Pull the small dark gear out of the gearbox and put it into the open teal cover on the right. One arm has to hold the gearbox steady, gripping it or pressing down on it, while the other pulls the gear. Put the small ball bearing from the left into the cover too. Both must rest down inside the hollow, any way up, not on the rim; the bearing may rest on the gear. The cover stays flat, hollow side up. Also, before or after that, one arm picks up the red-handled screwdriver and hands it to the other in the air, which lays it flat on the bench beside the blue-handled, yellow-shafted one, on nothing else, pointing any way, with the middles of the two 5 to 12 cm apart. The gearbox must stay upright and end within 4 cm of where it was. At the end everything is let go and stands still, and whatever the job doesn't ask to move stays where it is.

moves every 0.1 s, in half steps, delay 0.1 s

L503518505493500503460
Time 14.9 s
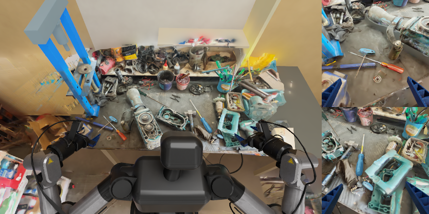C557 R613709348468559574591498541101e623706246 L408712348530558575593500463102e401709248

L506538512488500506460
L514572522477500509461e496448499
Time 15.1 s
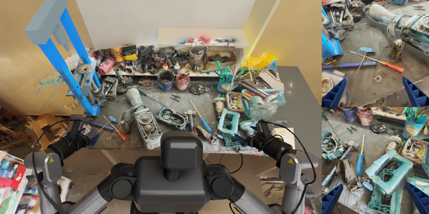C557 R613709348468559574591498541101e623706246 L408714349529561574593500463078e401708248

L518598529469500511481e488426510
L521618525460502514493
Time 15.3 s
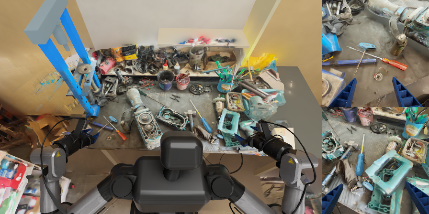C557 R613709348468559574591498541101e623706246 L410722352527567569593500464053e400703249

L522618528460502515500
L522614528462502516500
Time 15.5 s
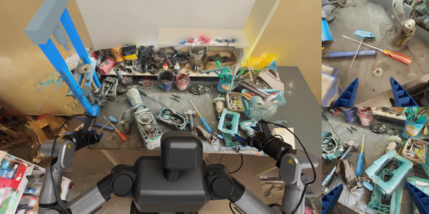C557 R613709348468559574591498541101e623706246 L412734355523578559593500464049e397696254

L519610523464502514500
L515594516478502507500
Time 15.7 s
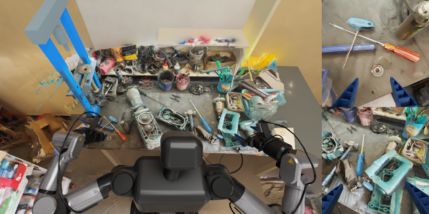C557 R613709348468559574591498541101e623706246 L414745359518586548593500464049e394690262

L510580510491502502500
L503562503
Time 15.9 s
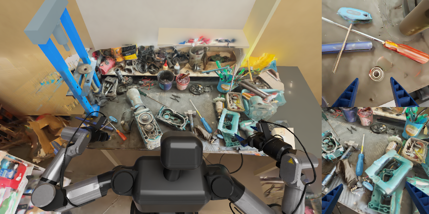C557 R613709348468559574591498541101e623706246 L415754361517589543593500463049e393686268

L504550499
L502528500
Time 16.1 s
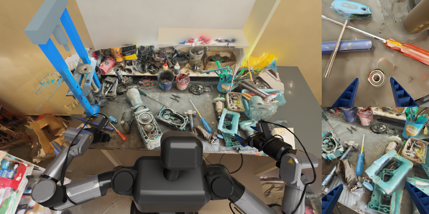C557 R613709348468559574591498541101e623706246 L415759361517589543593500463049e392686270

L502510498
hold
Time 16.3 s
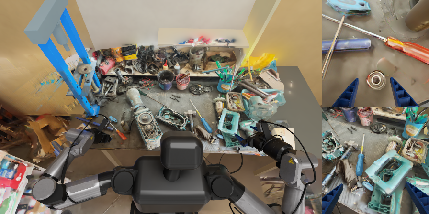C557 R613709348468559574591498541101e623706246 L416762361517589542593500463049e392686270

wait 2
L498504498
L499506496
L501508496
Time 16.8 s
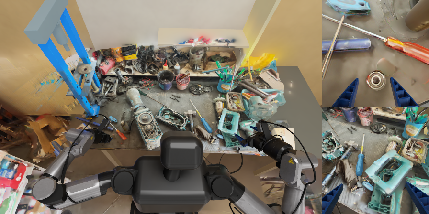C557 R613709348468559574591498541101e623706246 L416762361517589542593500463049e392685271

L501508496
L501506496
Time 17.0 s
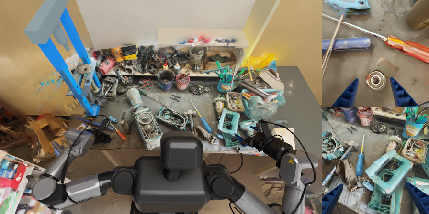C557 R613709348468559574591498541101e623706246 L416763361517589542593500463049e392686270

L501506496
L501508496
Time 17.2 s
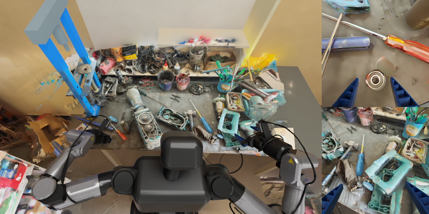C557 R613709348468559574591498541101e623706246 L416763361517589542593500463049e392686270

L501508496
L500508498
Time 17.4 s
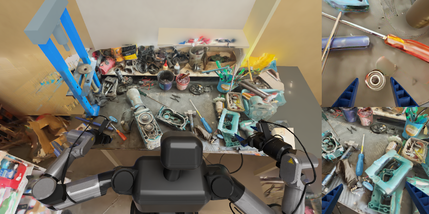C557 R613709348468559574591498541101e623706246 L416764360517589542593500463049e392686270

L498508498
L500510498
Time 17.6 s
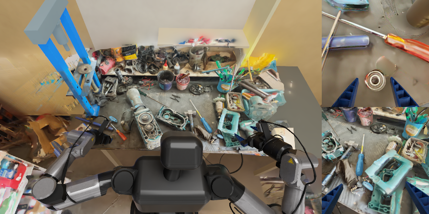C557 R613709348468559574591498541101e623706246 L416765360517589542593500463049e392686270

L500510498
L500510498
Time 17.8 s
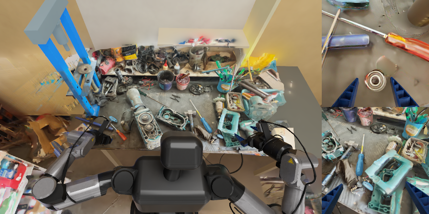C557 R613709348468559574591498541101e623706246 L416765360517589542593500463049e392686270

L500506498
L500500500
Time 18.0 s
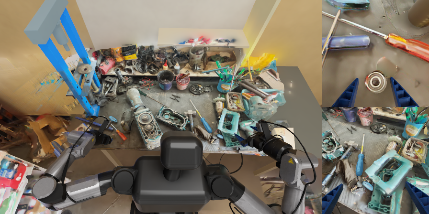C557 R613709348468559574591498541101e623706246 L416766361517589543593500463049e392686271

L500500500500500500500
L500498500
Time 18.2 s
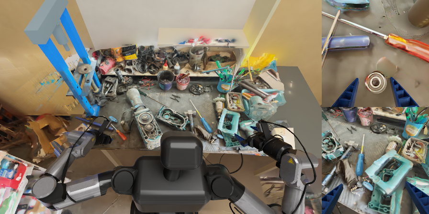C557 R613709348468559574591498541101e623706246 L416766361517589542593500463049e392685271

hold
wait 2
L500500500500500500460
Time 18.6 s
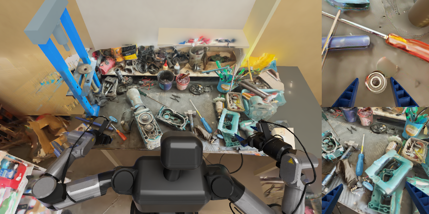C557 R613709348468559574591498541101e623706246 L416766361517589543593500463049e392686271

L502500500500500500460
L502500500500500500466
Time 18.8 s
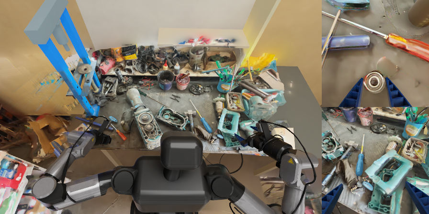C557 R613709348468559574591498541101e623706246 L416766361517589543593500463033e392686271

L500500500500500500469
L500500500500500500469
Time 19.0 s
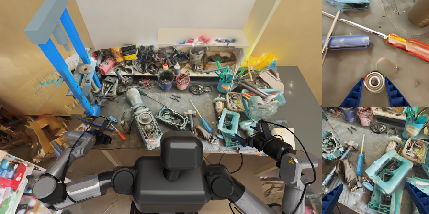C557 R613709348468559574591498541101e623706246 L416766361517589543593500463033e392686271

L500500500500500500469
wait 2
L502478500500502500490
L504454501500506500490
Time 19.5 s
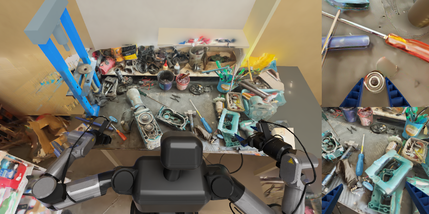C557 R613709348468559574591498541101e623706246 L416765361517589542593500463033e392686270

L510414508504510499490
L516386512504512499490
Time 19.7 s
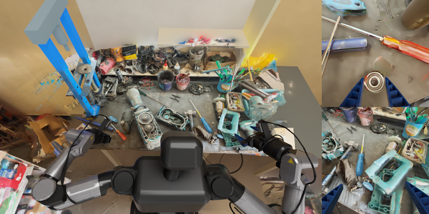C557 R613709348468559574591498541101e623706246 L417759360518589541592500460033e392686270

L527372516504512499490
L535372518504514499490
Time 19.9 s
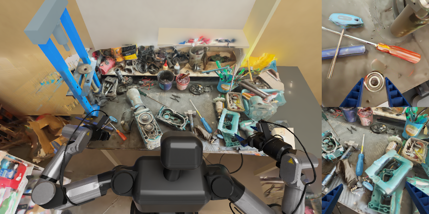C557 R613709348468559574591498541101e623706246 L419747361521589541590499456033e392686271

L550378524504516499490
L564384527504516499490
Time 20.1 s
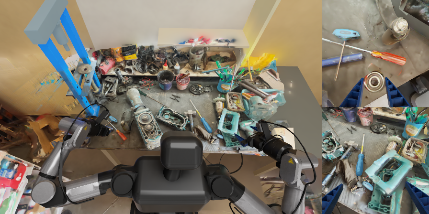C557 R613709348468559574591498541101e623706246 L423734363523589540587499451033e392684275

L589414530505516497490
L609440535505516497490
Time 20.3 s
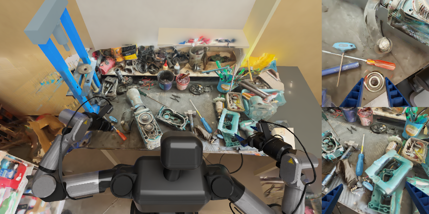C557 R613709348468559574591498541101e623706246 L431724365526588540584499446033e392680281

L622470534502518498490
L627488535502518500490
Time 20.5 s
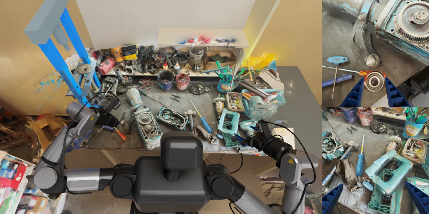C557 R613709348468559574591498541101e623706246 L442718369530587540581499442033e393676289

L628498531502516500490
L628498533502516498490
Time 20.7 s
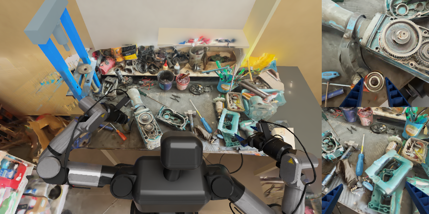C557 R613709348468559574591498541101e623706246 L456718373532587538578499437033e396671298

L626500533502516498490
L625498535502516500490
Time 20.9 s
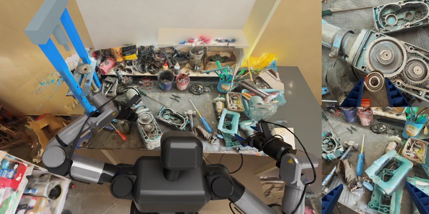C557 R613709348468559574591498541101e623706246 L469717376535586537574499433033e401667306

L625502535502516500490
L627506535502514498490
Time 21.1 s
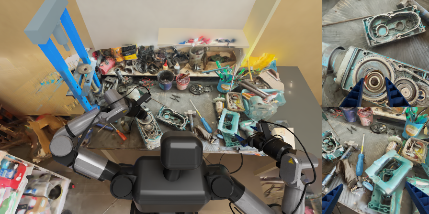C557 R613709348468559574591498541101e623706246 L482717380537586536570499429033e407663315

L622524534502516498490
L618540533502516498490
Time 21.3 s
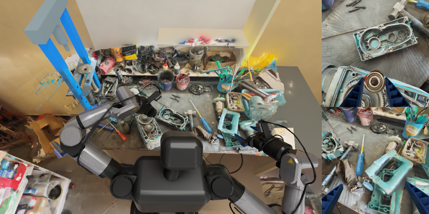C557 R613709348468559574591498541101e623706246 L496718383539585535566500425033e415661324

L606566530500514500490
L599582526500516500490
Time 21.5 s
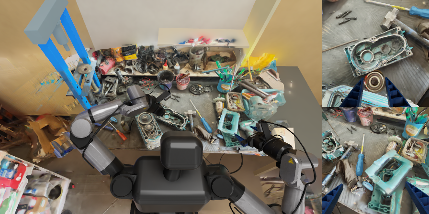C557 R613709348468559574591498541101e623706246 L508723387542584533562500421033e423661331

L583596523500514500490e562540563
L571600520500512500490e555548557
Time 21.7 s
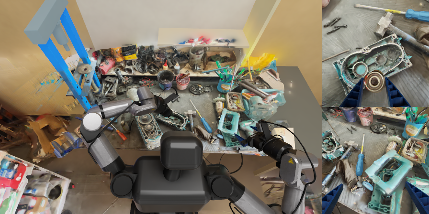C557 R613709348468559574591498541101e623706246 L518731390544584532557501418033e431663338

L551578511498510498490
L531554507498506500490
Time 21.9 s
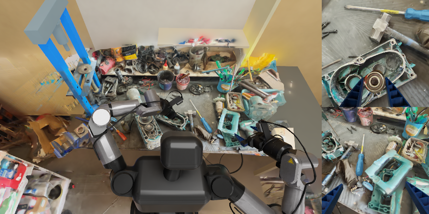C557 R613709348468559574591498541101e623706246 L525740391546584530553501415033e436668343

L513526507
L503510503
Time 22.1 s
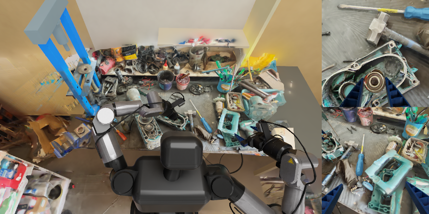C557 R613709348468559574591498541101e623706246 L527745392546584529552501414033e438670345

hold
hold
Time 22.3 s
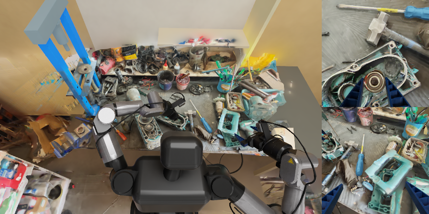C557 R613709348468559574591498541101e623706246 L528745392546584529552501414033e439670346

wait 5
L507522497
L513542497
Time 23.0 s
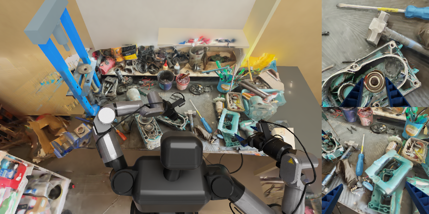C557 R613709348468559574591498541101e623706246 L528746393546584529552501415033e439671346

L512556492
L512558494498500500490
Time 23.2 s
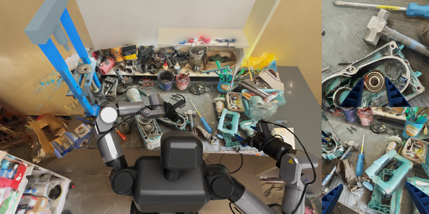C557 R613709348468559574591498541101e623706246 L529751392546584529552501415033e441672347

L507552495
L502544498
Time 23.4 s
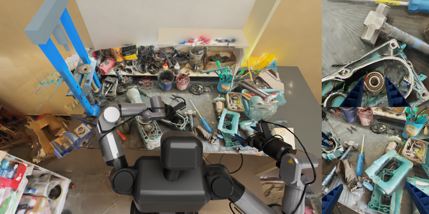C557 R613709348468559574591498541101e623706246 L531756392547584529552500415033e442674349

L502524500
L500508500
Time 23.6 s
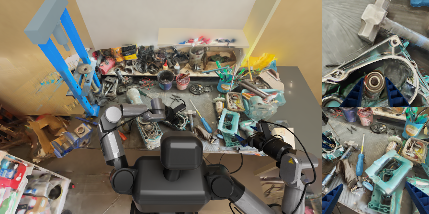C557 R613709348468559574591498541101e623706246 L531760392547584528552500415033e443676349

hold
hold
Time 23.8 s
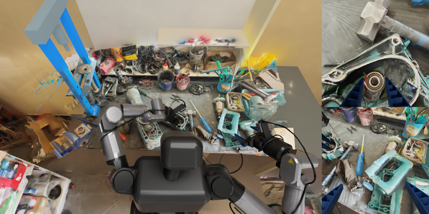C557 R613709348468559574591498541101e623706246 L531761392547584528552500415033e443676350

hold
R500500500500500500473 L500498500500500500514
R500500500500500500473 L500498500500500500508
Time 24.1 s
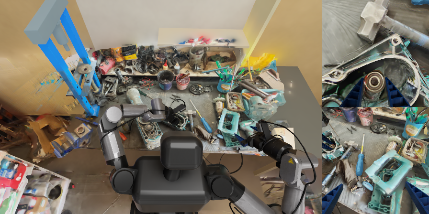C557 R613709348468559574591498541095e623706246 L531761392547584528552500415033e443676350

R500500500500500500484 L500500500500500500505
hold
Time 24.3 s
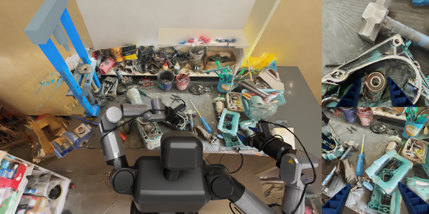C557 R613709348468559574591498541075e623706246 L531761392547584528552500415040e443676350

hold
hold
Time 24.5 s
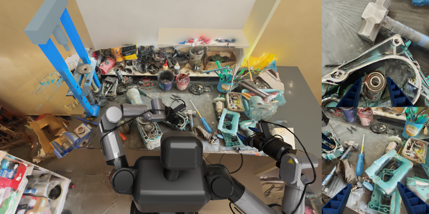C557 R613709348468559574591498541074e623706246 L531761392547584528552500415040e443676350

hold
R479500512498494498500
R458500523495490497500
R420500544489482493500e526436539 L495476497
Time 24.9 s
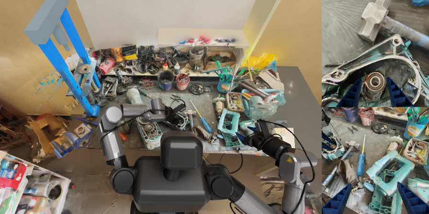C557 R610709349467560573590498543074e624704247 L531761392547584528552500415039e443676350

R395500556486474491500e535416563 L491452496
R382504559484470488500 L470414504
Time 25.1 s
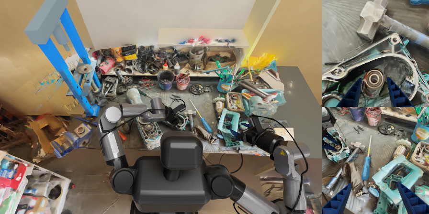C557 R601709355463563568587498549074e628698252 L530758391546584527552499414039e442675349

R380502561486470489500 L452390505500500500500
R377502556486468489500 L427388516
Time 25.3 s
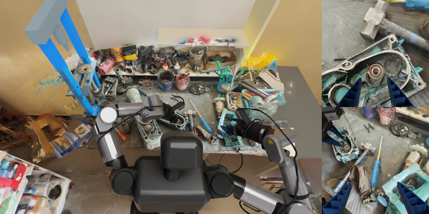C557 R589709361459568560582498558074e631689263 L526749391546585526551499414039e438672346

R376502552484468490500 L411396523502498500500
R371502543484472490500 L398408526
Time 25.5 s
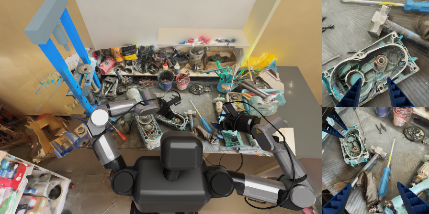C557 R576709367455573552574498567074e633681277 L518739392545585526551499414039e431669342

R367504534486472491500 L398410526500496500500
R365506519488480491500 L384430523
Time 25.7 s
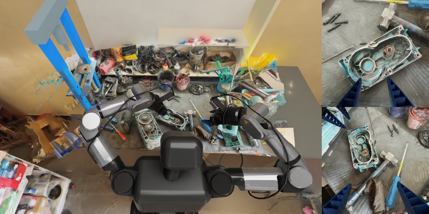C557 R563710371453578542568500574074e631675291 L507730393544586526551500414039e425667338

R365506508489490493500 L377448519500498500500
R362506493491488494500 L371484510
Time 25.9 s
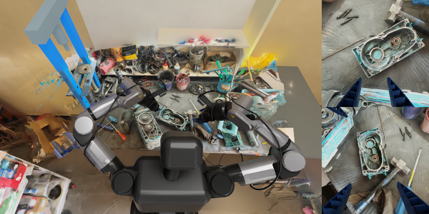C557 R549711372454581536564503577074e627670304 L495723395544586526550500414039e419667333

R364510484491490494500 L374506504
R364510475491492494500 L403518501498496502500
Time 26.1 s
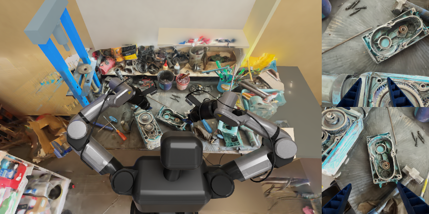C557 R535712371454583532562504578074e620665315 L482722396544586526550500414039e413668329

R365510472491490494500 L436516500
R365512472491490494500e387452563 L469508501
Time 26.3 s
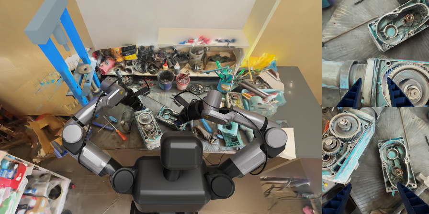C557 R522713369455585527560506580074e611661323 L474724396543587525551500414039e409670325

R367512472489492493500e379456553 L487502503
R374520476492494492500 L497498503
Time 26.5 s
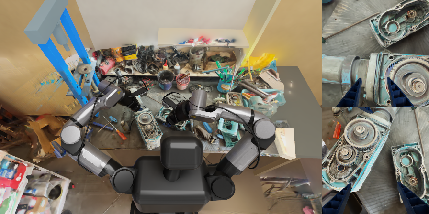C557 R508714366456587523558508581074e599657330 L471725395543587525551500414039e408670324

R378528479491494494500 L497498503
R417534487493494496500
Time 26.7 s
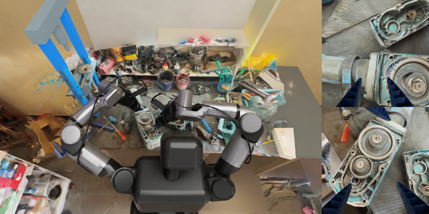C557 R495717363458589519557509582074e587654335 L471725395543587525551500414039e408670324

R450536495495496497500
R479522501
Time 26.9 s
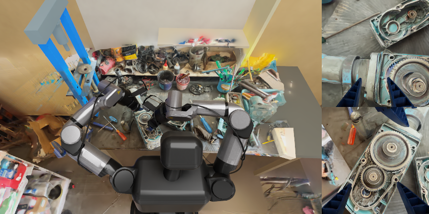C557 R487720362459590516555511583074e579654337 L471725396543587525552500414039e408670324

R492508500
hold
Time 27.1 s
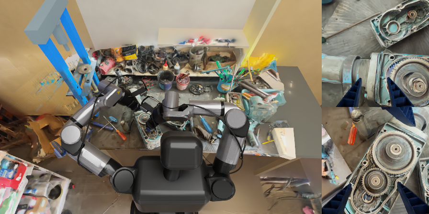C557 R486722362460590515555511583074e576655338 L471725396543587526552500414039e408670324

hold
hold
R496508501 L497520497502500500461
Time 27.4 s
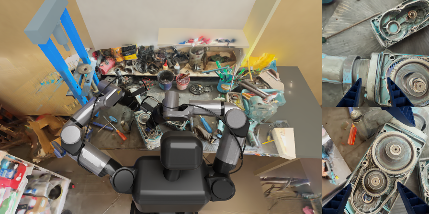C557 R486722362460590515555511583074e576655338 L471725396543587526552500415039e408670324

R493516503 L495538495502500500461
R492528500500498502500 L491556494500500500476
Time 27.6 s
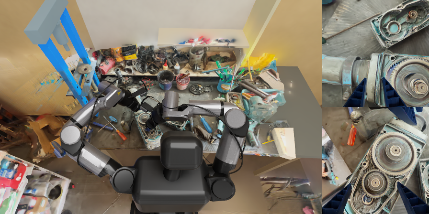C557 R485723363459590515555511583074e576655339 L471727396543586526552500414014e408671324

R492536498 L495560497
R497536497 L495550495
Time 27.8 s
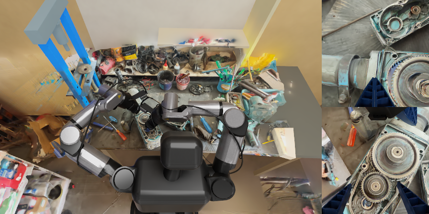C557 R484725363458590515554511583074e576656340 L470733395543586527552501414000e406672323

R497530495 L495534495
R499524496 L493526496
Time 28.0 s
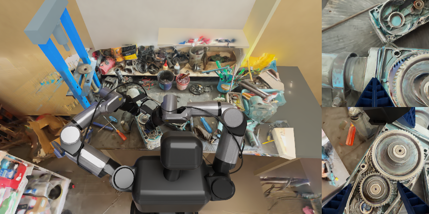C557 R483729363458590515554512583074e575657340 L470737395543586526552500414000e406673323

R501520496 L493524496
R501512496 L492522492
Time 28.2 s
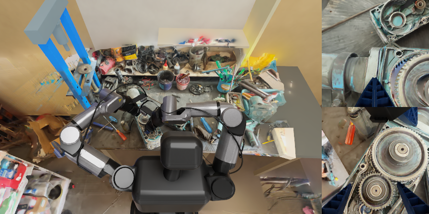C557 R483731362458590515554511583074e575657341 L470738396544585528552501415000e405674323

R501504496 L492520490
L492520490495500505500
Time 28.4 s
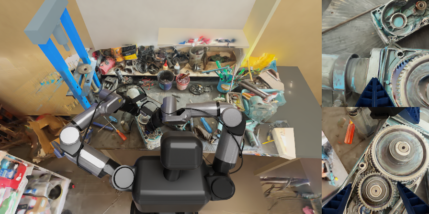C557 R483732362458590515554512583074e575658341 L470738396544585529552502415000e405674323

L492520490495500505500
L492520488495500503500
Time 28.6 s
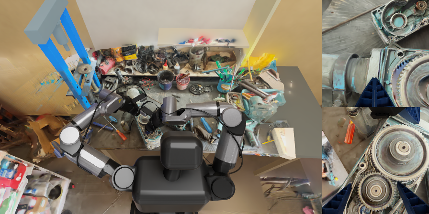C557 R483732362458590515554512583074e575658341 L470738396544585529552502415000e405674323

L492520488495500503500
L492520488495502503500
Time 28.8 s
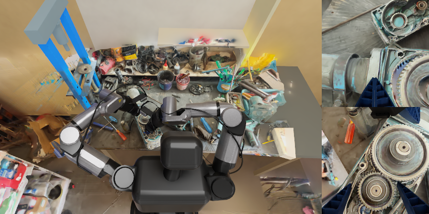C557 R483732362458590515554512583074e575658341 L470738396544585529552502415000e405674323

L492520488495502503500
L492520488493500503500
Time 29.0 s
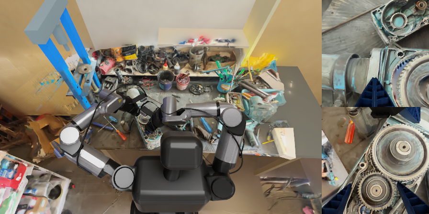C557 R483732362458590515554512583074e575658341 L470738396544585529552502414000e405674322

L492520488493500503500
L492520488495500505500
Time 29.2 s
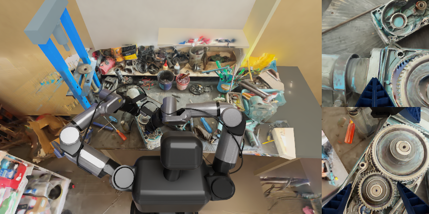C557 R483732362458590515554512583074e575658341 L470738396544585529552502415000e405674322

L492520488495500505500
L492520488495502505500
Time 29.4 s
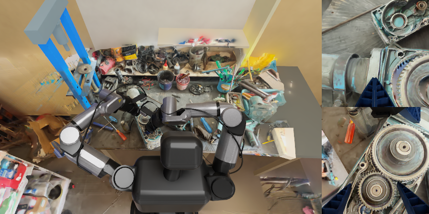C557 R483732362458590515554512583074e575658341 L470738396544585529552502415000e405674323

L492520488495502503500
L492520488495500503500
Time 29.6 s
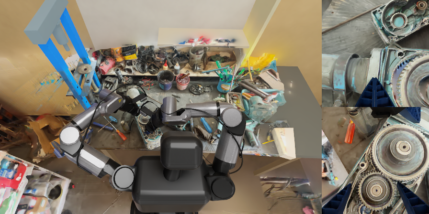C557 R483732362458590515554512583074e575658341 L470738396544585529552502415000e405674323

R500500500500500500460 L492520488493500503500
R500500500500500500460 L492520488495500503500
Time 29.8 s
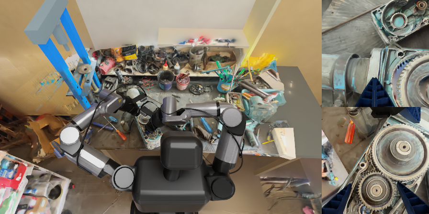C557 R484732362459590515554511583067e575658341 L470738396544585529552502415000e405674322

R498500498500500500460 L492520488495500505500
R497500497500498500460 L492520488495500505500
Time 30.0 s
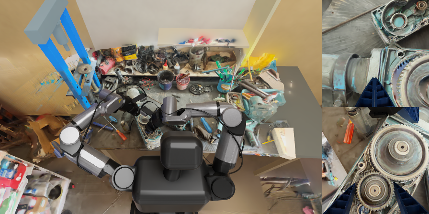C557 R484732362459590515554511583059e575658341 L470738396544585529552502415000e405674322

R497500497500498500460 L492520488495502503500
R497500497500500500460 L492520488495502503500
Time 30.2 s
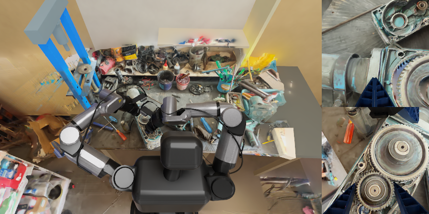C557 R484732362459590515554511583059e575658341 L470738396544585529552502415000e405674322

L492520488493500503500
L492520488493500503500
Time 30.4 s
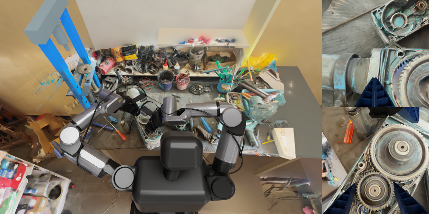C557 R484732362459590515554511583059e575658341 L470738396544585529552502414000e405674322

L492520488493500503500
L492520488495500505500
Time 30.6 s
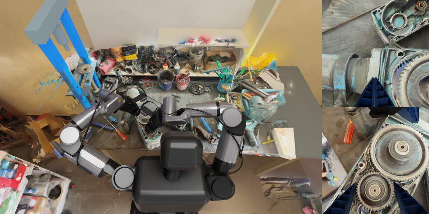C557 R484732362459590515554511583059e575658341 L470738396544585529552502415000e405674323

L492520488495500505500
L492520488495502505500
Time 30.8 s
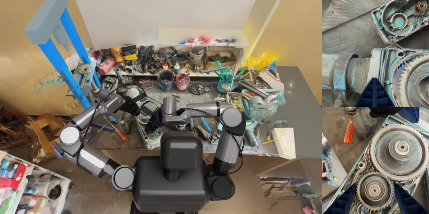C557 R484732362459590515554511583059e575658341 L470738396544585529552502415000e405674323

L492520488495502503500
L492520488495500503500
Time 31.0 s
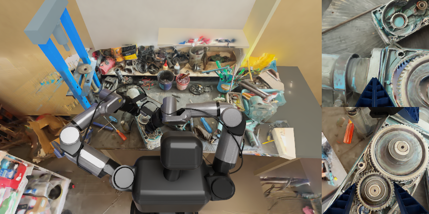C557 R484732362459590515554511583059e575658341 L470738396544585529552502415000e405674323

R498496502 L492520488493500503500
R499494504502498502490 L492520488493500503500
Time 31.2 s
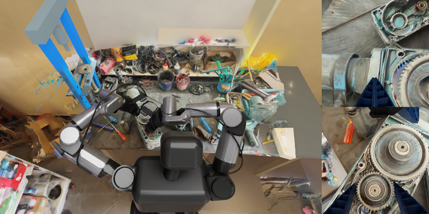C557 R484732362459590515554511583059e575658341 L470738396544585529552502415000e405674323

R497488503 L492520488495500505500
R497484505503500505490 L492520488495500505500
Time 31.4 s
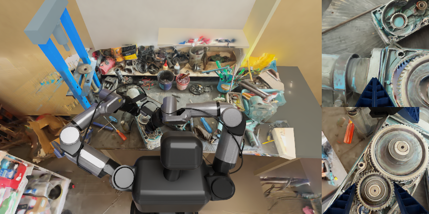C557 R484732362459590515554511583059e575658341 L470738396544585529552502415000e405674323

R497476505 L493520486495502503500
R496468507 L492520488495502503500
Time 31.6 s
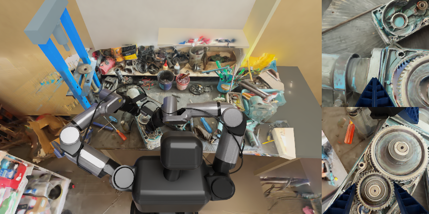C557 R484731363458589515554511584059e576657341 L470738396544585529552502415000e405674323

R497462505 L492520488493500503500
R497456505 L493520486493500503500
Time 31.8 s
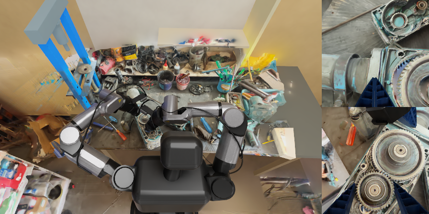C557 R484728363457589515554511584059e576657340 L470738396544585529552502415000e405674323

R499456506 L493520486495500503500
R503460507 L492520488495500505500
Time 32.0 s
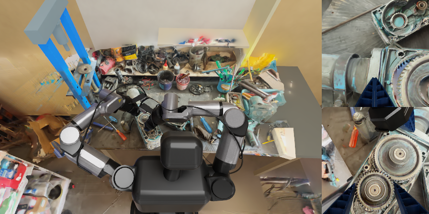C557 R483723362457589515553512584059e576656339 L470738396544585529552502415000e405674323

R501476506 L492520488493500505500
R501490506 L493520486493502503500
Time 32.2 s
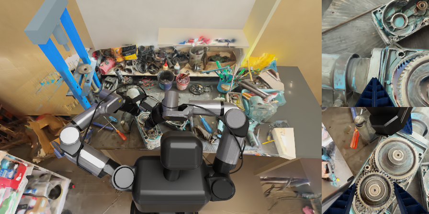C557 R483720363457589515553512584059e576655339 L470738396544585529552502415000e405674323

R503498505 L493520486495502503500
R503498505 L492520488495500503500
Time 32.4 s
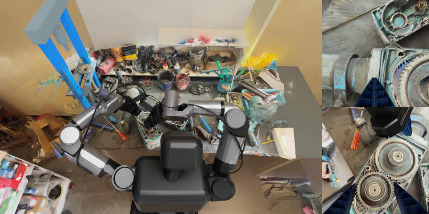C557 R483720363456589515553512584059e576655338 L470738396544585529552502415000e405674323

R503498505 L492520488495500503500
R503498505 L493520486495500503500
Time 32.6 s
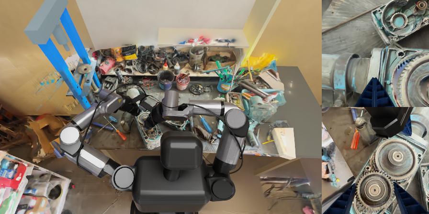C557 R483720363456589515553512584059e576655338 L470738396544585529552502415000e405674323

R501498504 L493520486493500503500
R501500504 L492520488493500505500
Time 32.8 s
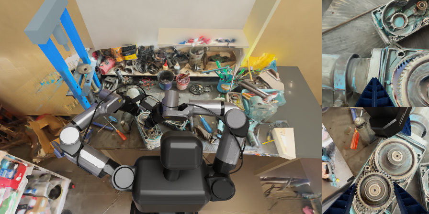C557 R483720363457589516554511584059e576655338 L470738396544585529552502415000e405674322

L492520488493500505500
L493520486495502505500
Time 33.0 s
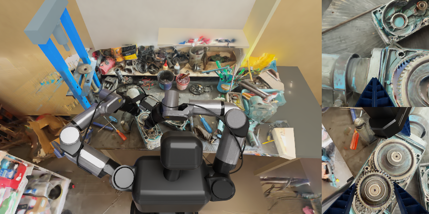C557 R483719363457589516554511584059e576655338 L470738396544585529552502415000e405674323

L493520486495502503500
L493520486495502503500
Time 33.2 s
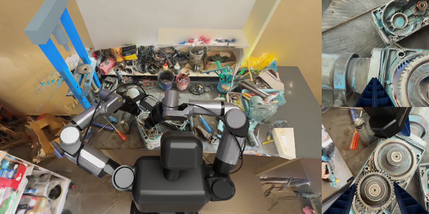C557 R483719363457589516554511584059e576655338 L470738396544585529552502415000e405674323

R520496511504500501490 L491498486496510509522
R539490519505500503490 L487476483495518515522
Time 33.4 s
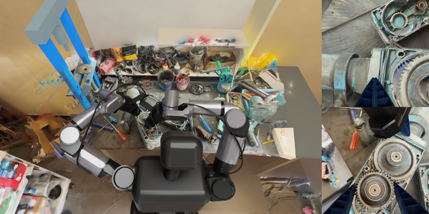C557 R484719364457589517554511584059e577655338 L470738396543586528551502414003e405674323

R571496539511500507490 L485440476499532522516
R593504552514500509490 L482406481504544528500
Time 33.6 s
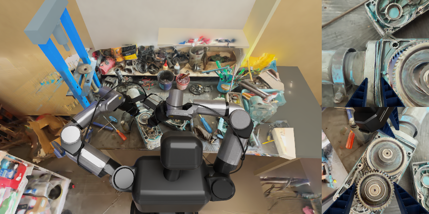C557 R489718367455587519553509584059e583655337 L467735393539589522542503410021e407672324

R601528560514500511490 L468418460506550530500
R597548563514500511490 L455444436506550530500
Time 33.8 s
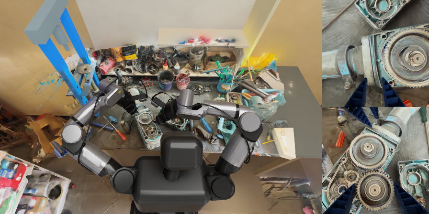C557 R499719373452584524552505585059e593658335 L464726390532593516525508403022e409670325

R591562560510500510490 L437476414505550532500
R586562556510500510490 L431492405507550532500
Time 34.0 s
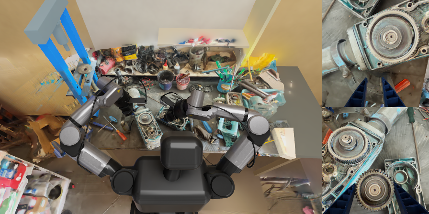C557 R509724380449581529552502586059e603663333 L459722382524596512505511401022e408667322

R563548541508502508490 L435512407505550532500e473472422
R542534524505502505490 L440524413505550532500
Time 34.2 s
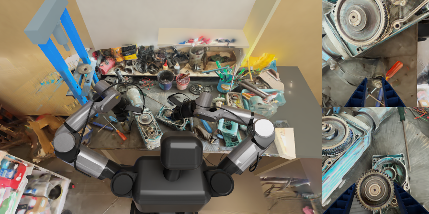C557 R517730386446578532552500586059e610668330 L452722372515598510484513402022e405665315

R514516509 L454550430505550534500
R503506503 L465570447505552534500
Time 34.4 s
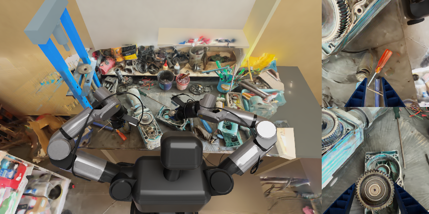C557 R521732388446577534552499585059e613670329 L446726363504599510465511407022e403664308

R496498499 L479592465503550531500
R496498499 L489606477504546530500
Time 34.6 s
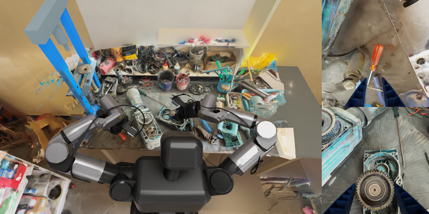C557 R521733388446577534552499585059e613670329 L443734359494599512446507416022e402665307

R496498499 L496584483501534523500
R496498499 L499558485499524514500
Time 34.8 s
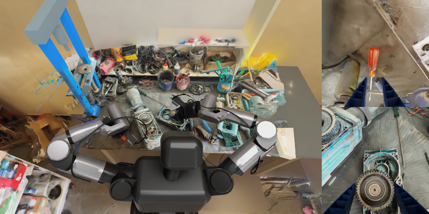C557 R521733388446577534552499585059e613670329 L442744357486598515434503425022e402666308

L499528494499512506500e510490508
L499510496e508488502
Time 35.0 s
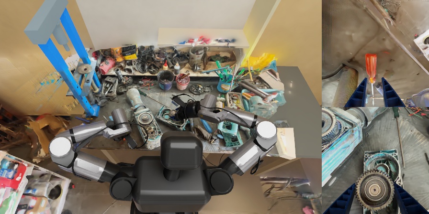C557 R521733388445577534552499585059e613670329 L442749356484597516429500430022e403665310

hold
hold
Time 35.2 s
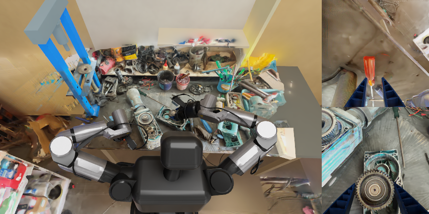C557 R521733388445577534552500585059e613670329 L442750356483597516428499430022e403664310

hold
hold
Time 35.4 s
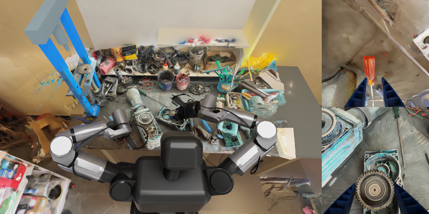C557 R521733388445577534552500585059e613670329 L442750356483597516428499430022e403664310

R487514513501500504490 L502520509500500498526
R475530527503500507490 L504540517500500498526
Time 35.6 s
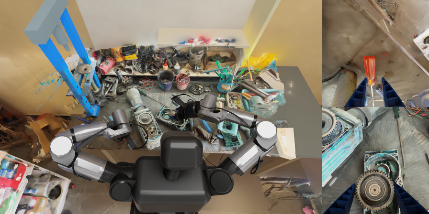C557 R520733388444576534552500586059e613671329 L442750357484597516428499431028e404664310

R463558547504500511490 L498554516498498498514
R452572559507500514490 L495558513
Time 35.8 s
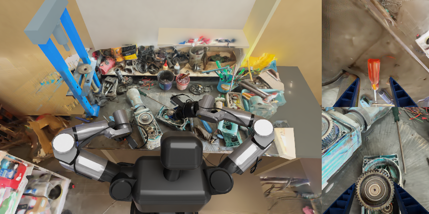C557 R517736392442573535551500586059e611673332 L443755359485597517428501431047e404665312

R466574542504502509490 L492554508
R481564522 L491546504
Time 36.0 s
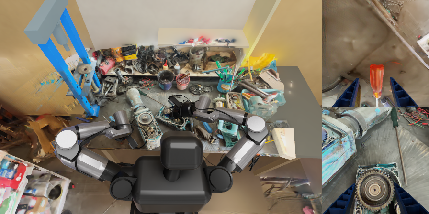C557 R512743398438569538552500586059e608676337 L442760361485598516428501430048e405665315

R489552512 L494526501
R492546506 L497508497
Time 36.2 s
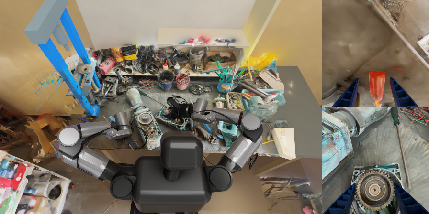C557 R510749400438568538552500585059e606679339 L442764361485598516428501430048e406666317

R498528502
R502510500
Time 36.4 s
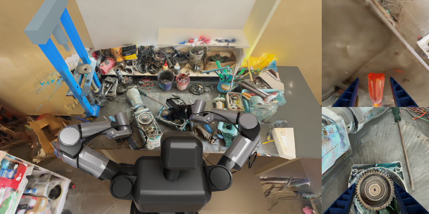C557 R510753400438568538552500585059e605681341 L442765361485598516428500430048e406666317

hold
hold
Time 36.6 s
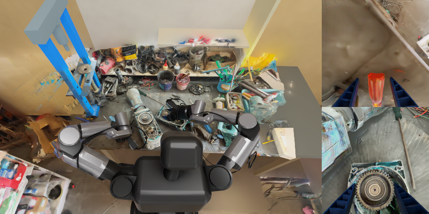C557 R510753400438569538552500585059e605681341 L441765361485598516428500430048e406666317

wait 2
R500500502500500502515 L500502500500500500460
R500500502500500502515 L500502500500500500460
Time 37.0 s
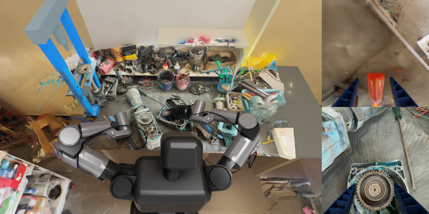C557 R510753400438569538552500586059e605681341 L441765361485598516428500430041e406666317

R502502500500500500513 L500500500500500500467
R502504498 L500500500500500500477
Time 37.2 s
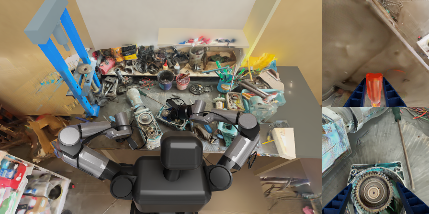C557 R509753401437568538552500586072e605681341 L441765361485598516429500430024e406666317

R500504498 L500500500500500500477
L500500500500500500477
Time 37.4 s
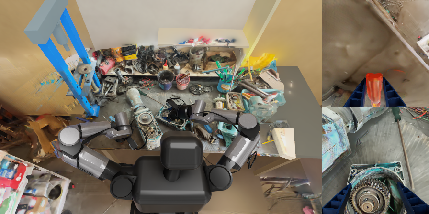C557 R510753401437568538552500586073e605681341 L441765361485598516429500430024e406666317

hold
hold
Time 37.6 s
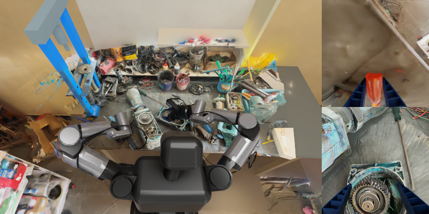C557 R510753401437568538552500586073e605681341 L441765361485598516429500430024e406666317

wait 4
R505488497 L515500481
R509478496 L529500463498502500490
R513456495 L543498444498508500490
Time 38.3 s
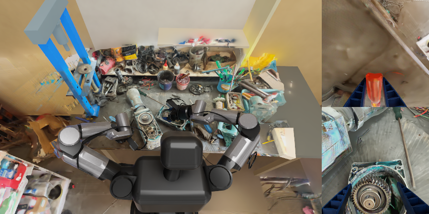C557 R510752400437569537552501586073e605681340 L443765359485598516429500429024e406666317

R516442491 L551496436498508500490
R514444493502500502500 L547476439492508492490
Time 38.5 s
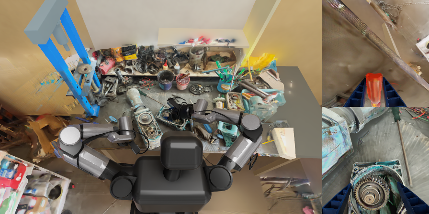C557 R512748399438569537552501586073e607679338 L447765352485598515428500431024e407665318

R512456492499502504500 L541456448487508487490
R510466492488502510500 L531436464487504485490
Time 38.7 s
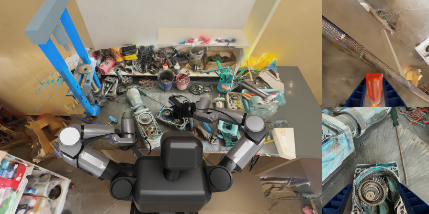C557 R513743398437568537552502585073e609677336 L452762346489599511426499433024e407664316

R508468492480502516500 L523426470489502487490
R513466497474506523500 L511398486497500493490
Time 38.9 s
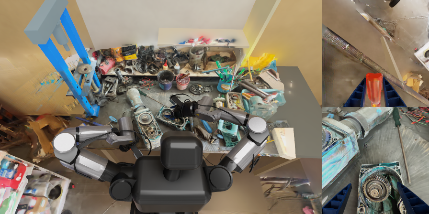C557 R514740396434568533551509585073e611678335 L454755341494600505425499434024e405663312

R514464491470508524500 L499376496
R516460491468508525500 L500372502
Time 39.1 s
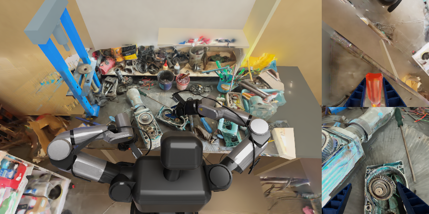C557 R515737395429565527552522583073e613680334 L454744339495600503425498434024e403663307

R517460489467506527500 L500378502
R518462492465508527500 L507400506509504486490
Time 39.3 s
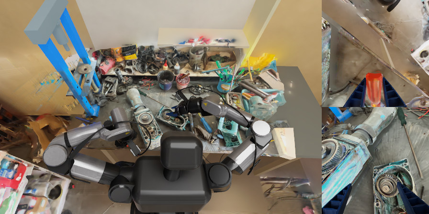C557 R516732393423561520550537578073e615682333 L454732338495600503425499434024e403661303

R518462492466506525500 L509406506514506474490e495484415
R516460491468506525500 L529398515523512454490e466532425
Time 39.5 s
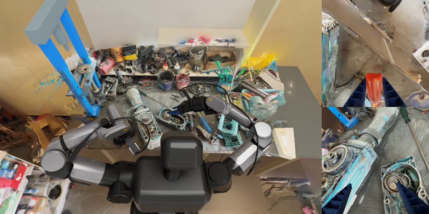C557 R517729391418556514547552571073e616685332 L454725339499600505424502435024e404659298

R516462491468508525500e508498490 L550392524530518439490e450568450
R517464489468506525500e508494490 L582412543535524428490e481526403
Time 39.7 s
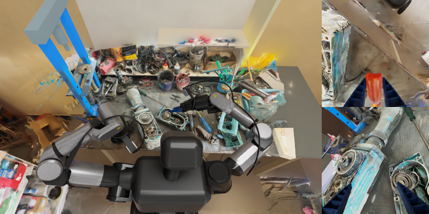C557 R518724390413549509543565563073e617686331 L456718340510599510424514437024e401661293

R519464490466506525500 L612432558539528419490e492516410
R519462490466506525500 L620452568537524416490e508486391
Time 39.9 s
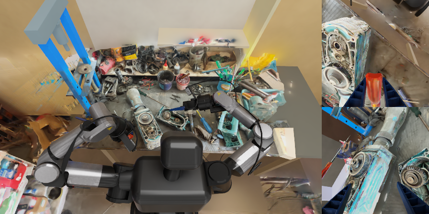C557 R520720388409541505537576553073e618686330 L464712343529594517423534446024e397668293

R519464490468506525500 L617468574537520418490e521454382
R517462489468506525500 L625474582537520416490e524442401
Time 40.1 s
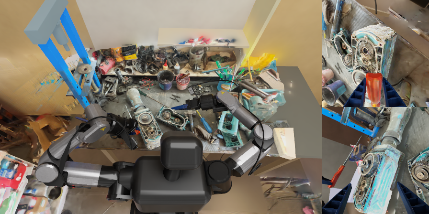C557 R521716387405532502530586542073e619687330 L473709347549584522428553455024e394675294

R517464487466506525500e511498486 L633476592541520411490e522442439
R517464487466506525500e511496486 L637478601541518409490e516454491
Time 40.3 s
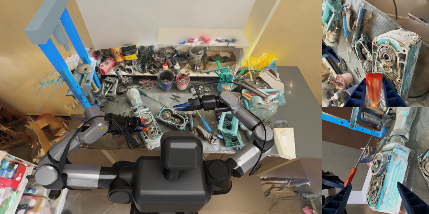C557 R523712385403523500521593530073e620688329 L483707351566571523437569466024e393677291

R517466487466506523500 L635484609539514408490e513480552
R513470487470504522500 L624494614536508412490e510522609
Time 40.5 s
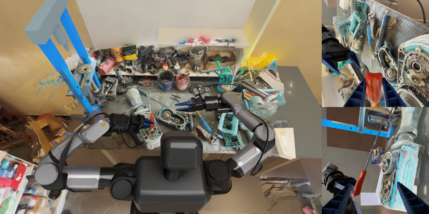C557 R524708384401513500513598517073e621688327 L494704355583552521452585479024e393676291

R513476489475504519500 L620500623536504414490e512584654
R508482492483502513500 L600510627530496423490e511618658
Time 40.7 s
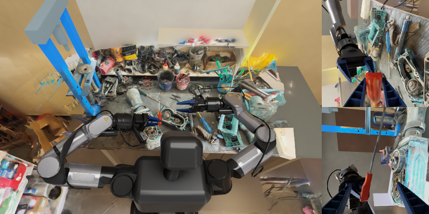C557 R526705383400505500505600507073e622689326 L503701357592536515466593488024e394674296

R506488493490502508500 L589516633526490430490e512656656
R503492497495500505500 L562524616517486442490e504658626
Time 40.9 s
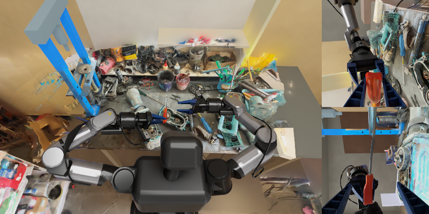C557 R526704382400501501501600501073e623689325 L510700361597523513478597496024e396675304

L535520592508484455490e498646584
L508514563500484471490e493614539
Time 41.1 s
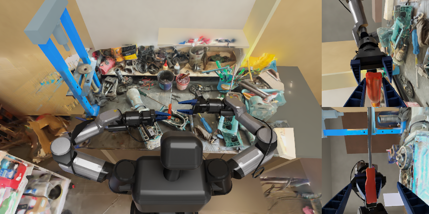C557 R526703382400500501500600500073e623689324 L515701368599508515491600502024e397682313

L497508524494492488490e492562506
Le496534501
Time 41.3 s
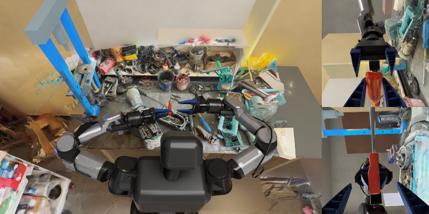C557 R526703382400500501500600500073e623689325 L515703373598501520499600500024e397689317

Le496530501
Le496530501
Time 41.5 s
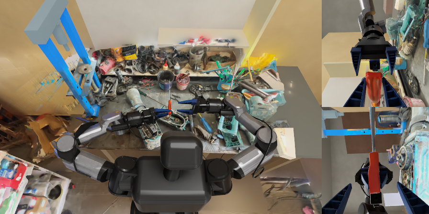C557 R526703382400500501500600500073e623689325 L515703374598500520500600500024e397690317

Le496530501
Le496530499
Le496530499
Le496530499
R484498500500502500466
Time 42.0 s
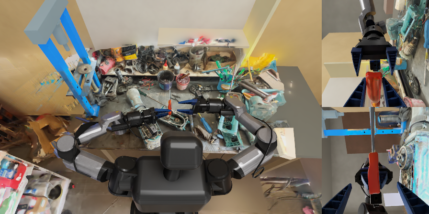C557 R527703382400500501500600500073e623689325 L515703374598500520500600500024e397690317

R469498501500502500466
R449496499500500500479
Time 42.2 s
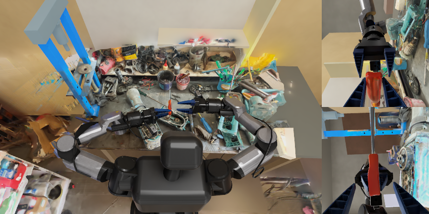C557 R525703382400500502500600499052e623689325 L515703374598500520500600500024e397690317

R436494502
R443492499
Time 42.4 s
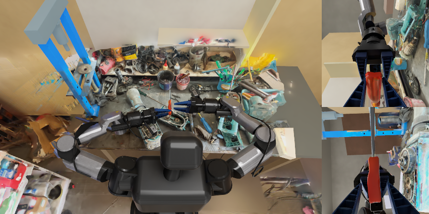C557 R519703383400500502500600499040e622690327 L515703374598500520500600500024e397690317

R459494499
R480498499e490488508
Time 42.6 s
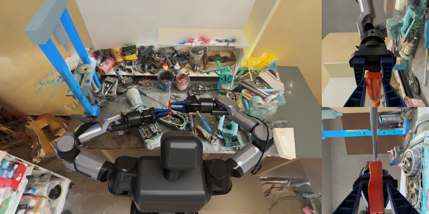C557 R514702382400500501500600499040e620690329 L516703374598500520500600500024e397690317

R492498498e495488503
hold
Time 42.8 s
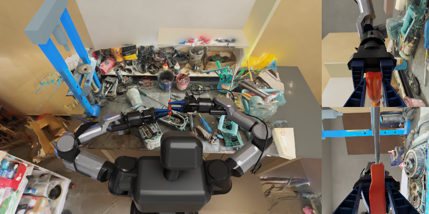C557 R512702382400499501499600499040e619689330 L516703374598500520500600500024e397690317

hold
hold
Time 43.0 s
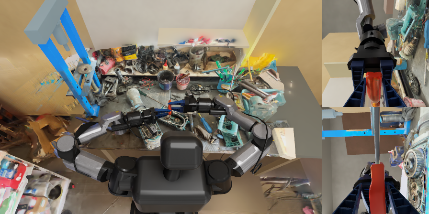C557 R512702382400500501500600499040e619689330 L516703374598500520500600500024e397690317

R500502500502500498460
R500502500502500498460
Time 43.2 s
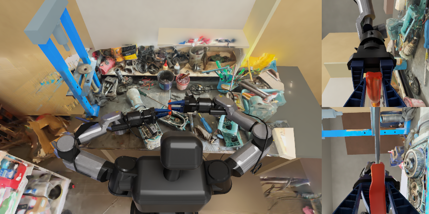C557 R512702382400500501500600500033e619689330 L516703374598500520500600500024e397690317

R500498502500500500475
R500496502500500500478 L500504502
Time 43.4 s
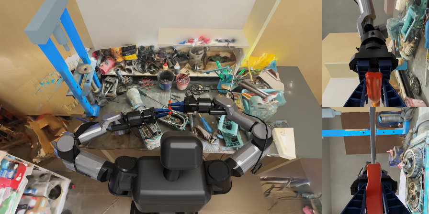C557 R512702382400501501501600500023e619689330 L516702374598499520501600500024e397690317

R500496502500500500478 L500504502
R500496502500500500478 L500504500
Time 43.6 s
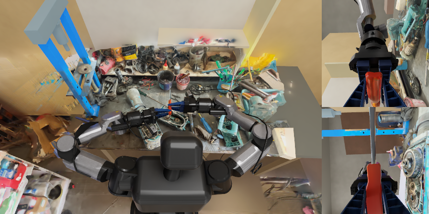C557 R512702382400501501501600500023e619688330 L516702374598499520501600500024e397690317

L500504500
L500504500
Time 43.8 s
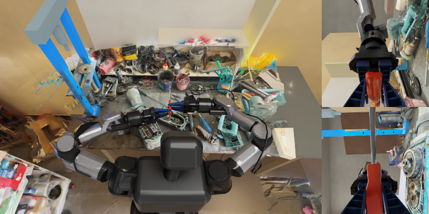C557 R512702382400501501501600500023e619688330 L516702374598499520501600501024e397690317

L500504500
L500504500
L500506500
L500506498
L500506498
L500506498
L500506498500500502527
L500506498500500502527
L500504498500502502521
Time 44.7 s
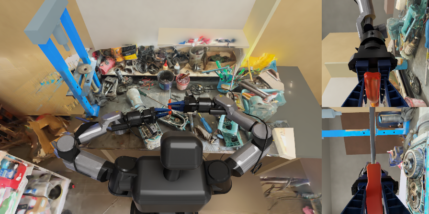C557 R512701383400500501500600500023e619688330 L516702374598500520500600500038e397690317

R503510497
R502510498 L497500503
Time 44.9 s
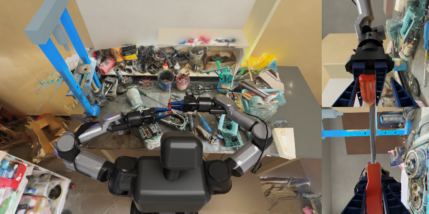C557 R512701383400500501500600500023e619688330 L516703373598500519500600500050e397690317

R500508498
R500504498
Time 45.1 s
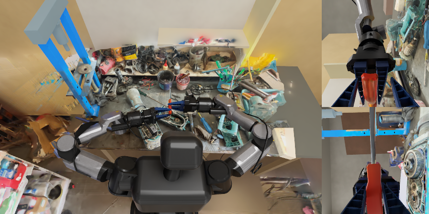C557 R512701383400500501500600500023e619688330 L516703373598500519500600500050e397690317

hold
hold
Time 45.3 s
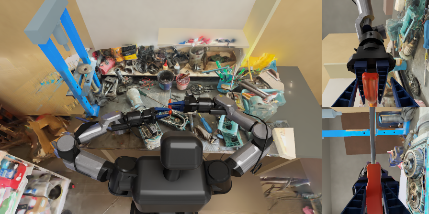C557 R512702383400500501500600500023e619688330 L516703374598500519500600500050e397690317

R516504500505498489490 L483498494
R535504500507498477490 L468498487
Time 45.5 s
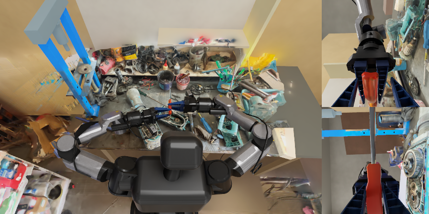C557 R513702382400502501502600500023e619688329 L515703373598500519500600500050e397689316

R561506510513496460490 L438502474
R579514512519494445490 L416502463
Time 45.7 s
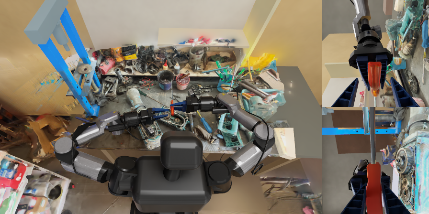C557 R517704382401514499514599503023e619684328 L510703371598500519500600501050e395687312

R585522523522494439490 L402504461
R580530526522492439490 L399504459
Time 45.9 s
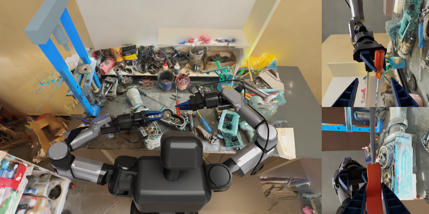C557 R526707383406535498535593509023e619678327 L501702367598500518500600501050e394681303

R578540528520492439490 L402506463
R576540527520492439490 L407506467
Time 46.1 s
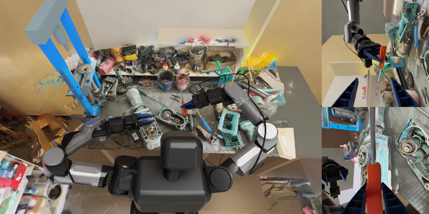C557 R535712385417556498555582517023e616674327 L491702362598500518500600501050e394676295

R576542527520492439490 L432504476e503488451
R576542527520492439490 L454504486e498502465
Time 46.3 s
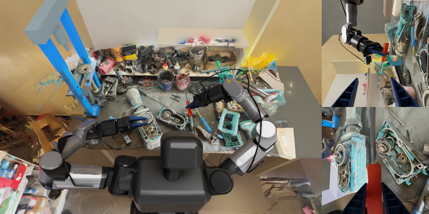C557 R544717388432574500571565525023e613670329 L482703359598500519500600500050e395672289

R576542525518492438490 L481496492
R576542525518490438490 L494498499
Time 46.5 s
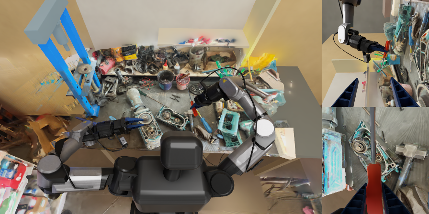C557 R553723391451587504584545531023e610667329 L478703358598500519500600500050e395672286

R573546523518490437490
R571548522518490437490e467464503
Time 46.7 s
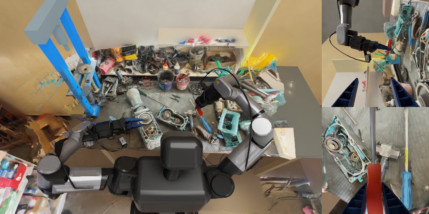C557 R561728394473596509591522536023e607664330 L478703358598500519500600500050e395672286

R557544521513490452490e466472505
R549540519508492463490
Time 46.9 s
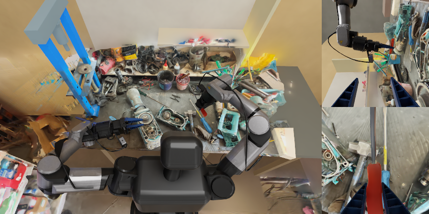C557 R568733396493599514592501540023e604662331 L478703358598500519500600500050e395672286

R552558524491494486490
R553574526474492504490
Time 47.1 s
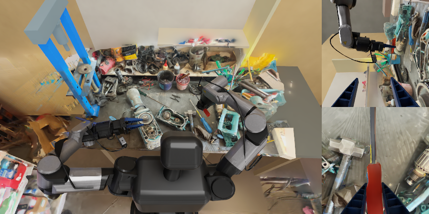C557 R573737398503599515590491543023e602662333 L478703358598500519500600500050e395672286

R552570524476500507490
R533556516483500504490
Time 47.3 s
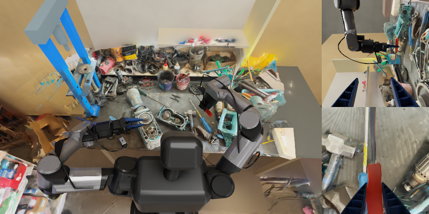C557 R579745401501600506589496546023e600666337 L478703358598500519500600500050e395672286

R512526509491500502490
R503508503e488500508
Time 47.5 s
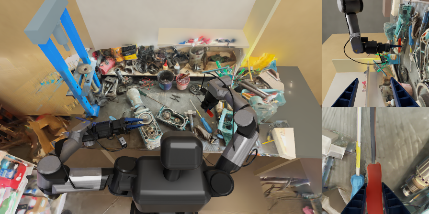C557 R582749402500600501588500547023e598670341 L478703358598500519500600500050e395672286

hold
R501498504
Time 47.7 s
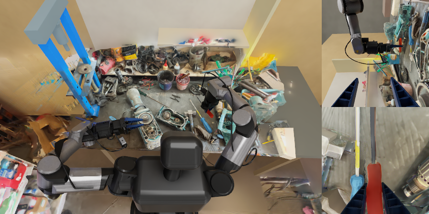C557 R582750402500600499589501546023e597671341 L478703358598500519500600500050e395672286

R497498503
R497498503
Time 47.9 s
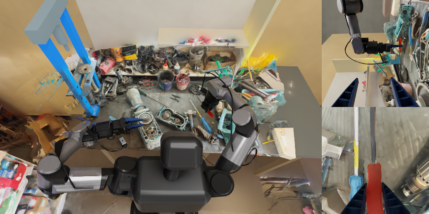C557 R582750402500600500589500546023e597670341 L478703358598500519500600500050e395672286

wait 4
R502522502
R505546505
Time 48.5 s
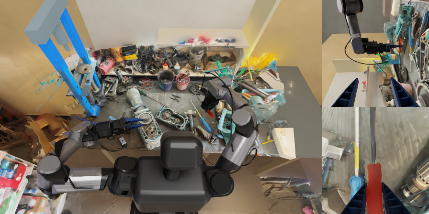C557 R582750403499600500589500546023e597670341 L478703358598500519500600500050e395672286

R508558500
R507558497
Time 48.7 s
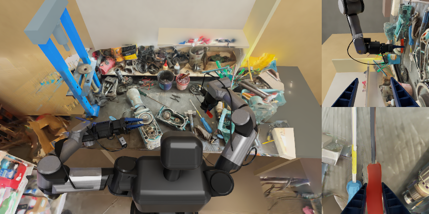C557 R582755403499600501589500546023e597672342 L478703358598500519500600500050e395672286

R505550497
R503544497
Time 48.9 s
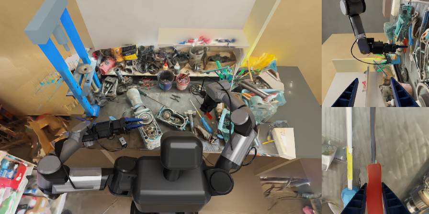C557 R583760404499600501589500546023e597674343 L478703358598500519500600500050e395672286

R500524498
R501510496
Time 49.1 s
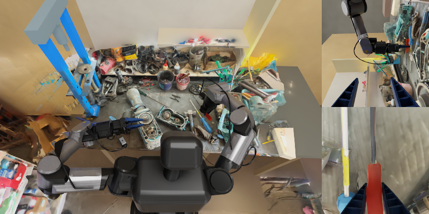C557 R583764403499600500589500546023e597676343 L478703358598500519500600500050e395672286

hold
hold
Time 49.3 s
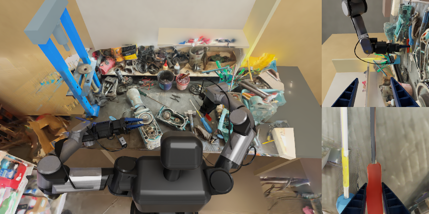C557 R583765403500600500589500546023e597676344 L478703358598500519500600500050e395672286

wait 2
R502500498500500500514
R502500500500500500512
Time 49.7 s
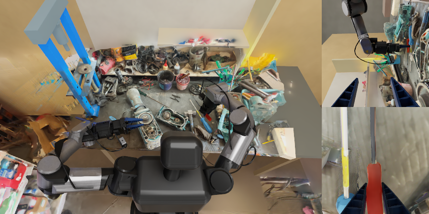C557 R583765403500600500589500546023e597676344 L478703358598500519500600500050e395672286

R500500500500500500509
hold
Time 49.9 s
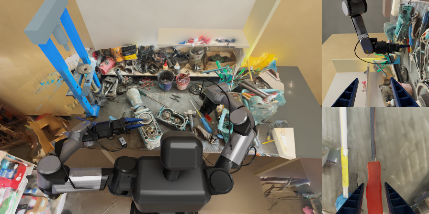C557 R583765403500600500589500546033e597676343 L478703358598500519500600500050e395672286

hold
hold
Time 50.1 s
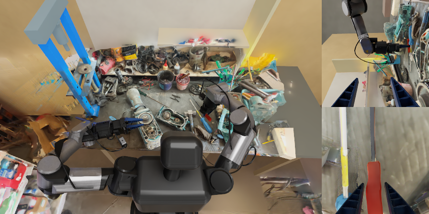C557 R583765403500600500589500546033e597676343 L478703358598500519500600500050e395672286

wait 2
R500480500
R500460500
R500420502
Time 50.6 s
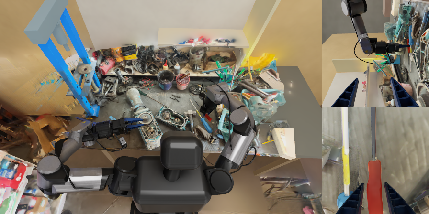C557 R583763403500600500589500546033e597675343 L478703358598500519500600500050e395672286

R502394502
R499382506
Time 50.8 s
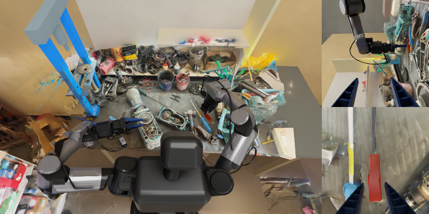C557 R583754403500600499589500546033e597672342 L478703358598500519500600500050e395672286

R499384504
R497414503
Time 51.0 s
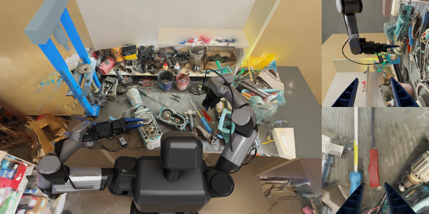C557 R583742403500600499589500546033e595669341 L478703358598500519500600500050e395672286

R497442503
R500474500e482484498
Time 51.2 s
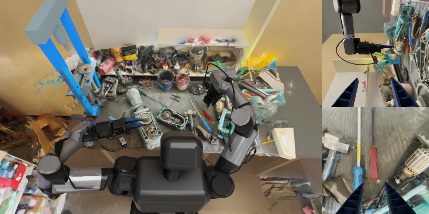C557 R583735403499600500589500546033e594666341 L478703358598500519500600500050e395672286

R502490500
hold
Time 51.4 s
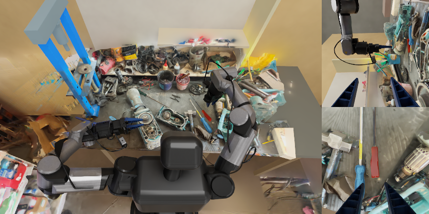C557 R583733403499600500589501546033e592665340 L478703358598500519500600500050e395672286

hold
hold
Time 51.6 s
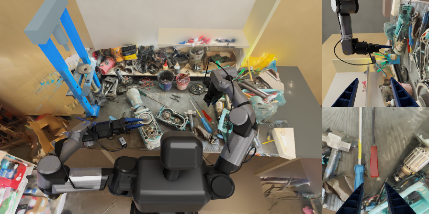C557 R583732403500600500589500546033e592664340 L478703358598500519500600500050e395672286

hold
hold
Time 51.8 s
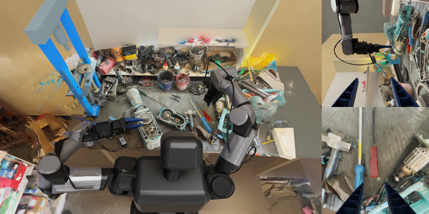C557 R583732403500600500589500546033e592664340 L478703358598500519500600500050e395672286

hold
hold
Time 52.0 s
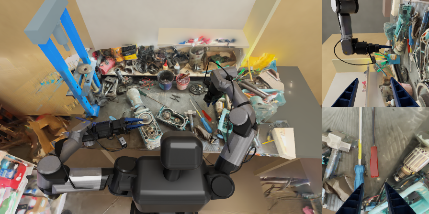C557 R583732403500600500589500546033e592664340 L478703358598500519500600500050e395672286

hold
hold
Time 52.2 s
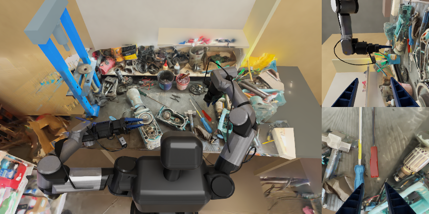C557 R583732403500600500589500546033e592664340 L478703358598500519500600500050e395672286

hold
hold
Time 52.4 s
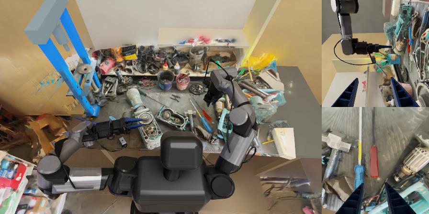C557 R583732403500600500589500546033e592664340 L478703358598500519500600500050e395672286

hold
hold
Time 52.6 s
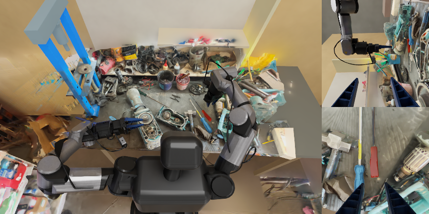C557 R583732403500600500589500546033e592664340 L478703358598500519500600500050e395672286

done
